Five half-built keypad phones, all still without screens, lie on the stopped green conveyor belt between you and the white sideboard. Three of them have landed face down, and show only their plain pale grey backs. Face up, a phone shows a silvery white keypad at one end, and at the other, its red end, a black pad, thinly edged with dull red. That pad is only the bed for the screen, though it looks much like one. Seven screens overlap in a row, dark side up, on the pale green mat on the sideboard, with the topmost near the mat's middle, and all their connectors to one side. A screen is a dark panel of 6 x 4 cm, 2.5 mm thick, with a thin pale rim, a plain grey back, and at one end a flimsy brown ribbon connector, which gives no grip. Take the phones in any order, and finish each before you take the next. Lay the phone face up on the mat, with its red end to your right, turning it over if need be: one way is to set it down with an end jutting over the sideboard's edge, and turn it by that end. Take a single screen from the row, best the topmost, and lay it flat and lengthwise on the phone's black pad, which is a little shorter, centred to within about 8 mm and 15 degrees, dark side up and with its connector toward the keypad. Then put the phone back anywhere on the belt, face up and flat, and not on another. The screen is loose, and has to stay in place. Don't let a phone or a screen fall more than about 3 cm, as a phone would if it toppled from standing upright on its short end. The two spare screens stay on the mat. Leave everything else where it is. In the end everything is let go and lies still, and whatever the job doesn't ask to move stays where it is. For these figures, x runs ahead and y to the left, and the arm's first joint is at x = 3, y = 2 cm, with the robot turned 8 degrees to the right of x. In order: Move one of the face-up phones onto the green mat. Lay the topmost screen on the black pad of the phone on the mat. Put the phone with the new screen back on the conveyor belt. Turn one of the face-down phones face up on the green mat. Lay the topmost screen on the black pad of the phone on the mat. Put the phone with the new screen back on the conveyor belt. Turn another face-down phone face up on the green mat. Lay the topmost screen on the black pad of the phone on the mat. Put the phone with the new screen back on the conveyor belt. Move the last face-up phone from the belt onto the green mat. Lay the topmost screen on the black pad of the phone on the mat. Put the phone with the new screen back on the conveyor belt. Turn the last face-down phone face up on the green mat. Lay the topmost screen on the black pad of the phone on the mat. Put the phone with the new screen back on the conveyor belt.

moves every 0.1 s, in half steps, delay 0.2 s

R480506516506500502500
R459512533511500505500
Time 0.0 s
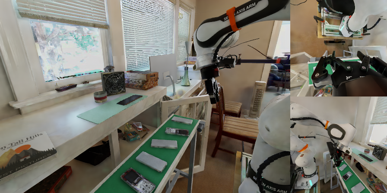C518 R579565401514592465445478420087e629478325

R426524559519500508492
R399532577525502509492
R377542589529504510489
R367546597531504511500
R366550599530504512500
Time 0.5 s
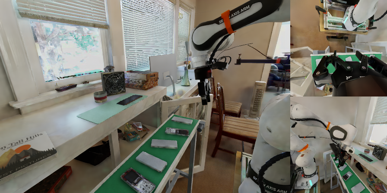C518 R567570411509597477447486416079e626477329

R369550598528504511500
R390546584522504510500
R412542569519506508500
R438534548513506506500
R459526530508504505500
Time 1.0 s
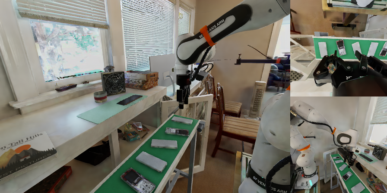C518 R546579427502600496448498415075e616473339

R475512517505504503500
R483502511
R487496506
R488494504
R488494504
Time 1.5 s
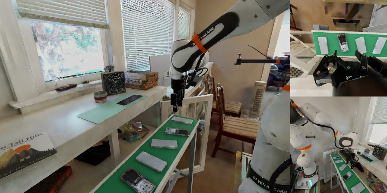C518 R543583431501600500447501415075e611472344

R489494502
R491494503
R493496503
R496498502
hold
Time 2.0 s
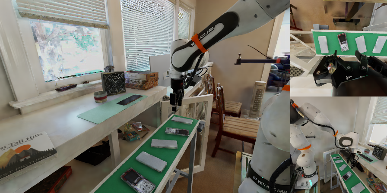C518 R541582431500600501446501416075e610472344

hold
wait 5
R502528497500492500500
R503556495500484500500
R505602492500470500500
R510636488497460501500
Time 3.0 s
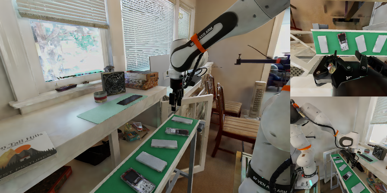C518 R541584432500600501447501415075e608471346

R513638484497458501500
R513626487497462501500
R509590489499470502500
R505560492499478502500
R503530492501484503500
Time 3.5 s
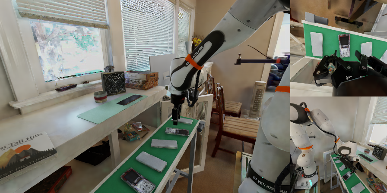C518 R542607430501600500465500406075e601471353

R500512493501488503500
R501504491501492503500
R503500492501492503500
R503500492501494503500
R503500492501494503500
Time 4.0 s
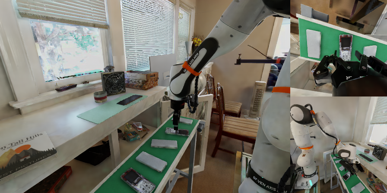C518 R542610430501600500468501405075e597472356

R504500491
R503500492
R502498494
R501494496
R499494497
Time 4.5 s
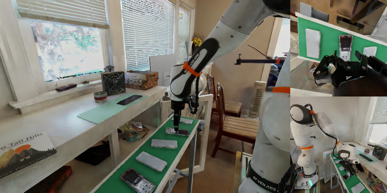C518 R543611430501600500471500404075e597472356

R501496498
hold
hold
hold
hold
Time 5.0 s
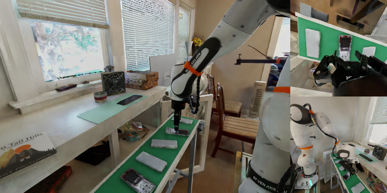C518 R543610429500600501471500404075e598472355

hold
R502506501498500499495
R503512502498500499495
R503512502
R503518502
R501522503
R499520504
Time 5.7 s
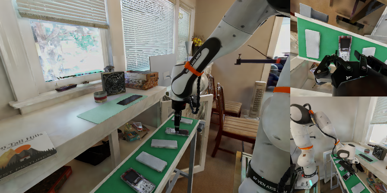C518 R543611429500600500471500404070e598472356

R498524506
R498526506
R497522508
R497524505
R496526507
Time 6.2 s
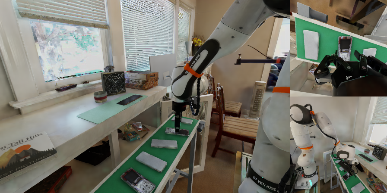C518 R544613429500600500471500404070e597472356

R496522507
R497524505
R497526505
R497522505
R497526505
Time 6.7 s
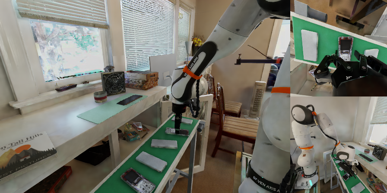C518 R544616429500600500471500404070e595472358

R497526505
R497524505
R497524505
R496526507
R496522507
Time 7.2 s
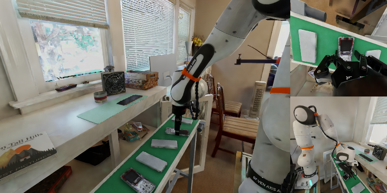C518 R544618429500600500471500404070e593473359

R497524505
R497526505
R497524505
R500500500
hold
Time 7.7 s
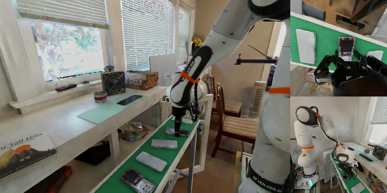C518 R543620429499600500471500404070e592473360

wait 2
R500500500500500500460
R500500500500500500460
R501502498500500500460
R502506494498500499460
R503502495498500499460
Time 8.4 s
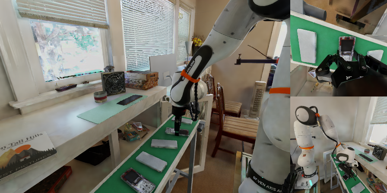C518 R543619429499600500471500404057e592473360

R503502495498500499460
R503502495498500499460
R503502495
R503502495
R503502495
R503502495
R503502495
R503502495
R502502497
R502502497
R501474496
R499448497
R486404500501490498490
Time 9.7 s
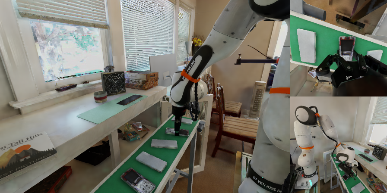C518 R543619428499600499471499404057e594473359

R471366507504482501490
R443338511506468502490
R422326509507458504490
R400334506508450503490
R387348508508446503490
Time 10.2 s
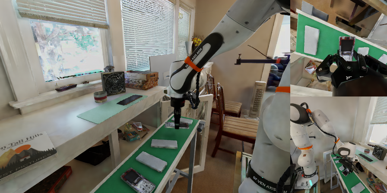C518 R539600426500600497484497401057e602471352

R370368508507446500490
R359386508506444499490
R344404508506446499490
R331418509503446499490
R320436509501446498490
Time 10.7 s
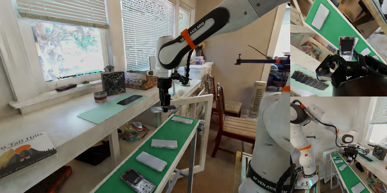C518 R519576422500600500519500402057e604471349

R311446508500446500490
R304458508500446500490
R299466507498444499490
R295478507498444499490
R293486506498446499490
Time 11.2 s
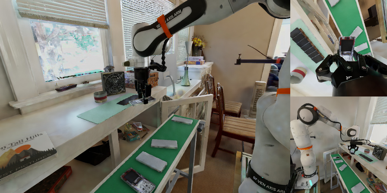C518 R490565420501600501552501414057e588473355

R296498505499448502490
R299508505499448502490
R326520506497458501490
R351528508496468502490
R390530512496482502490
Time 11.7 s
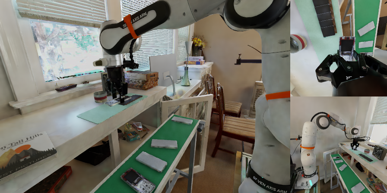C518 R461564417502600502577500436057e567481361

R420526512497490505490
R445514512497496505490
R457502508497498505490
R465496506496498507490
R466494504497498508490
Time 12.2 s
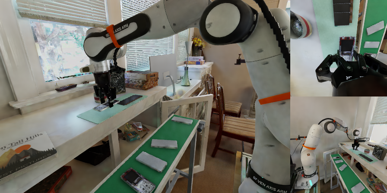C518 R451569418504600502581498442057e556488364

R469498504497498508490
R471500505497500505490
R473502504
R480502506
R488504504
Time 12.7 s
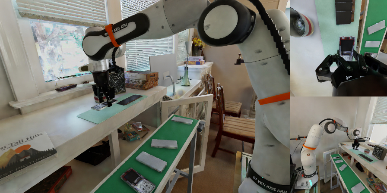C518 R448568418502600501582499442057e555489365

R496502502
R500498500
R502496497
R505496496
R505498496
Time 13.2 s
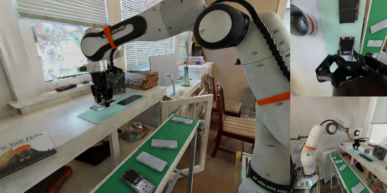C518 R446569419501600501582500442057e553490366

R504500498
R504500498
R504500498
R504500498
R503498499
R503498499
R503498499
R503498499
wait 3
R503506499502498501490
R503512499501496503490
R503518499
R500520500501494503490
R497520501499494504490
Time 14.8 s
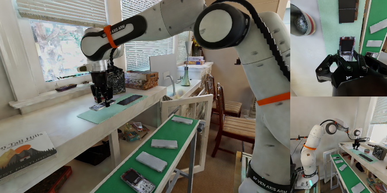C518 R447569418502600500582499443056e553490366

R496522502501494506490
R493524503501494506490
R493522503501494506490
R493522503501494506490
R493522503501496506490
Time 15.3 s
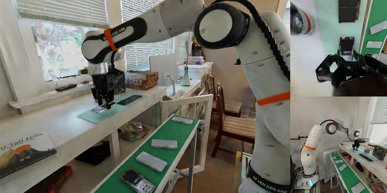C518 R447573418502600500584498445056e553490366

R493524503501498506490
R492526505501498506490
R491526503501498506490
R491526503501498506490
R491528503501498506490
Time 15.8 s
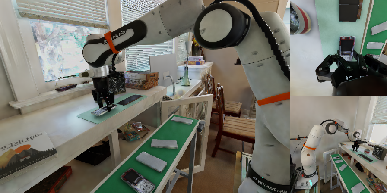C518 R448576418502600500584498446056e553490366

R490528505
R490530505
R490532505
R500500500500500500490
hold
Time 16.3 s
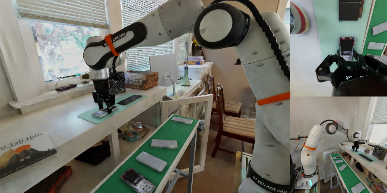C518 R448577418502600500584499446056e553490366

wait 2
R500500500500500500520
R500500500500500500520
R500498500500500500520
R500494500500500500515
R505476508500506500506
R508460513501510498500
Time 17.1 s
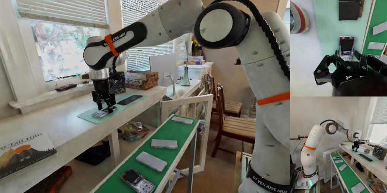C518 R448577418502600500584498446077e554490366

R514454523503530499500
R515454531506550499500
R523464541507566500500
R528474549508576498500
R533484552508580498495
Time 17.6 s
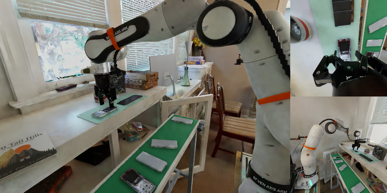C518 R451570421502600500573499431077e556489366

R534488553509582497495
R534494553511582498491
R535496552511582498500
R537500550511582498491
R537502550513582499500
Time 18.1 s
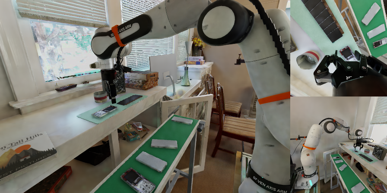C518 R457567430503600502530501405067e557488367

R539506550513582499494
R539508550513582499500
R537512550513578502500
R535514549515576503500
R528516542515564503500
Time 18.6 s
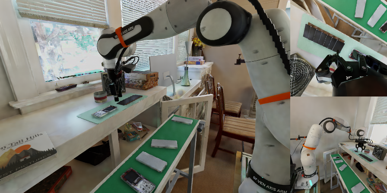C518 R463568439505600503480504402061e558488368

R520516535513554502500
R514514523512538500500
R507512519512526500500
R501510513512516500500
R500508512512510500500
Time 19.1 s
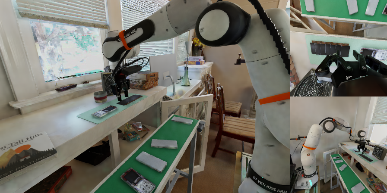C518 R467570444506600504450506414061e558487368

R500506512510506499500
R501504513510504499500
R501502513510502499500
R501502513510502499500
R501502510507502500500
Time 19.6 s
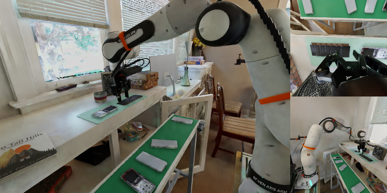C518 R467571444505600505447507415061e558487368

R499502504
hold
hold
hold
hold
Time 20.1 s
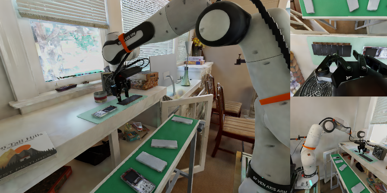C518 R467571445506599509447510416061e558487367

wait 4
R497504498
R491508496500496500500
R488514497
R483518496
R484524499
R486528500500496500500
R486530503
R488530504
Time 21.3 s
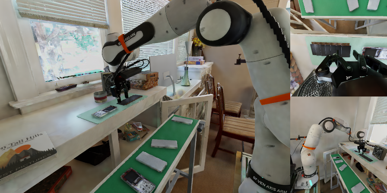C518 R466573444505599509447510416061e558487367

R490526505
R491522503
R491516503
R489512502
R489510502500496500460
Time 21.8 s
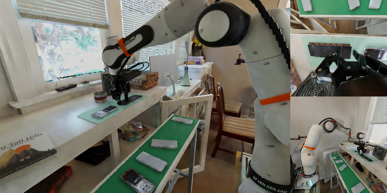C518 R466576445505599509447511416061e557488367

R489510502500496500460
R491508503500498500460
R493508507500498500460
R500510512498500499460
R500510512498500499460
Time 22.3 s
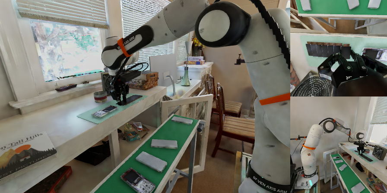C518 R465576443505599509448510415041e557488367

R500510512498500499460
R500508512
R500510512
R500510512
R496492507500506500490
R493476503500512500490
R489464495499536502490
R485456483499556504490
R480454468497572505490
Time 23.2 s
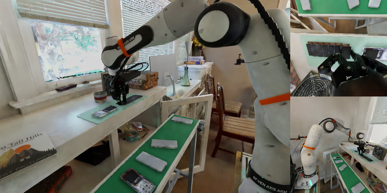C518 R464575444504599509444510418041e557488366

R478456457496580507490
R475462448495586508490
R472466444493588507490
R473472442493590507490
R473476442491590506490
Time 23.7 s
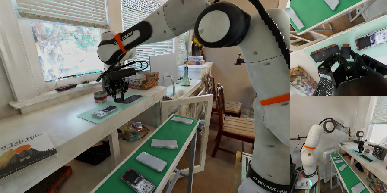C518 R460570440503600509413507452041e556488365

R473482442491590506490
R472486441491590506490
R472490441490590505490
R472494441490590505490
R476500446491584503490
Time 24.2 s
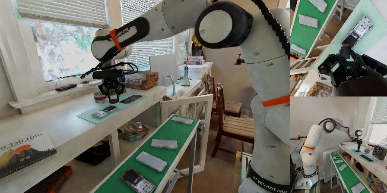C518 R455569431501600506400501504041e554488362

R480504451491578503490
R485504461490562501490
R489502469490550501490
R494504477492534502490
R495504478493522500490
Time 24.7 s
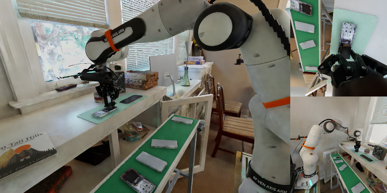C518 R451572425501600503411499546041e552489360

R494504480493512500490
R496504481494508501490
R496500481494508501490
R495494482493508503490
R497492483493506503490
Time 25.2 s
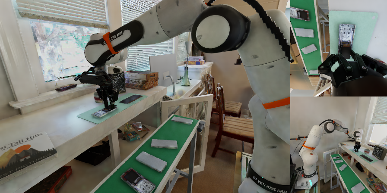C518 R451574425502600502414500551041e551490360

R497492483493506503490
R497492483493506503490
R497492483493506503490
R497492486496504502490
R500494488
R503496492
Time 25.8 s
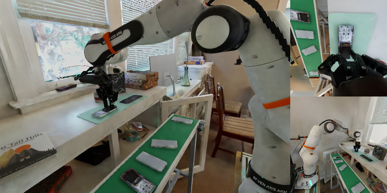C518 R450574424500600501415500553041e551490360

R504496493
R505498496
R507498497
R507498497
R506498499
R504498498
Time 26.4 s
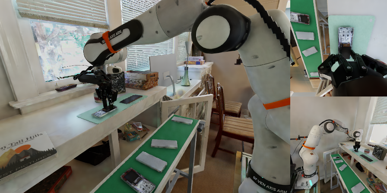C518 R450574423500600500416500554041e551490360

R504498498
R504498498
R501498498
hold
hold
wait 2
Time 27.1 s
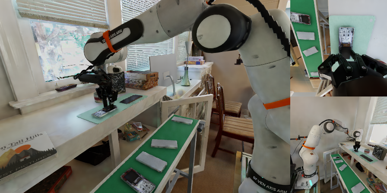C518 R450573423500600500416500554041e552490360

hold
R499504497
R499508497
R499508497500500500534
R498506499500500500534
R496504499500500500534
R494502501502500501528
R496510499502500501519
R494520498500498500510
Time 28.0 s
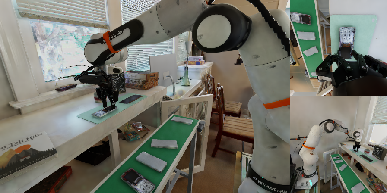C518 R451574422501600500416501554064e552490359

R494524498
R493524503
R491520506
R487516508
R486514510502500504460
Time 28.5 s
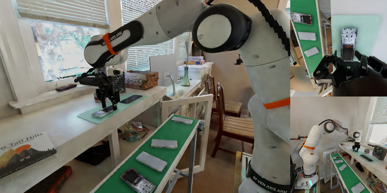C518 R452577421502600498416503554075e551490359

R485512509504500505460
R486510510504500505460
R487510508502500504460
R487508508502500504460
R487508508502500504460
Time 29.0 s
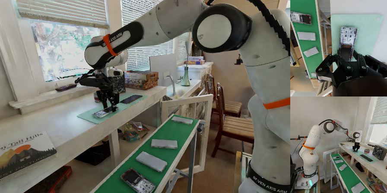C518 R452577421502600499416502554057e551490359

R487508508502500504460
R488508507
R490510505
R491510506
R492510505
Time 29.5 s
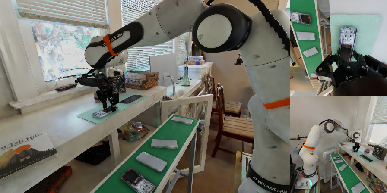C518 R451577421501600499416501554057e552490359

R492510505
R505486508502498501490
R516464508
R544448512502474501490
R573436517500452500490
R606434521501432498490
R629440522502422497490
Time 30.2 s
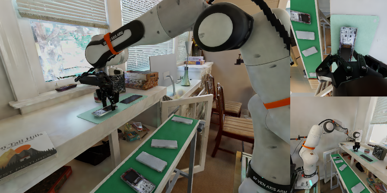C518 R452574423499600500411499546057e555488359

R641454518502418497490
R644466513501416498490
R644478510501414498490
R644486510501412498490
R641496511501412498490
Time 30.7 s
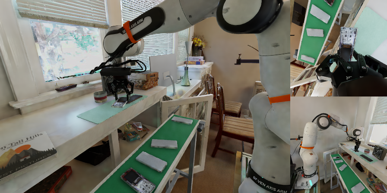C518 R473566428500600499400500500057e570479359

R640504513503412499490
R637512513503412499490
R637520513503412499490
R632528514503414499490
R629536515504414501490
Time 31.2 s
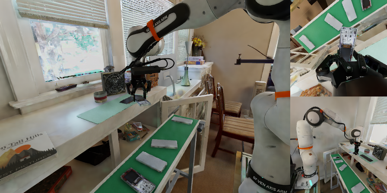C518 R495569431500600498414499449057e586474358

R632556517504430501490
R635572517504446501490
R631598516504466498490
R624616514504478498490
R601628511503486499490
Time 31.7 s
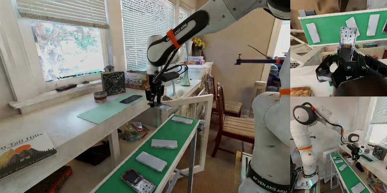C518 R517581434499600499439499421057e597472357

R580632509503490499490
R556618510502492497490
R536606511502494497490
R517584514502494497490
R511568517
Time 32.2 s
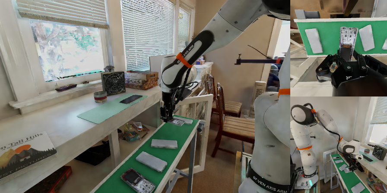C518 R531607434499600500443500418057e594473360

R508552517
R505540515
R501528513
R501522510
R497518508
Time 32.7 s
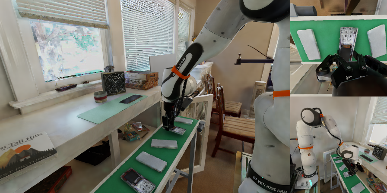C518 R533616435500600501443501418057e586474362

R496516507
R497514505
R498512506
R498508506
R498508506
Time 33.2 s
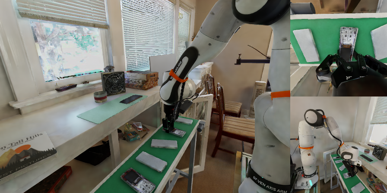C518 R533619435500600501443501418057e583475363

R498508506
R498508506
R498508506
R498508506
R498508506
R498508506
R501508503498496499520
R503508499498496499520
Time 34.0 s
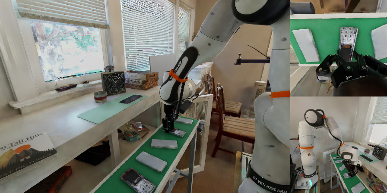C518 R533619435500600501443500418057e583475363

R503504499498496499520
R502500501499496497515
R500472493500496500506
R500446481
R504430436500478500500
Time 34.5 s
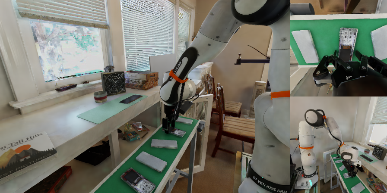C518 R533619435500600500443500418077e585475362

R508422388498462499500
R513436348497448501500
R517454327497442501500
R521474344497448501500
R523490367499454502500
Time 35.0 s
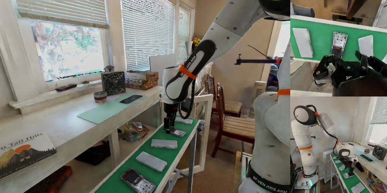C518 R532611416500600501465501406077e600472357

R521498413500466500500
R518502447501474498500
R511498479503482499500
R507496497503488499500
R504494505503490499500
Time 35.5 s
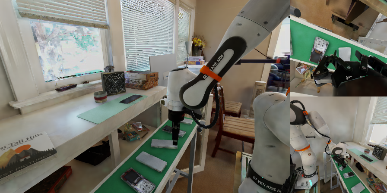C518 R535612400500600499480499402077e611472352

R503492507503492499500
R503492507503492499500
R503492507503492499500
R503492507503494499500
R502492504
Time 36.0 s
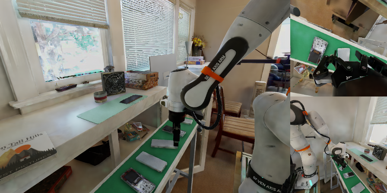C518 R535612400500600500483500402077e612472352

R502494504
R503498502
R504500501
R506500499
R504500498
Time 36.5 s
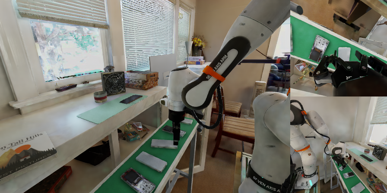C518 R535612401499600501484501401077e613472352

hold
hold
hold
hold
hold
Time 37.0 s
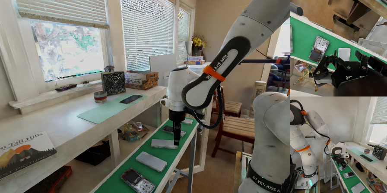C518 R535612401500600501484501401077e613472352

R501510503
R502520504
R504530505
R504540505
R501542506
R497542505
R494536506
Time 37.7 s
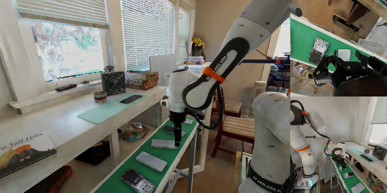C518 R537614400501600500484500401077e611472353

R494530506
R494522506
R494518506
R492514505
R492512505
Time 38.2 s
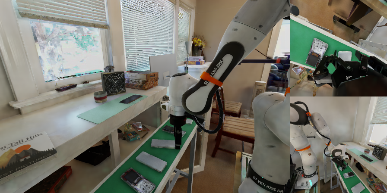C518 R537617401502600500485501401077e607472354

R492512505
R495512504
R497510501
R498506499
hold
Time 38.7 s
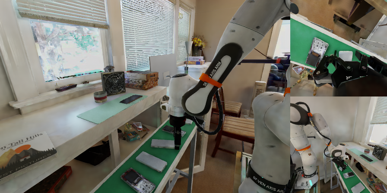C518 R536619401500600501484501401077e606472355

hold
R498496499
R498496499
R498496499
R498496499
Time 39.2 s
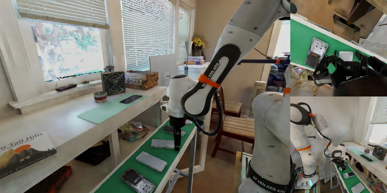C518 R536619401500600501484501401077e604472355

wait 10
R498500499
R496500499
R496500499
hold
hold
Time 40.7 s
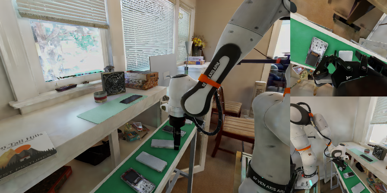C518 R535619401500600501484501401077e605472355

hold
hold
hold
hold
hold
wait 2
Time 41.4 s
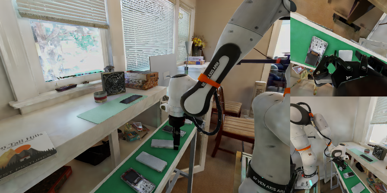C518 R535618401500600501484501401077e605472355

hold
hold
R501502503498500499460
R501502503500500500460
R499502502500500500460
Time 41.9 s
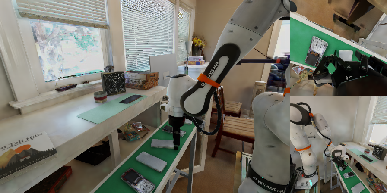C518 R535619401500600500484500401070e604472355

R502502501500500500460
R500498500500500500460
R500496500500500500460
R500472500503498499460
R499446502504498498490
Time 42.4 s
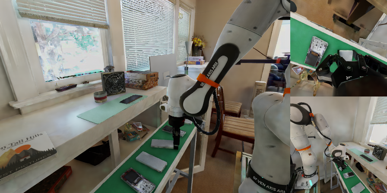C518 R535619401500600500484500401056e605472354

R497412505520486487490
R497384508536478478490
R494362513550470471490
R492352516560468467490
R486350525563466465490
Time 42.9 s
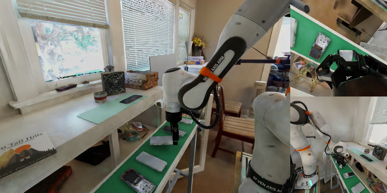C518 R533607401511599511497511401056e610472350

R482352531565466466490
R471358536565466463490
R463362538565466463490
R449366538565464463490
R438372541565462463490
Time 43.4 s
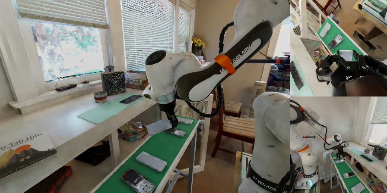C518 R529581403526583549529542414056e615472342

R425380542563462462490
R417384543561462461490
R407390544562460459490
R398394546562460459490
R389404545561460458490
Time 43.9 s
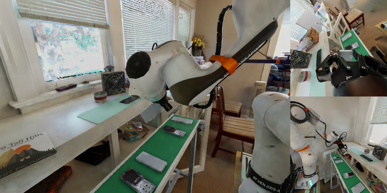C518 R518558408526550582560558445056e607472340

R385410544560460460490
R378418544560460460490
R373426544560458460490
R366438544558458459490
R363450545558458459490
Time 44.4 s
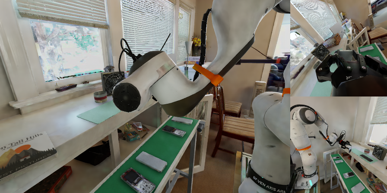C518 R498541415510510599584552486056e594472342

R361468545558460459490
R359486544558460459490
R372516538554462461490
R386540535549464465490
R419554526534472474490
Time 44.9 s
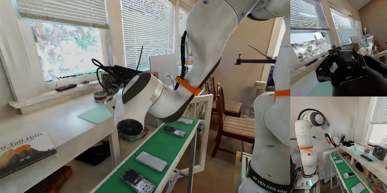C518 R473535422481472594594522526056e577475348

R444558516524480482490
R464546508513486492490
R475534502507490497490
R483526501503490499490
R488520500502492501490
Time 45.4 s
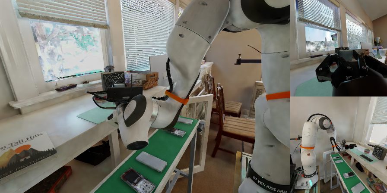C518 R466544424471464588594508534056e567479353

R492516497501490503490
R493514496501490503490
R493510496499490504490
R493508496499490504490
R493506496499490504490
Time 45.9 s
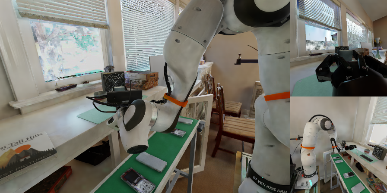C518 R466547425471464588594507534056e564481354

R493506496499490504490
R493506496499490504490
R493506496499490504490
R495506497499490504490
R497506498501494503490
R499506502
R501506503
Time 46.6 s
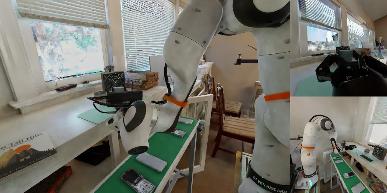C518 R466547424469462587592509537056e564481354

R499506502
R499506502
R499506502
R499506502
R502508497
R505508489
R509514475
R514520461
R516526450495502497490
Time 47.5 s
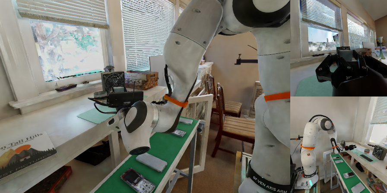C518 R466547424468462587592509538056e564481354

R516532446489506495490
R513534444480512494490
R509536446475516491490
R501534448467522488490
R492532454460526484490
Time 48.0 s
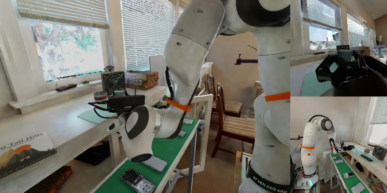C518 R468551416469466589593510536056e564481352

R481530459452532483490
R476528463444534483490
R471526467441536485490
R466528468438536486490
R462530470436536489490
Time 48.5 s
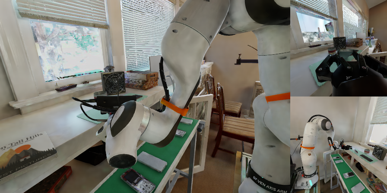C518 R465558409483492598598511518056e563481349

R458536473434536491490
R452544475433536492490
R449550476431536496490
R445552481432534498490
R443552484431534503490
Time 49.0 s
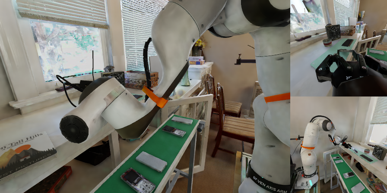C518 R460561406505526596599513492056e560483350

R443552489432532506490
R443550492431532510490
R443548496431532510490
R443544496431530510490
R447540497437526509490
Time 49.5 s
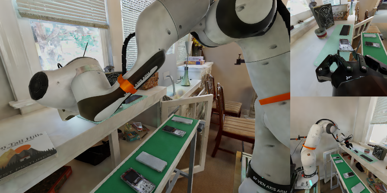C518 R452568407520558579593513466056e552489356

R451538494441524509490
R458534492451518506490
R463528488456514505490
R472522481464508500490
R478514479469504496490
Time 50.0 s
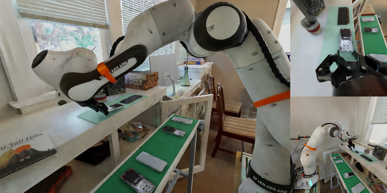C518 R446575411526579556585508448056e546496362

R483508475474500495490
R484506473479496496490
R485506471482496498490
R485506471482494498490
R485506471484494499490
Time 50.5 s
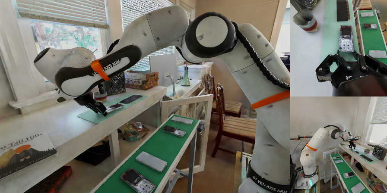C518 R445576411529582550583504444056e543500365

R485506471484494499490
R485506471484494499490
R485506471484494499490
R493506486484494499520
R501506498484494499520
R501502498484494499520
R499498494484494499515
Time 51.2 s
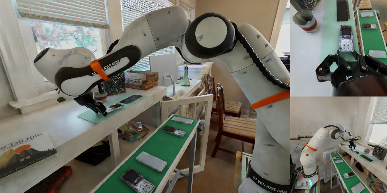C518 R446576412530582549583504444061e543500365

R501474496484496502506
R502452494486498503500
R510444507487514516500
R520438518489530528500
R531444530489548538500
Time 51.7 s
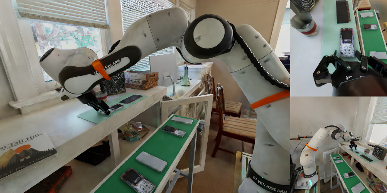C518 R447575417530583547581504441076e544499367

R535452537492556545500
R541464539492562545496
R544472536493564543500
R546478532492566542491
R544480531490568541495
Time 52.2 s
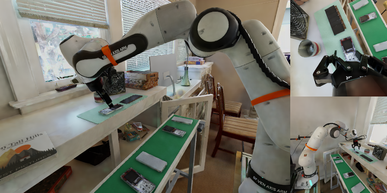C518 R453570429524590536550520416072e551495371

R544482531489568538491
R541484532489570538500
R539486532489570536494
R537488531489570536500
R535490530486568532500
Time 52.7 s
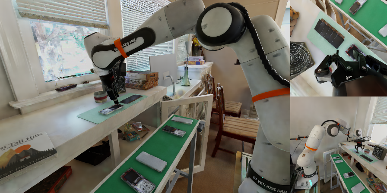C518 R461570441517596523501523403062e558491375

R532490528486568532500
R523492520488556526500
R515492510489546521500
R506490494489530517500
R497488483491520513500
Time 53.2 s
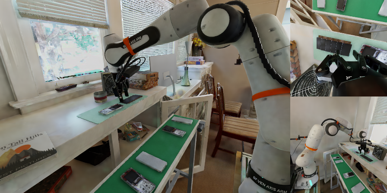C518 R469573452510599513457516411060e562490378

R491484477494508513500
R488482475496502509500
R488480475495498508500
R490478475495498508500
R490476475496496507500
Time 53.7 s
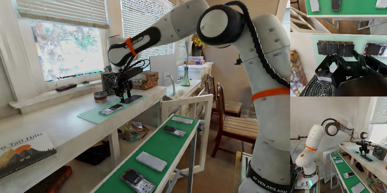C518 R470574453509599510448513416060e563489379

R493478478497496505500
R497484483498494503500
R498492489499494502500
R501500496
R500504500
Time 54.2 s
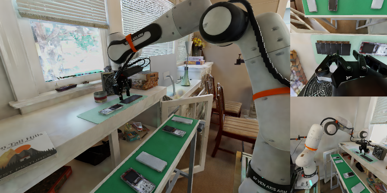C518 R468571450505599509448510415060e564488377

R499506502
R498504503
R498502503
R498500503
R498500503
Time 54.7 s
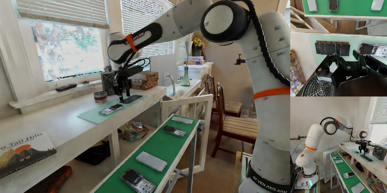C518 R469571450505599509449510415060e564488377

R498500503
R498500503
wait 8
R498510503
R496518502
R496528502
R498532503
R499530502
R503526499
R504520498
R505516496
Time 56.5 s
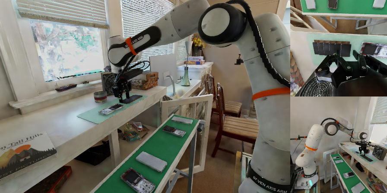C518 R467576451505600508449509415060e563489378

R506510494
R508508495
R508506495501500498460
R508508495501500498460
R508508495501500498460
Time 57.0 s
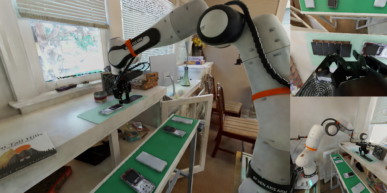C518 R467577451505600508449509415058e562489379

R512510500501502498460
R514512504501502498460
R514512504501502498460
R514512504501502498460
R514512504
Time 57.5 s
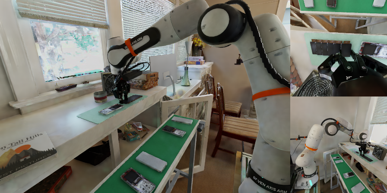C518 R466576450504600508449509414041e563489378

R514512504
R514512504
R514512504
R513496502499508497490
R511482498501514498490
R510472492500536500490
R504464486499552502490
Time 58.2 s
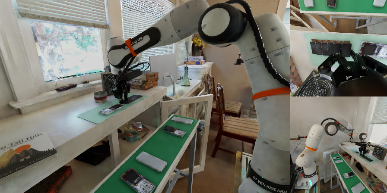C518 R467576450504600508448509415041e563489378

R499456473498566503490
R492450461497574505490
R487450454496580507490
R484452451496582507490
R483458449494582506490
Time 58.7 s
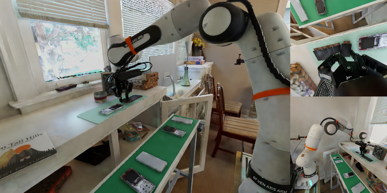C518 R466573448503600508420507441041e563488376

R483464449494582506490
R483470449494582506490
R485472447493584503490
R486476445493584503490
R486480445492584502490
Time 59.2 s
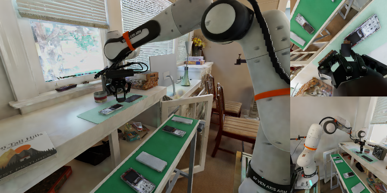C518 R463570442501600506401502487041e562487373

R486484445491582503490
R487490446491582503490
R490494453492574502490
R493500455493568500490
R498500463493552500490
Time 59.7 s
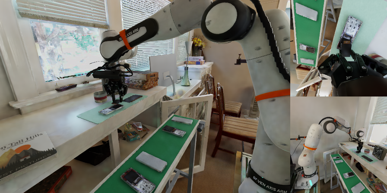C518 R459571435500600503409499541041e561487371

R499498468493542500490
R498500475494528501490
R498502477494518501490
R497504479496510502490
R493504481496506502490
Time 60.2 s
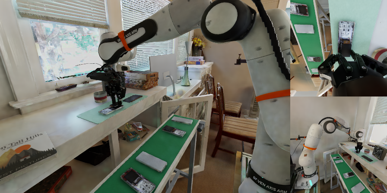C518 R459573433501600502418500558041e561487370

R493498481
R492494483
R492492483
R492492483
R492492483
R492492483
R494492484
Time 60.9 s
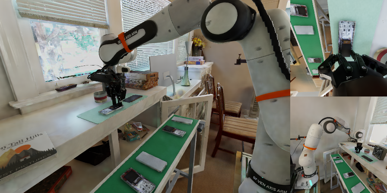C518 R459574433501600501419500559041e561487370

R496492488
R501492496
R503494499
R504494501
R504498501
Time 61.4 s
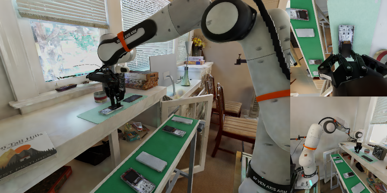C518 R458574430499600500420500560041e560487370

hold
hold
R504502498
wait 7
R500502500
R502506501
R502506501500500500533
R500504500500500500534
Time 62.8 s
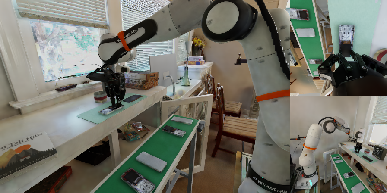C518 R459574430500600500420500560041e561486370

R499502502500500500534
R498502503500500500527
R499512502500500500518
R499520502500500500509
R498524503
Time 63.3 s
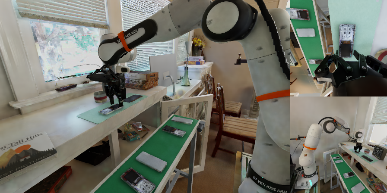C518 R459574430500600500420500560073e561486370

R497524505
R493520507
R490516508
R486514510502500504460
R486512510502500504460
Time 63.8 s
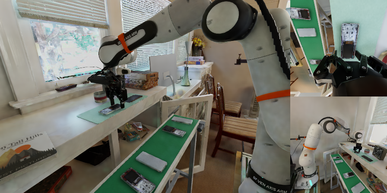C518 R461577429502600499420502560073e561486370

R486510510502500504460
R486510510502500504460
R486510510502500504460
R486510510502500504460
R489510510503500502460
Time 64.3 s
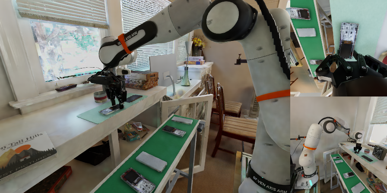C518 R460577429501600499420502560057e561486370

R490510508
R491510506
R493510507
R493510507
R501486503
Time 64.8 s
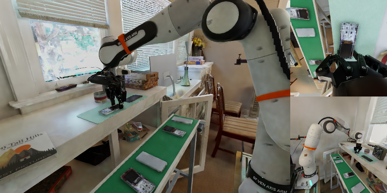C518 R460576430500600500420500560057e563485368

R510462499
R538442489502480501490
R566424479502458501490
R603426462500438500490
R631436449499428497490
R649462440499422497490
R654484433499420497490
R649512433501420498490
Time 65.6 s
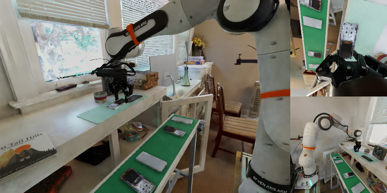C518 R472567427500600500405500531057e572479363

R644532434500420500490
R633556439500418500490
R624570445502418501490
R609586454502418501490
R596594460501418503490
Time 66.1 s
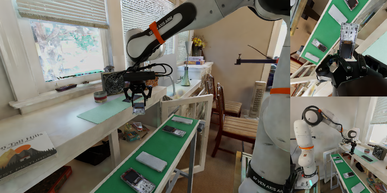C518 R494575417501600500402501481057e588473354

R580602466502418501490
R566608472502418501490
R549604477502422501490
R535600482500426500490
R522590488500440500490
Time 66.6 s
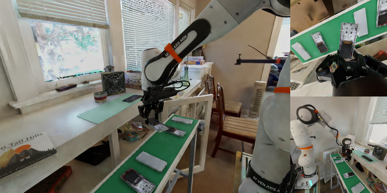C518 R508596412500600500422500437057e592472352

R512580493500452500490
R505568496500468500490
R499558497500480500490
R497544498500488500490
R494536498500492500490
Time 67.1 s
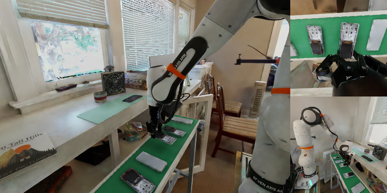C518 R512612411500600500441500419057e587473355

R494526498500494500490
R496520499
R496514499
R497512498
R497510498
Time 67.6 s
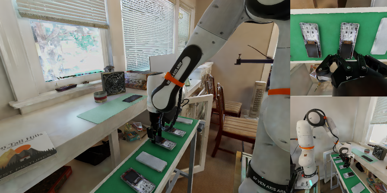C518 R512618411500600501442501418057e583474358

R497510498
R497508498
R497508498
R497508498
R497508498
R497508498
R497508498
R497508498
R497508498
R497508498498494499520
R497508498498494499520
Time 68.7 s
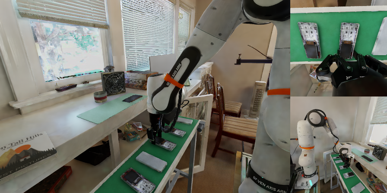C518 R512619411500600501442501418057e582475359

R497506498498494499520
R497502498498494499515
R496474488500496500506
R496448481
R501430441
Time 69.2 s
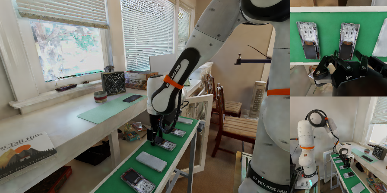C518 R512620410500600500444500417077e582475358

R508420400
R519430357498504499500
R528442329498506499500
R534462324501508498500
R540476330501508498500
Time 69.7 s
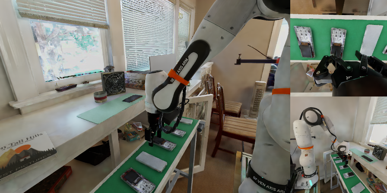C518 R509612394499600500445499417077e590472352

R538488362501508498500
R532496392501508498500
R527498434503506499500
R519500460503506499500
R513498480503506499500
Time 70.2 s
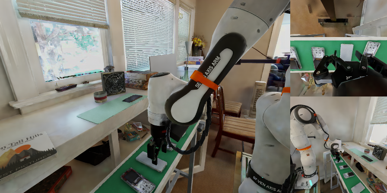C518 R513612368500600499444499417077e599471343

R508494491503506499500
R506490494
R503490495
R503490495
R503490495
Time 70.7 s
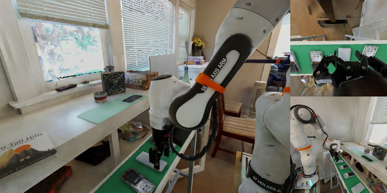C518 R514613367500600499443499418077e600471342

R504490498
R504490501
R508494503
R507496504
R507498504
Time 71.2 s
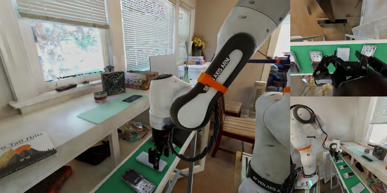C518 R514612366499600500441500419077e601471342

R505500503
hold
hold
hold
hold
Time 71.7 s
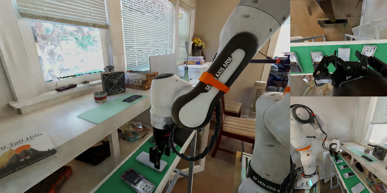C518 R515612366500600500441500419077e602471341

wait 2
R501510503
R502520504
R504530505
R504540505
R498542506
R495540504
R492534505
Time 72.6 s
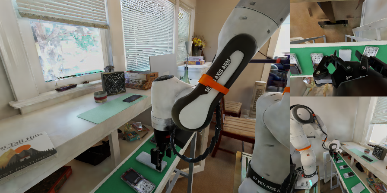C518 R516614366501600500441501419077e600471342

R492528505
R492522505
R492516505
R492514502
R492512502
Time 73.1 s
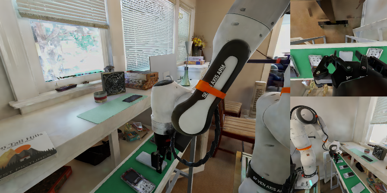C518 R517618366502600499441501419077e597471343

R491512503
R495510504
R499508502
R500504500
hold
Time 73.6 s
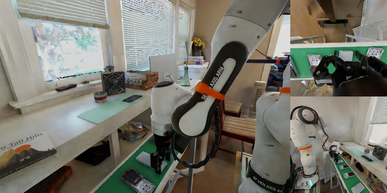C518 R516619366501600500442500419077e595471344

hold
hold
hold
R500498500500500500460
R500498500500500500460
R500498500500500500460
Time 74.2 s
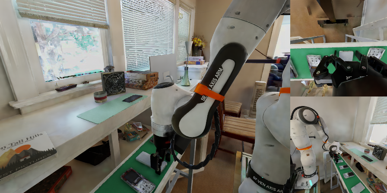C518 R516619366500600500442500419075e595471344

R500498500500500500460
R503498499500500500460
R503496499500500500460
R500472500497498501460
R500448500494498501490
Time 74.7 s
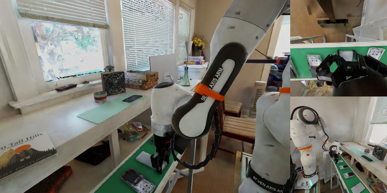C518 R515619367500600500442500419056e597471344

R497412501476492504490
R494382498456488505490
R485358497438486507490
R476344494426486507490
R466342494421490503490
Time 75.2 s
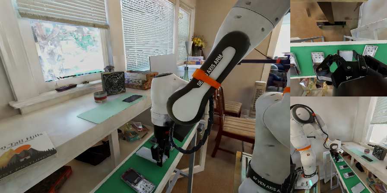C518 R516607369501599487443490419056e603471344

R454344497418494501490
R440350504418500497490
R429360513419504492490
R419370526421510489490
R410380535422514487490
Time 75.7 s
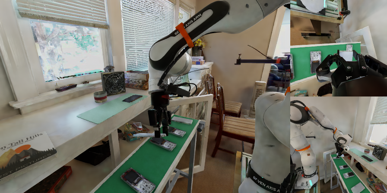C518 R513578369501583444441455433056e604472349

R405388543425520487490
R401392550425526487490
R396398554429532485490
R393400557430536483490
R394406560433540485490
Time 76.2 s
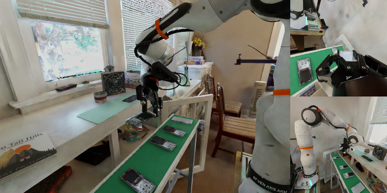C518 R501557375495550414427439469056e585475361

R395410563435542486490
R396418564437546490490
R398422565439548491490
R401430564441552492490
R403436564441554495490
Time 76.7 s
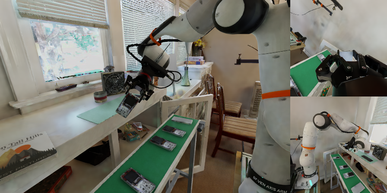C518 R484544386470516406419444517056e573480370

R406444563442556498490
R406456563443560499490
R408470564445564500490
R410478561445566500490
R415490557448568502490
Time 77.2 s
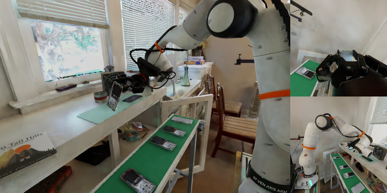C518 R468536397440487421430461560056e571482372

R423496552450568503490
R438508543455564504490
R453516536459560504490
R471524526471544505490
R485528519482532505490
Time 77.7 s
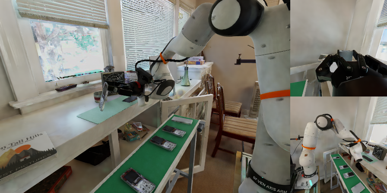C518 R453539406416467457460485590056e571481370

R493524517492522505490
R492522519498516503490
R492520516501514503490
R493518514502512504490
R494514513504510505490
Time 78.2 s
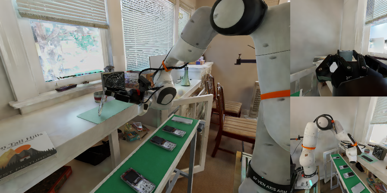C518 R453545407412465468469493595056e570481369

R496510509503510507490
R495504511503510507490
R495504511503510507490
R495504511503510507490
R495504511503510507490
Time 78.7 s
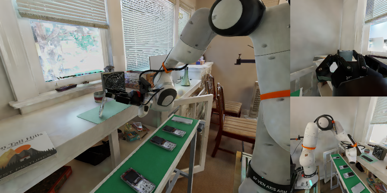C518 R453546407412465469470493595056e569482369

R495504511503510507490
R495504511502508504490
R495504508
R496504507
R496504507
R497504505
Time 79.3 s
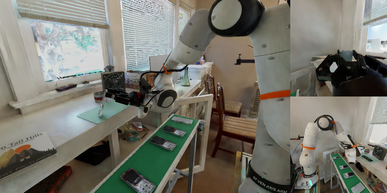C518 R453546408412463472473492596056e569482369

R495504504
R496504502
R504506505
R512508508
R526512512
R538518515
R549526520502498494490
R554530523504496491490
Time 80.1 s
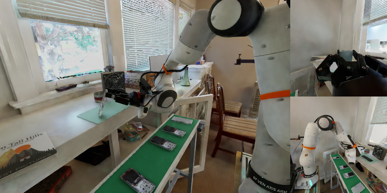C518 R454547408412462473474492596056e569482370

R554534523507490483490
R551536524508486477490
R546536525511482469490
R537536527512480460490
R526532529515476452490
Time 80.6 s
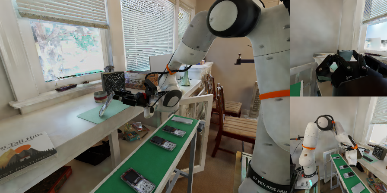C518 R461552413410470469470490595057e571482371

R521530530519474445490
R515528531521472442490
R512528532524472442490
R510530533527474441490
R509532534528474442490
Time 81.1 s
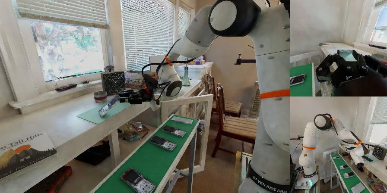C518 R464559419412503453453488587057e573481372

R506534535530474443490
R502536537532474444490
R499540538534474444490
R495544540536476445490
R494546539538476446490
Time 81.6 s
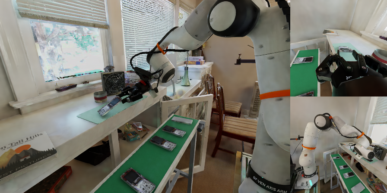C518 R464563424424534445438487578056e571482372

R492546538539476447490
R490546537539476447490
R489544536539476447490
R488544533536478449490
R489540531532482454490
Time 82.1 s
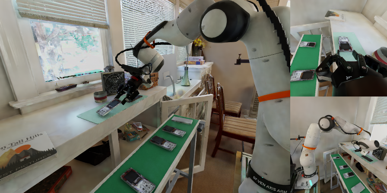C518 R461569429445565447424488564056e565486373

R493534529526486460490
R497528527521490464490
R505518522515494469490
R510512518508496474490
R513506516504498479490
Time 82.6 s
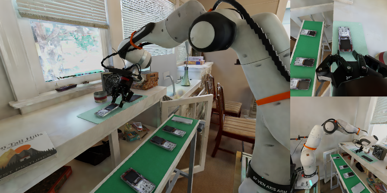C518 R457576431464581454416494554056e557490374

R515506517504500483490
R516506515504502486490
R518504516504502486490
R518504516504502486490
R518504516504502486490
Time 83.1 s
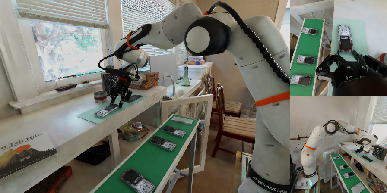C518 R457576431467582453415496552056e555492374

R516504515503502488490
R516504515504502491490
R514502512
R512502508
R508502503
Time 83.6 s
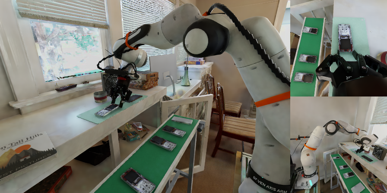C518 R458576433472585455415500553056e554493374

R506502499
R504502498
R504502498
R504502498499500502521
R504502498499500502521
R504498498499500502521
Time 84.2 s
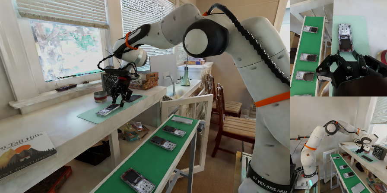C518 R458576434472585456415500553056e554493375

R499494497499500502515
R498474496502494504506
R495456497507488507500
R496448502518470512500
R499442502527452518500
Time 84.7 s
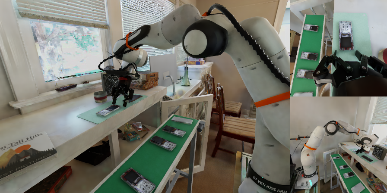C518 R460577436475587458415501552076e554493375

R504442505533438519500
R506444509536430519500
R510452514537424517500
R510458518537422517500
R507468522536420514491
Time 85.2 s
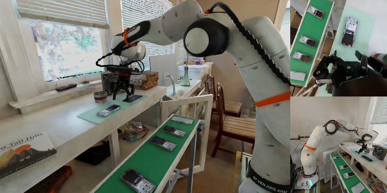C518 R463571441484594469402490519076e554493374

R507472522535418513491
R506476520532416509488
R507480519531416508500
R506484516528416504493
R505486515526414500500
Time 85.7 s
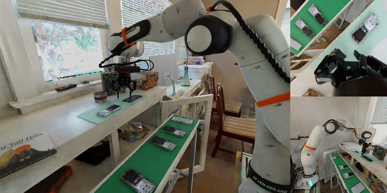C518 R468570449496599487406492468063e555492372

R505492510523414498500
R506496509519416496500
R504500501514428497500
R502504494511438498500
R495502485506452502500
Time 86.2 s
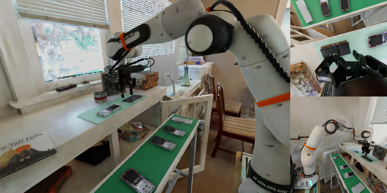C518 R472571458507600506434509425060e554492371

R491500477502464504500
R490494472498476506500
R488490471497482508500
R488488471496486509500
R488488471496488509500
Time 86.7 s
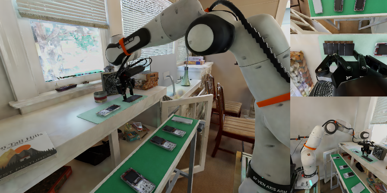C518 R473573459510599510446514417060e554491371

R488488471496490509500
R493490471496492509500
R498492477496496507500
R504496486497498505500
R503502495
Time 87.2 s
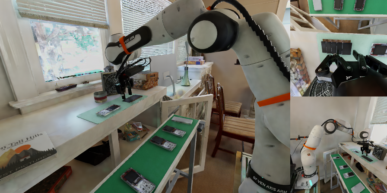C518 R471571456506599510449512415060e556490370

R500504500
R498506503
R496504502
R495502504
R493502503
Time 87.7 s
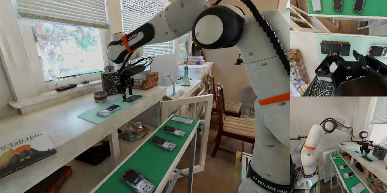C518 R472571455505599509450511414060e557488369

R493502503
R493502503
R495502504
R495500504
R495500504
R495500504
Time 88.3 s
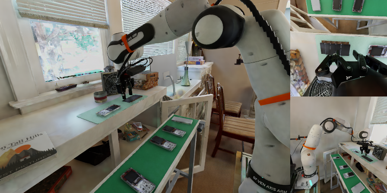C518 R472571455505600509449510414060e557488369

R495500504
R498500503
hold
hold
hold
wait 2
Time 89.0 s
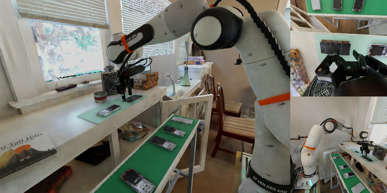C518 R471571456505599509449510415060e557489369

R501508498
R502518497
R502526497
R504532498498502499500
R501530498
R503528499
R501522498
R502516497
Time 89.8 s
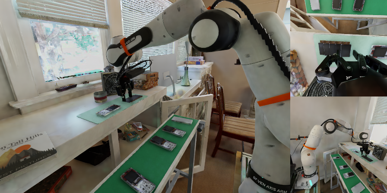C518 R471575456506599508449510415060e555490370

R503510495
R503508495
R503506495501500503460
R503506495501500503460
R503508495501500503460
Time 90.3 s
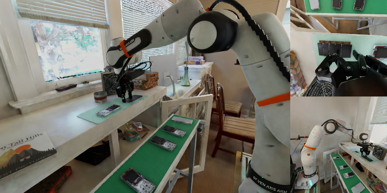C518 R471577456506599508449510415058e555491370

R508510498502502501460
R512510500503502499460
R512510500501502498460
R512510500501502498460
R512510500
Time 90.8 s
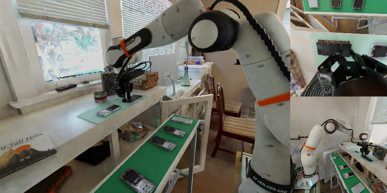C518 R470576455505600508449509415041e555490370

R512510500
R512510500
R508492495501508498490
R505474489502512501490
R498464477501534503490
R493454467501554506490
R486452452499570504490
R482454443497580505490
R480460439497584505490
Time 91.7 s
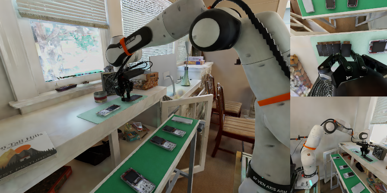C518 R468573453503600508432508427041e556490369

R480466439497586505490
R481472437496588502490
R481476437496588502490
R481480437494588501490
R481484437494588501490
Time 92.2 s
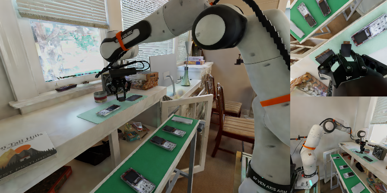C518 R462569443501600505404503471041e555489365

R482488440494588501490
R482492440494588501490
R484498444496582499490
R488506449494576498490
R495512461495560497490
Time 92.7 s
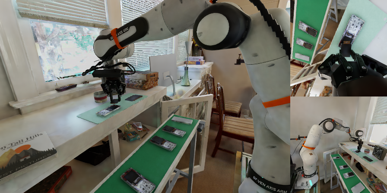C518 R456569433499600502403498523041e554489362

R500514471495548497490
R504516479496530495490
R505516484498520496490
R508516488498512496490
R507514490499508497490
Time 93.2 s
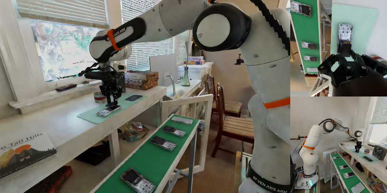C518 R454572429499600500412499548041e553489361

R505510492499506497490
R503504492
R502500494
R502498494
R502498494
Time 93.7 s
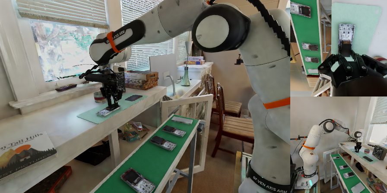C518 R455574428500600500413500549041e552489360

R502498494
R502498494
R503500495
R502500497
hold
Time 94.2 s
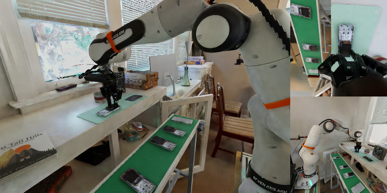C518 R454573428500600500414500550041e552489360

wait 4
R503504499
R503506499
R503506499500500500534
R502504501500500500534
R500502500500500500534
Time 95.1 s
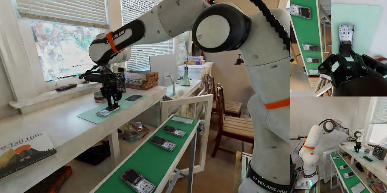C518 R455574428501600500414501551041e552489360

R499502502501500503527
R499510502501500503519
R501520503501500503510
R499522502
R499520502
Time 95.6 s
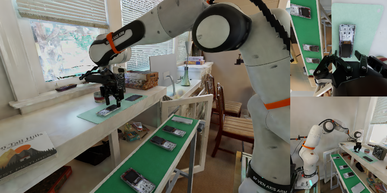C518 R455575428501600500414501551075e552489360

R497514501
R494510501
R493506500502498501460
R493504500502498501460
R493504500502498501460
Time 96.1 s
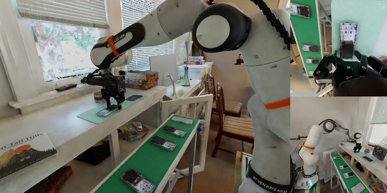C518 R456578428501600499414501552073e552489360

R494504501502500501460
R498506499500500500460
R498506499500500500460
R498506499500500500460
R498506499
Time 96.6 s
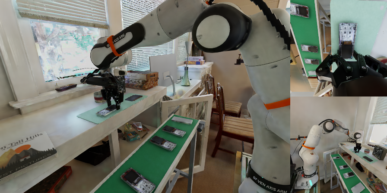C518 R455577428500600500414500551056e553488359

R498506499
R498506499
R498506499
R498506499
R505484492500496500490
R510462485500492500490
R524444468500470500490
R538428453500448500490
R561422440501428498490
R579422430499418497490
R592436422499414497490
R597450418498412499490
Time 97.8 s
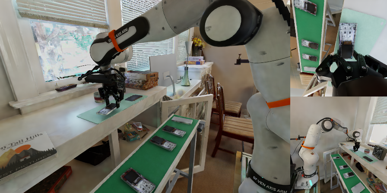C518 R457571421500600500404500526056e559485357

R598468416500410500490
R596482419502408501490
R591498423503408502490
R589508427502408504490
R583520432502410504490
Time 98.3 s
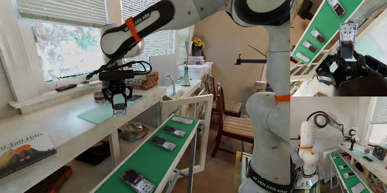C518 R471569405502600498404501474056e575476354

R579530437504410505490
R573540443504410505490
R568550447504410505490
R567578448504436505490
R564604449504460505490
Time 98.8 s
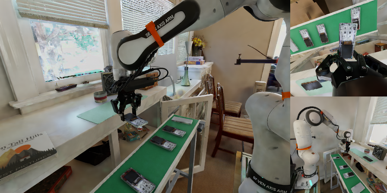C518 R482578392502600498430500428056e586473353

R556622458505478503490
R547630469505484503490
R530612484505488503490
R515598495505490503490
R502574504503492502490
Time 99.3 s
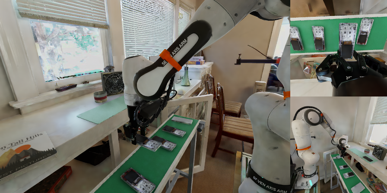C518 R493604382501600499441500419056e586473352

R494558506502492504490
R490540505501492503490
R488530504501494503490
R488520504501494503490
R488512504499494504490
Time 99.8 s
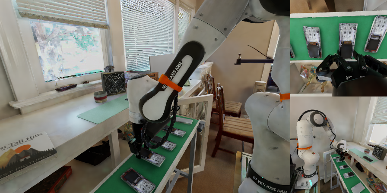C518 R494616382502600500442501419056e579475352

R488508504499494504490
R488506504499494504490
R490504505499492504490
R491506503501492503490
R492506505499494502490
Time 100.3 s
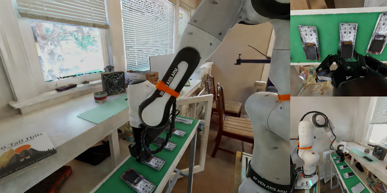C518 R494619382501600500442501419056e576476352

R492506505499494502490
R492506505499494502490
R494506506500494500490
R494506506502494501490
R494506506502494501490
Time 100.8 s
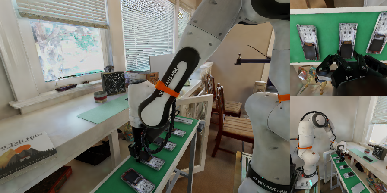C518 R494619382500600500442500419056e575476352

R494506506502494501490
R494506506502494501490
R496506502502494501520
R500506500502494501520
R500502500502494501520
R499498502502494501515
R494468494502494501506
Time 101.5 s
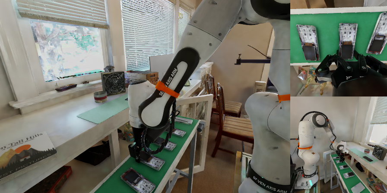C518 R494620382501600500442500419074e576475351

R490440486501494503500
R485424442501500503500
R484410404502506501500
R483424369502510501500
R486442353503512499500
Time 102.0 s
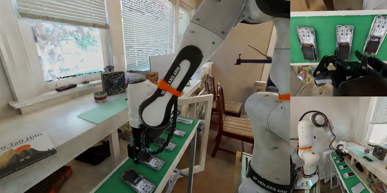C518 R492616375500600499441499419077e578475350

R494470374503512499500
R498488401504510498500
R502496446504506498500
R499500476
R498498496
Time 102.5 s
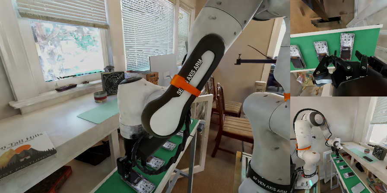C518 R490612350500600498435499424077e583473347

R496494507
R495492508
R493490507
R493488507
R493488507
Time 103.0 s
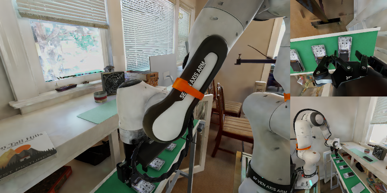C518 R490613348501600499434499425077e582473346

R493488507
R491488506
R494490506
R498492503
R501494503
R503496502
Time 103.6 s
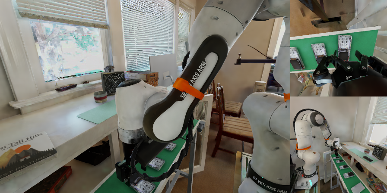C518 R489612349500600500435500424077e582473346

R503498502
R504500501
R506500502
R506500502
R504500501
hold
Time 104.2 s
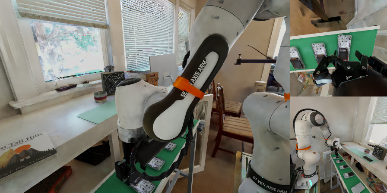C518 R489611349500600500435500424077e583473346

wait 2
R503510502500502500500
R507522504
R508532505
R507540504
R501542503
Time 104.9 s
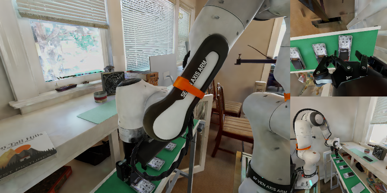C518 R491613350501600500434501425077e582473346

R494542501
R490536501
R488532500
R488524500
R488520500
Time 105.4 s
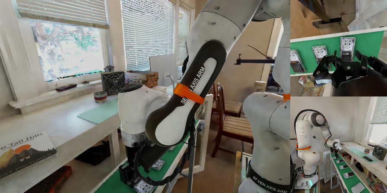C518 R492616350502600501434502425077e580474346

R488516500
R488514500
R488514500
R488514500
R491514499
R495512497
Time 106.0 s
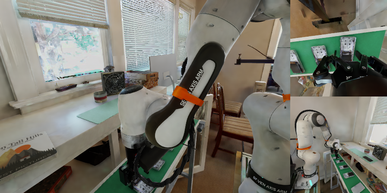C518 R491618350501600501434501425077e579474346

R498508496
R499502497
R499498497
R499496497
R499496497
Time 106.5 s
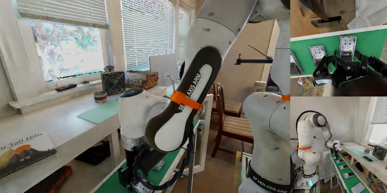C518 R491619350500600501434501425077e577475346

R499496497
R499496497
R499496497
R499496497
R499496497
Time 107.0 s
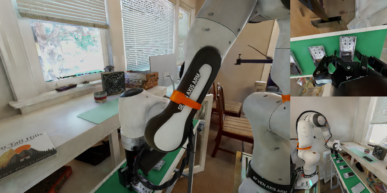C518 R491619350500600500434500425077e577475346

R499496497
R499496497
hold
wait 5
R502500501500502500460
R502500501500502500460
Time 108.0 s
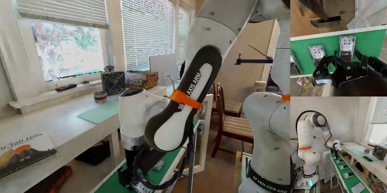C518 R490619350500600500434500425077e577475346

R502502501500502500460
R502502501500500500460
R502500501500500500460
R502498501500500500460
R502470501500500500460
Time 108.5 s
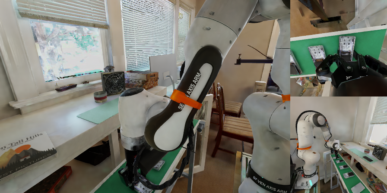C518 R490619350500600500434500425056e578474346

R501442503
R498398511501514498490
R494364520501526498490
R485342541501544498490
R479336558503558499490
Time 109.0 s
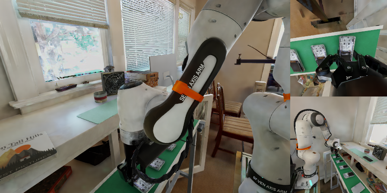C518 R490609350500600499431499428056e584473347

R471344581506566499490
R464358596507568497490
R453378612507570497490
R444394626508572495490
R434416638506572494490
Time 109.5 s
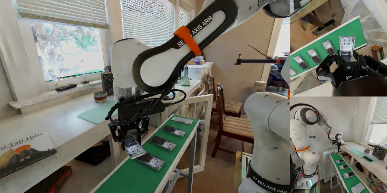C518 R484580361498600497409497459056e596471349

R425432647507572493490
R417454656505572492490
R410470659504574491490
R405488660504574491490
R400502660501574491490
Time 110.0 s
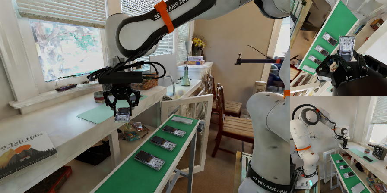C518 R474563386496600499400496502056e588473351

R402518653501570491490
R406532647501568491490
R418542626501556491490
R428550606503546492490
R443552580502530494490
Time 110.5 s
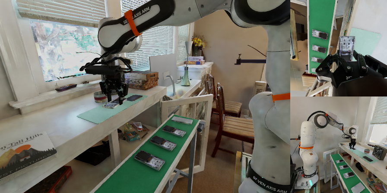C518 R461564412497600499409498542056e569479357

R455550561502518494490
R469546544502512494490
R476542532503508495490
R485536523502506497490
R485532519502506497490
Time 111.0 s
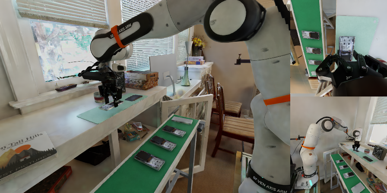C518 R455572421499600499414500551056e558485361

R488528518503506499490
R487526520503506499490
R487526520504506501490
R487528520504506501490
R488526518504506501490
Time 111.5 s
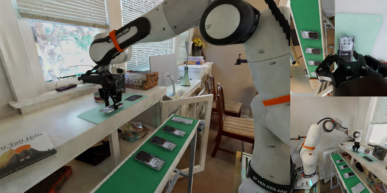C518 R455575421500600498414501552056e556487361

R489522517503506499490
R489520517503506499490
R489518517504506501490
R489516517504506501490
R489516517504504501490
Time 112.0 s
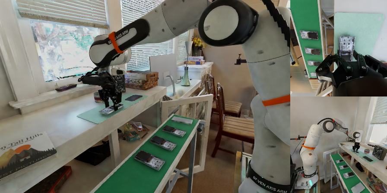C518 R454576421500600498414501552056e555487362

R492514516
R494510513
R495506511
R496506509
R498506506
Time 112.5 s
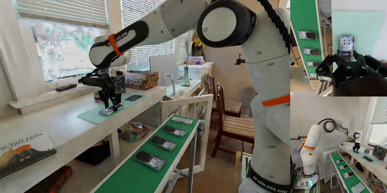C518 R453577423500600499415500553056e555488362

R499506504
R499506504
R499506504
R501506503501500498520
R501506503501500498520
R501502503501500498520
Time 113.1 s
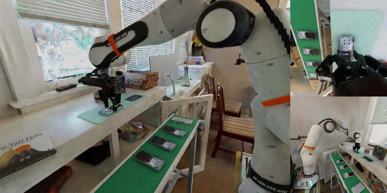C518 R453577423500600500416500554059e554488362

R501498503501500498515
R505472508500496500506
R510450514500492500500
R521442526501470498500
R533440534501448496500
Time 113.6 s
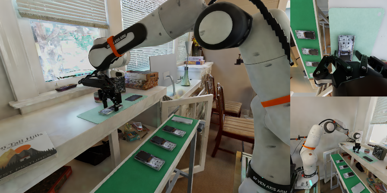C518 R452577425499600501416499554077e554489363

R546448542502430494500
R554456549503420492500
R558462550502416489495
R558466547502414489495
R557470544502412489491
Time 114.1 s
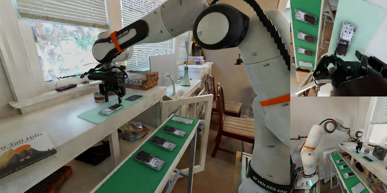C518 R456572436500600503402499520076e555489366

R557472544502412489500
R557474544500410488492
R554476545499410490500
R553480547499410490493
R552482548500410488500
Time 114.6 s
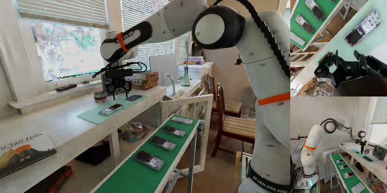C518 R464570448502600505405504469063e557489370

R549486546502414489500
R544490546502416489500
R534494536501428491500
R525496531503438492500
R516498520503454495500
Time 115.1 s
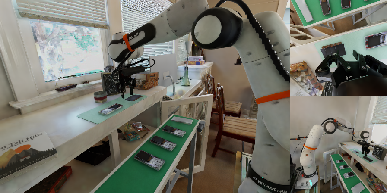C518 R473571458504600506431508428060e559489373

R510498511503466495500
R506494502502476497500
R504490498502482497500
R504486498504486498500
R504486498504490498500
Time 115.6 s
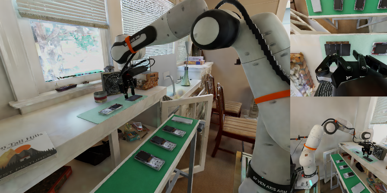C518 R474573461505600507445509417060e559490375

R504486498504490498500
R505486496503492499500
R505486496
R506488494
R506492494
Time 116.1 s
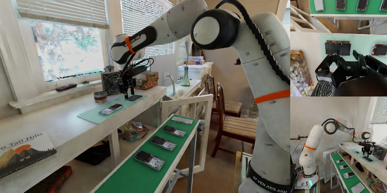C518 R474572461506599509448511415060e559490375

R506498494
R507504493
R506506494
R503504495
hold
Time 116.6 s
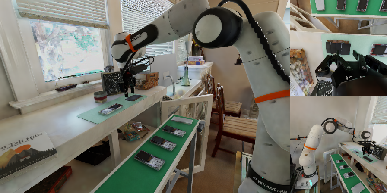C518 R475571461505599509449510415060e560489374

hold
hold
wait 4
R499510502
R497520501
R497528501
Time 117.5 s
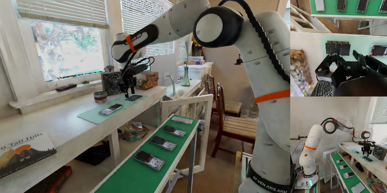C518 R475571460505599509449510415060e560489374

R497532501
R497530501
R496528502
R495524504
R495518504
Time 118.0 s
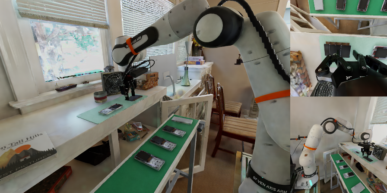C518 R475575460505599509449510414060e560489374

R494514506
R494510506
R494510506500502500460
R494508506500502500460
R494508506500502500460
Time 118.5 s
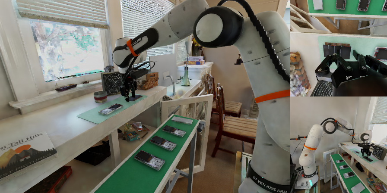C518 R476576460505599509449510414058e560489374

R496510509500502500460
R498512511501504498460
R498512511501504498460
R498510511501502498460
R498510511
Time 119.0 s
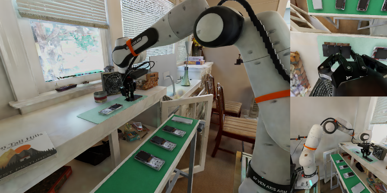C518 R475576459505600509450510414041e560489374

R498510511
R498510511
R495492504500508500490
R491474496500514500490
R483464482499536502490
R478454469499554504490
R471454453497570505490
R470456440496578507490
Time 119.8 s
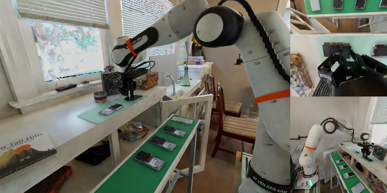C518 R473574459504599509438510422041e560489373

R470460433493584507490
R472464426493586507490
R473468425492586509490
R474470423492586509490
R474474423490588508490
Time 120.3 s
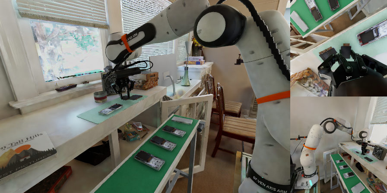C518 R467570450503600508407506463041e558488370

R475478421488588507490
R476484420488588507490
R475488421488588507490
R479494426490582505490
R484500430488576504490
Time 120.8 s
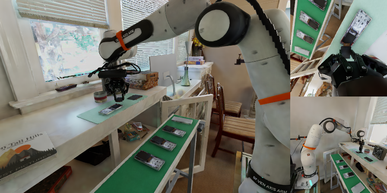C518 R460570440501600506401500517041e557488367

R491504441489560502490
R496506452489546502490
R499508461490528501490
R501510469492516502490
R500510474492510502490
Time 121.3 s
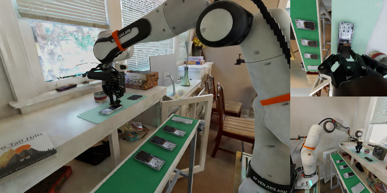C518 R457572432501600503414499551041e556488365

R500510478493506503490
R496504481493504503490
R495500482493504503490
R495496482493504503490
R495494482493504503490
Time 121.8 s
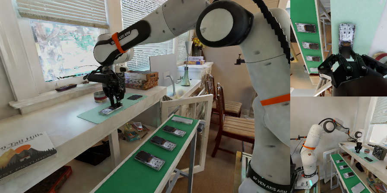C518 R458574431502600503415500552041e556488364

R495494482495504504490
R495494482495502504490
R495496485495502504490
R498496489
R502496494
R504496498
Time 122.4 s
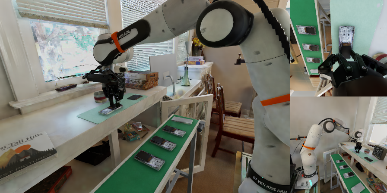C518 R456574429500600500416500554041e556488364

R504496498
R504496498
R504496498
R504498498
hold
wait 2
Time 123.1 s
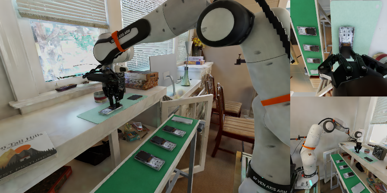C518 R457573429500600500416500554041e556487364

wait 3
R497504501
R496508499
R497508501500498500534
R497506501500498500534
R496504502500500500534
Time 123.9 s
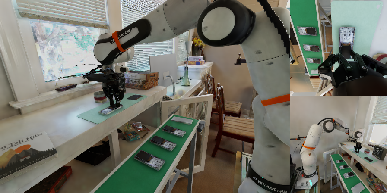C518 R457574429500600500416500554041e556487364

R496504502500500500528
R494512501500500500519
R494522501500500500510
R494524501
R494526501
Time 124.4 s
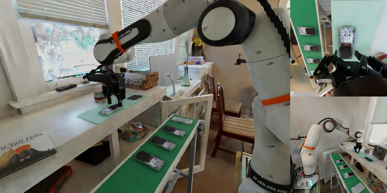C518 R457575429500600500416500554075e556487364

R494520501
R492516502
R492512502500500500460
R492510502500500500460
R492508502500500500460
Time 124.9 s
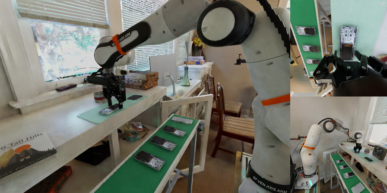C518 R457577429500600500416500554073e556487363

R492508502500500500460
R494508501500500500460
R493508503500500500460
R493508503500500500460
R493508503
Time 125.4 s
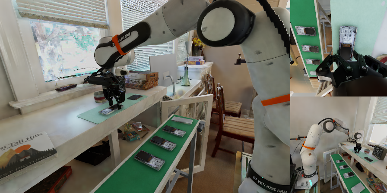C518 R457577429500600500416500554056e556487363

R493508503
R493508503
R497484491
R500460478
R511438443500480500490
R527418410499464497490
R548416379499444497490
R572424361501434496490
R587448352503428495490
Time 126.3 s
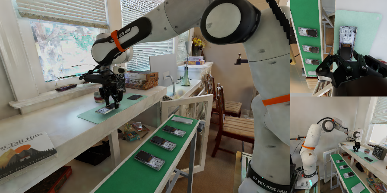C518 R455571419498600499409499542056e560484360

R597468348504424493490
R597494351505424496490
R593512358506422499490
R586538368507422500490
R583556377507422500490
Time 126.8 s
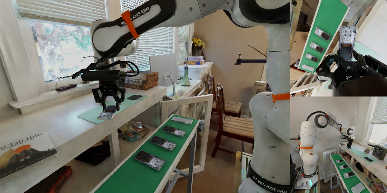C518 R463567389500600497400500497056e574476353

R576576392507422500490
R570592405506422502490
R562608423506422502490
R555618438506422502490
R546620456506426502490
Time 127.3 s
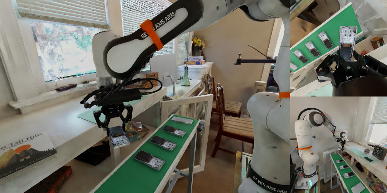C518 R472583366501600497413499451056e582474349

R537622469506428502490
R524610485506444502490
R516598494506458502490
R510576499504474501490
R506560502504484501490
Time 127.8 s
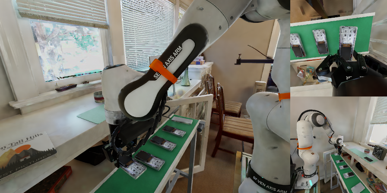C518 R478608358500600498439499421056e576475348

R503544502504490501490
R503534502503492499490
R503524502503492499490
R502516504503494499490
R502512504
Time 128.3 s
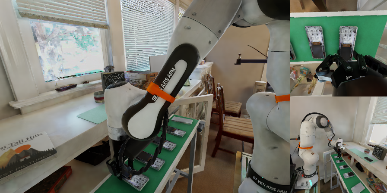C518 R479617357500600499442499418056e570477348

R502510504
R502508504
R503508502
R503506502
R503506502
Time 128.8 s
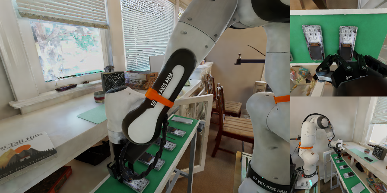C518 R479619357500600499442500418056e568478348

R503506502
R503506502
R503506502
R503506502
R503506502
R503506502
R503506502502496501520
R503508502502496501520
R503504502502496501520
R503500502503496499515
R513472513503496499506
R519448522
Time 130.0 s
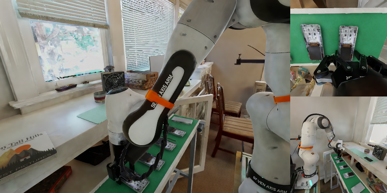C518 R479620357500600499443499418076e568478348

R549430553
R581418581
R612420609
R634426621
R644438623
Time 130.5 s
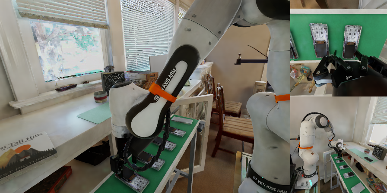C518 R485613369499600500443499418077e577475349

R646448620499496497500
R646458617499494497500
R644464613499494497500
R642470612501492498500
R639472610501492498500
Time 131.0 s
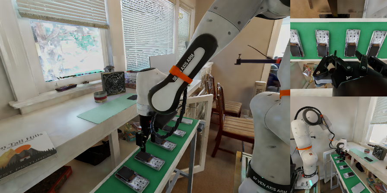C518 R506608391499600500444500417077e592472352

R637476609499492497500
R636480610499494497500
R633482611499494497500
R633486611499494497500
R630490609498494499500
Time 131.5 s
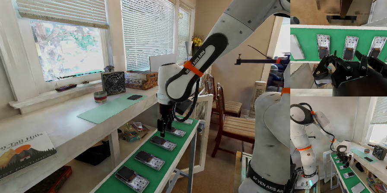C518 R529607414499600501446500416077e602472354

R629492610498492499500
R623494616499492497500
R621498622499492497500
R614504622501494496500
R608512621501494496500
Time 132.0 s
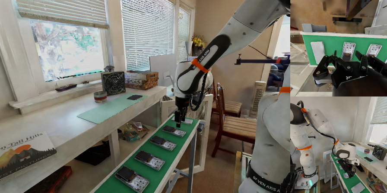C518 R552608435498600500449499414077e605472356

R586514602
R570516586
R545516563
R528514545
R515508529
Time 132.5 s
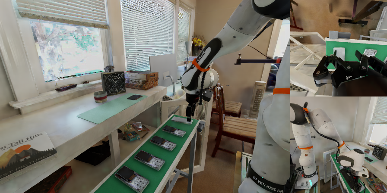C518 R569610452500600501450500413077e599473362

R508500517
R504494512
R502492508
R500490507
R500490507
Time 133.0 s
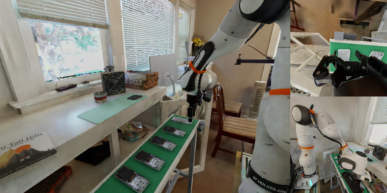C518 R571613455501600501451501413077e595474365

R501492506
R501494503
R501496498
R499498497
R499498494
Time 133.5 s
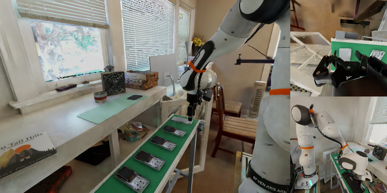C518 R571612456500600501451501413077e595474365

R499498494
R499498494
hold
hold
hold
R497508501
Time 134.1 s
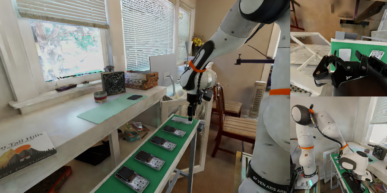C518 R571612456501600500451501413077e595474365

R497518501
R496528502
R498538503
R499542504
R499540509
R501534510
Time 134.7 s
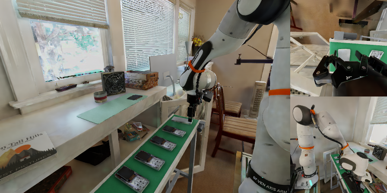C518 R571614455499600498451498413077e593474366

R500528512
R501522513
R501516513
R501512513
R501510513
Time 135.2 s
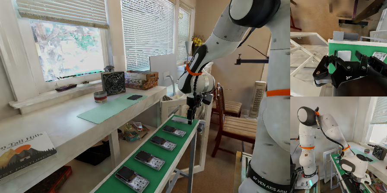C518 R570617454499600498451498413077e589475368

R500510512
R500510512
R502510508
R504508505
R503506502
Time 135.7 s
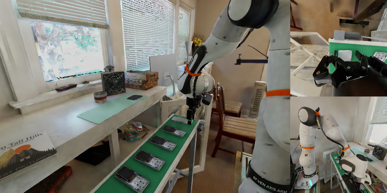C518 R570618456500600500451500413077e588476369

hold
hold
hold
hold
hold
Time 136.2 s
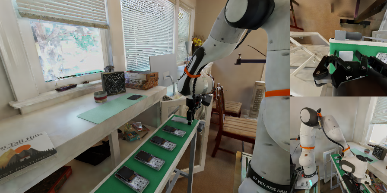C518 R571619456501600500451501413077e587476370

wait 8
R498498499499500502460
R499498497499500502460
R501500498499500502460
R501500498498500499460
R501500498498500499460
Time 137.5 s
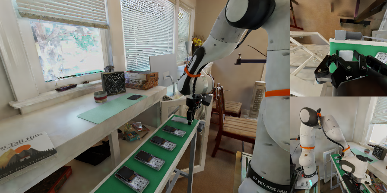C518 R570619456500600501451501413057e587476369

R499498497498500499460
R499474497498500499460
R499448497499498497490
R498418496509490487490
R499422497512492486490
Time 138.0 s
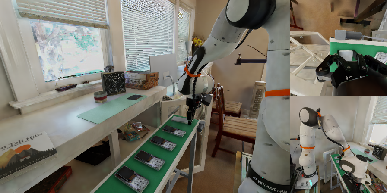C518 R570617456500600501452500412056e590475368

R494404494521486478490
R485392486529478471490
R477376480537470462490
R462366478542468458490
R459362478545466457490
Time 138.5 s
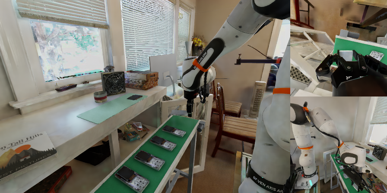C518 R568600457515598515467519408056e603473359

R455368480547466457490
R453374481548466455490
R444382480550466454490
R435388482550466454490
R421396482550464454490
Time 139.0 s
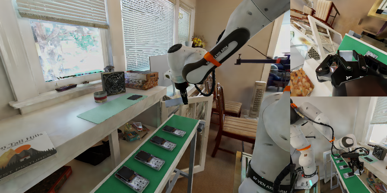C518 R557574454532582547500549413056e613472347

R411400482550464454490
R401406483550462454490
R393408485550462456490
R383414486550462456490
R373422486550462456490
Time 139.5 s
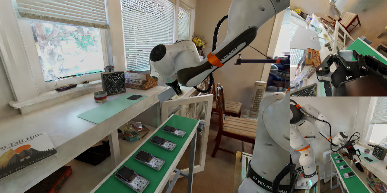C518 R542555448537554576538565435056e611472342

R364432485550462456490
R355440484548460455490
R349448483548460455490
R346454480547460454490
R341462477548460452490
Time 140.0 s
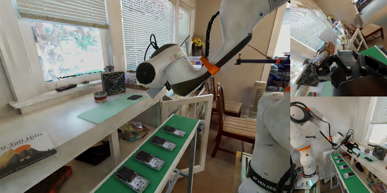C518 R522541443526518595570564469056e603471342

R337468475546458451490
R335478471545458453490
R332488469545458453490
R333502467545458453490
R332514464545458453490
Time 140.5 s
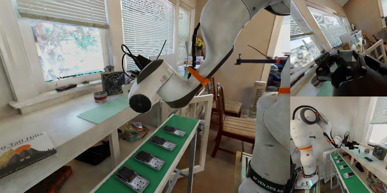C518 R497533438501486599590543505056e590472346

R347536467542460458490
R363552468537464462490
R395562474526472474490
R423566483518480483490
R444558490510488492490
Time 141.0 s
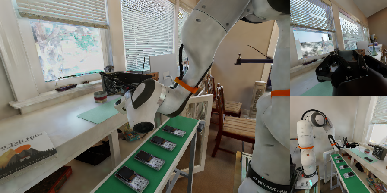C518 R475536433473466590594513533056e577475351

R457548493505490496490
R466540494503492499490
R471534490502492501490
R474530488502492501490
R478528486501490503490
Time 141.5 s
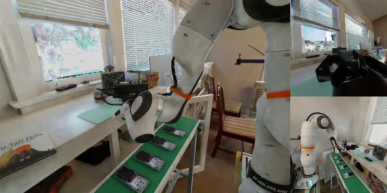C518 R472543432471464589594508534056e570478354

R477524487501490503490
R477522487501490503490
R477520487502490504490
R477518487502490504490
R477518487501490503490
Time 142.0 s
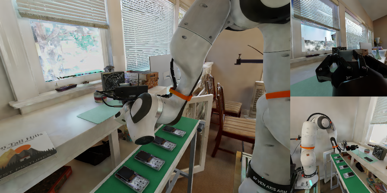C518 R472544432471464588594507534056e569478354

R477518487501490503490
R479516491499492504490
R486512496501494503490
R492506502
R495500504
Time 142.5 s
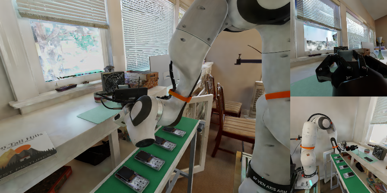C518 R470546430467463587592508538056e568479355

R498498503
hold
hold
hold
hold
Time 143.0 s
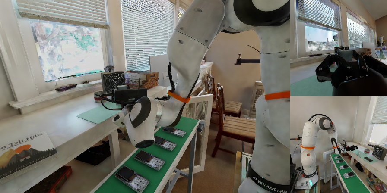C518 R469546431467463587592508538056e567480355

R504502493
R507504486
R511510472
R518516462
R524522456496506499490
R528528454489510498490
R525534452483514493490
R520538448478516490490
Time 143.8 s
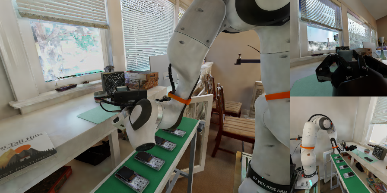C518 R469547426467463587592509538056e566480353

R511542450468520486490
R503542454460524484490
R492542461449530483490
R485542464443532484490
R479544467438534486490
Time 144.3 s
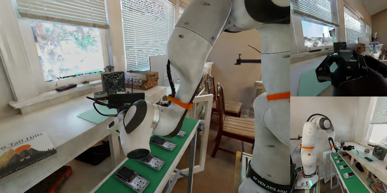C518 R470553418476478595596510526057e567479351

R473548468437534487490
R468550472436534489490
R464556474434534491490
R459560478434534495490
R455566480433534497490
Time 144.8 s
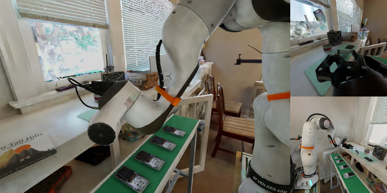C518 R465557414497513599599512502056e566480350

R452568485432534501490
R448570488431534503490
R447572494431532507490
R446570498433532511490
R447566504433532511490
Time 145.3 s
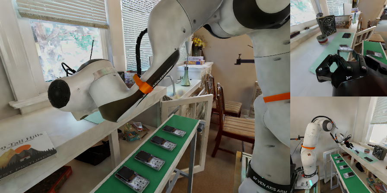C518 R459563412515547587597512477056e559484353

R448562507436532511490
R452558507440528508490
R456556505444526509490
R464550500452520504490
R472542496457518503490
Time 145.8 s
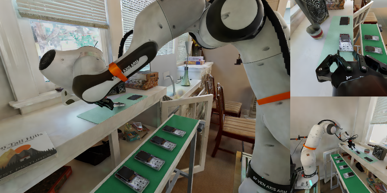C518 R451571415524575561588509453056e551491360

R480534490466512497490
R487530487473508494490
R492524483477502495490
R493520481482500495490
R496514481483498496490
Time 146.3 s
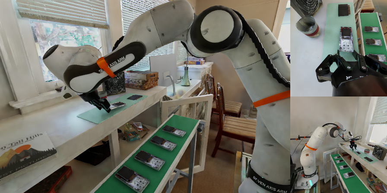C518 R448574417528582550584505446056e546496365

R499510480485498497490
R499510480485498497490
R499510480485498497490
R498508482488498497490
R498506484492500497490
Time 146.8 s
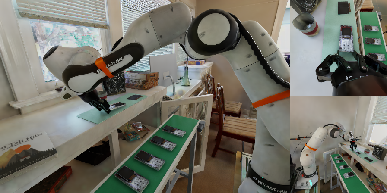C518 R448575416528584547584502446056e545497365

R498504489
R500502493
hold
hold
hold
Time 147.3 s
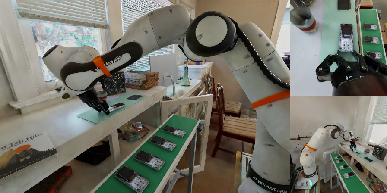C518 R447576414529585544584499446056e544498366

R501500498502500501521
R501500498502500501521
R501496498502500501521
R502492501502500501515
R511470519502500501506
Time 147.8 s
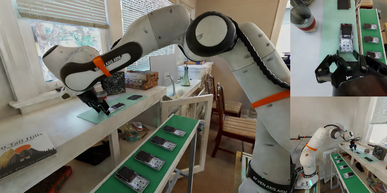C518 R447577414529585544584499446070e545498366

R519450534
R533442555503520514500
R546440573504538527500
R556448587505556537500
R560460594506566542500
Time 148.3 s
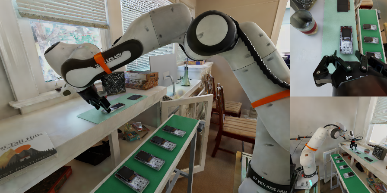C518 R449572418528587541581501441076e547497368

R565476595505572544500
R569484593505574544500
R568490590504576541491
R569492588503578540491
R570494586502578537488
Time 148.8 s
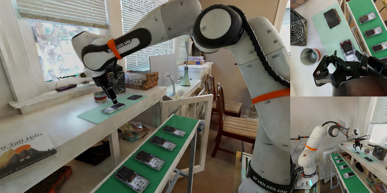C518 R459568437521594528541517411071e555492373

R570496586501580534500
R570498586500580533493
R567500587499582531500
R564504585497580529500
R563506582497578527500
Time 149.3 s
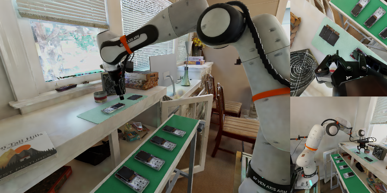C518 R468568452514598517496517402060e561490377

R553506568497568522500
R545508558499558516500
R531508540500542512500
R520510528502530508500
R511508519504520505500
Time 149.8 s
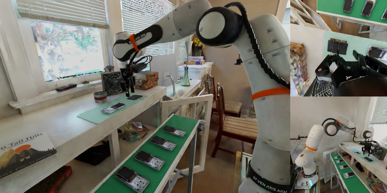C518 R477570463507599508457510410060e564490381

R509506515505514503500
R510504514503510502500
R510502514503508502500
R510500514506508502500
R512500515506508502500
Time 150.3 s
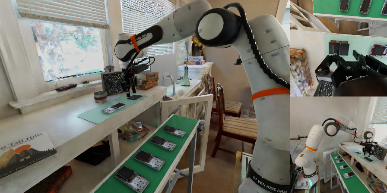C518 R477571464506600506452508413060e564490382

R511500512504506501500
R510500507
R508498503
R506496499
R504496498
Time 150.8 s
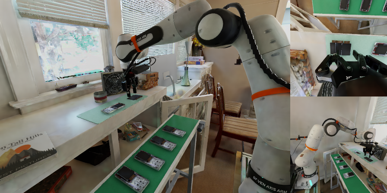C518 R477571466505600508449509415060e564490382

R504494498
R504496498
R503496499
hold
hold
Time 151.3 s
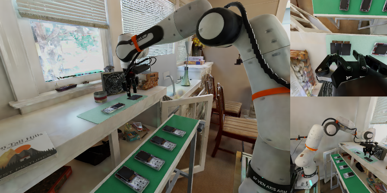C518 R478571466505600508448509415060e565490382

hold
hold
hold
hold
hold
hold
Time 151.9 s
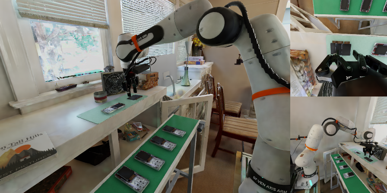C518 R478571466505600508449510415060e565489381

R498510499
R496520495500496500500
R496528495
R493534496
R494532498
R494528501
R495522504
R494518506
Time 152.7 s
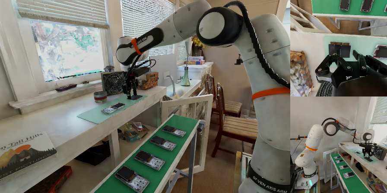C518 R478575464506599508450510414060e565489381

R494512506
R494510506
R493508507502498501460
R493508507502498501460
R493508507502498501460
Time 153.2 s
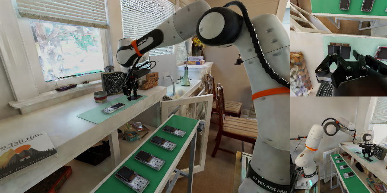C518 R478577464506599508450510414058e565489381

R498510511500500500460
R500512512500500500460
R500512512500500500460
R500512512500500500460
R500512512
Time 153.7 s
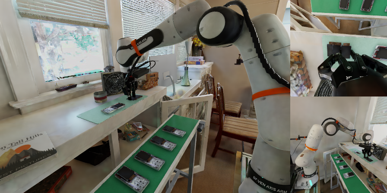C518 R477576464505599509451510414041e565489381

R500512512
R501512510
R497494505499504502490
R492476497499508502490
R487466484499530504490
R479458470498548506490
R471454453497564508490
R468452439496572507490
R469452427495576508490
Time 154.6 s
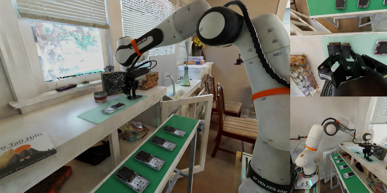C518 R476574464505599510435510425041e564489380

R468454422492580509490
R470460418491580511490
R473464418489582510490
R474470419489582510490
R475472417490582508490
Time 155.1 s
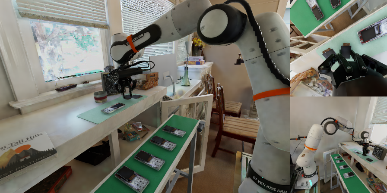C518 R469571455503600509406506466041e562488376

R476476415488580507490
R478480414488580507490
R478484414488582507490
R480488413487582506490
R484492418487574506490
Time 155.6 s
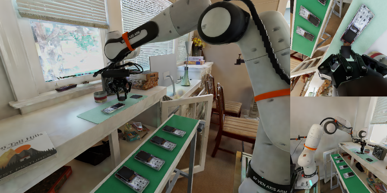C518 R463570446502600507401501517041e561488373

R488494423487566506490
R493496433488552504490
R497496443488538504490
R498496451489524502490
R500498457491514503490
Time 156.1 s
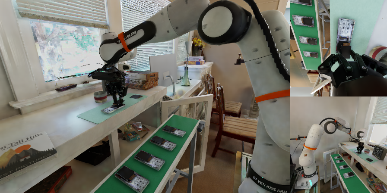C518 R460573438502600504415499553041e559488371

R499498461491508503490
R497498465492504505490
R497498465492502505490
R497498465491502503490
R497498465491502503490
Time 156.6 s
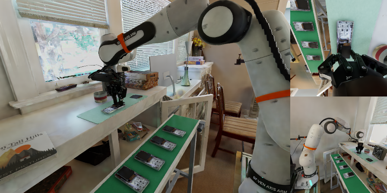C518 R460574437502600504418499558041e559488371

R497498465491502503490
R497498465491502503490
R497498465491502503490
R499498466492500505490
R499496473493500503490
R502496482
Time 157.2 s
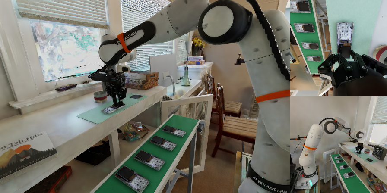C518 R460574435501600502419500558041e560487370

R502496494
R502494501
R502496504
R502496504
R501496506
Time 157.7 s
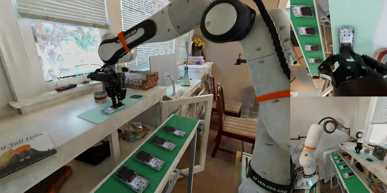C518 R460574432500600500419501559041e560487369

R501498506
R499500504
R499500504500500500534
R499500504500500500534
R499500504500500500534
R499500504500498500527
R498508503500498500519
R498518503500498500510
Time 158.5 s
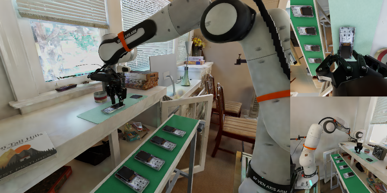C518 R460574432500600500419501559064e560487369

R496522502
R495524504
R494520506
R491516506
R491512506502498501460
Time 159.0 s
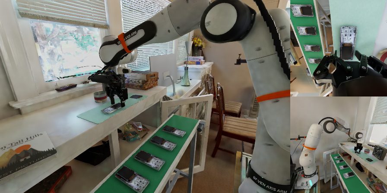C518 R461576432501600499419501559075e560487369

R490508508502498501460
R490508508502498501460
R491506506502498501460
R491506506502498501460
R491506506502498501460
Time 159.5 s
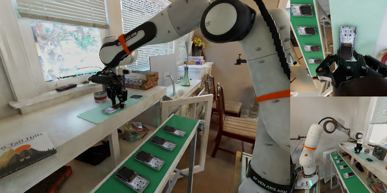C518 R461577432501600499419501559056e560487369

R491506506502498501460
R491506506
R492506505
R494506506
R494506506
R506484509
R520462513
R560444525500484500490
R597426535501468498490
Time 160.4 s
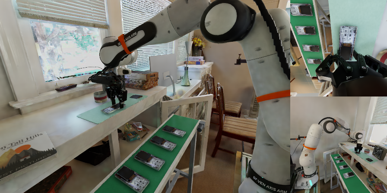C518 R460577433500600500419500558056e562486369

R638426540499452497490
R669432534498442496490
R685450528499436494490
R689466521499432494490
R686484519498430496490
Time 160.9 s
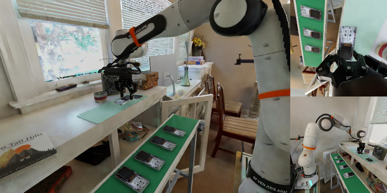C518 R478568444499600501405498532056e571481368

R682496521499428497490
R677512522501428498490
R672522522501430498490
R665538522501430498490
R661548521501428498490
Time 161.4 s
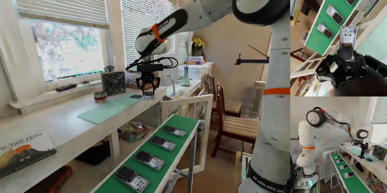C518 R509569453500600499401500488056e584475364

R650566519503428499490
R641578518503428499490
R624596512503428499490
R609608509501428498490
R585616505500432500490
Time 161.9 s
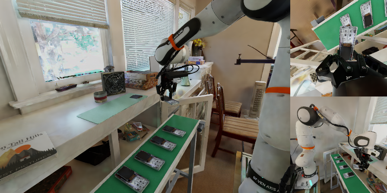C518 R536583461500600500416500446056e590474364

R564622504500434500490
R539612502497452501490
R524600499497468501490
R513578499499484502490
R506562499499492502490
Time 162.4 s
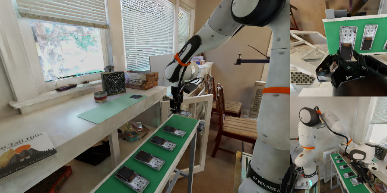C518 R549606463500600500441500419056e588476370

R504544498
R502534497
R501522496
R499516494
R499512494
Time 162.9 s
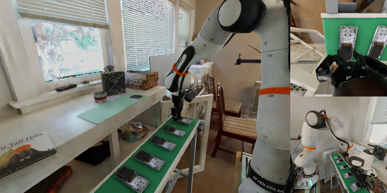C518 R550616464501600500444501417056e583479375

R497510493
R497510493
R498508492
R497506491
R497506491
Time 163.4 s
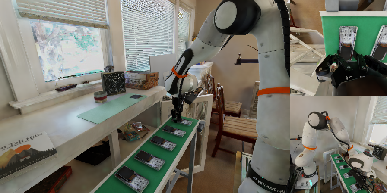C518 R550619464501600500444501417056e582480377

R497506491
R497506491
R497506491
R497506491
R497506491
R497506491
R498506496499500502520
R502506501499500502520
R502504501499500502520
R500498500499500502515
R497466498499500502506
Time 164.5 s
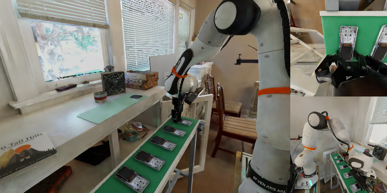C518 R551620464501600500444501417073e582480377

R493436496
R493392493
R497356483
R501350479
R507358478
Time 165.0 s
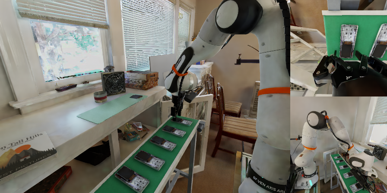C518 R549612466499600501445501417077e584479374

R511394476
R513426477496504495500
R513456480496504495500
R514474483497504493500
R513482484497504493500
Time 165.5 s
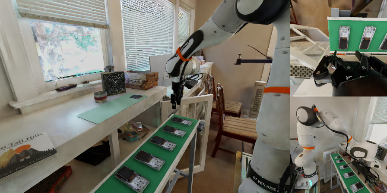C518 R548594465497600501445500416077e591474366

R513484484497504493500
R513484484497504493500
R513484484497504493500
R509484487
R504486491
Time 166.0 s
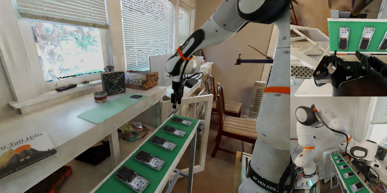C518 R549594464499600501445500417077e592474365

R502490494
R501496498
hold
R500504500
R500506500
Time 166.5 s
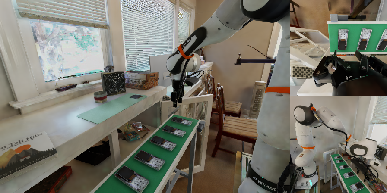C518 R550591463500600500444500417077e593474364

R500506500
R500506500
R500504500
R499504502
R499504502
R499504502
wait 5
R498500503
R498498503
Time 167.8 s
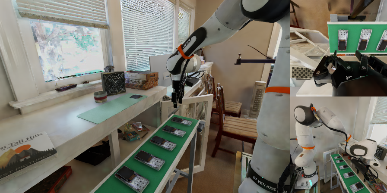C518 R550592462500600500444500417077e593474364

R498498503
R498498503
hold
hold
hold
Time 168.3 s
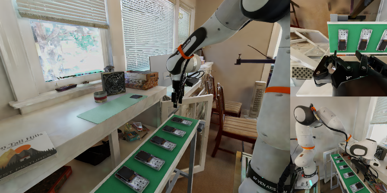C518 R550592463500600500444500417077e593474364

hold
hold
hold
hold
hold
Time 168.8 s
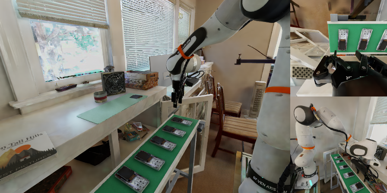C518 R550592463500600500444500417077e593474364

done
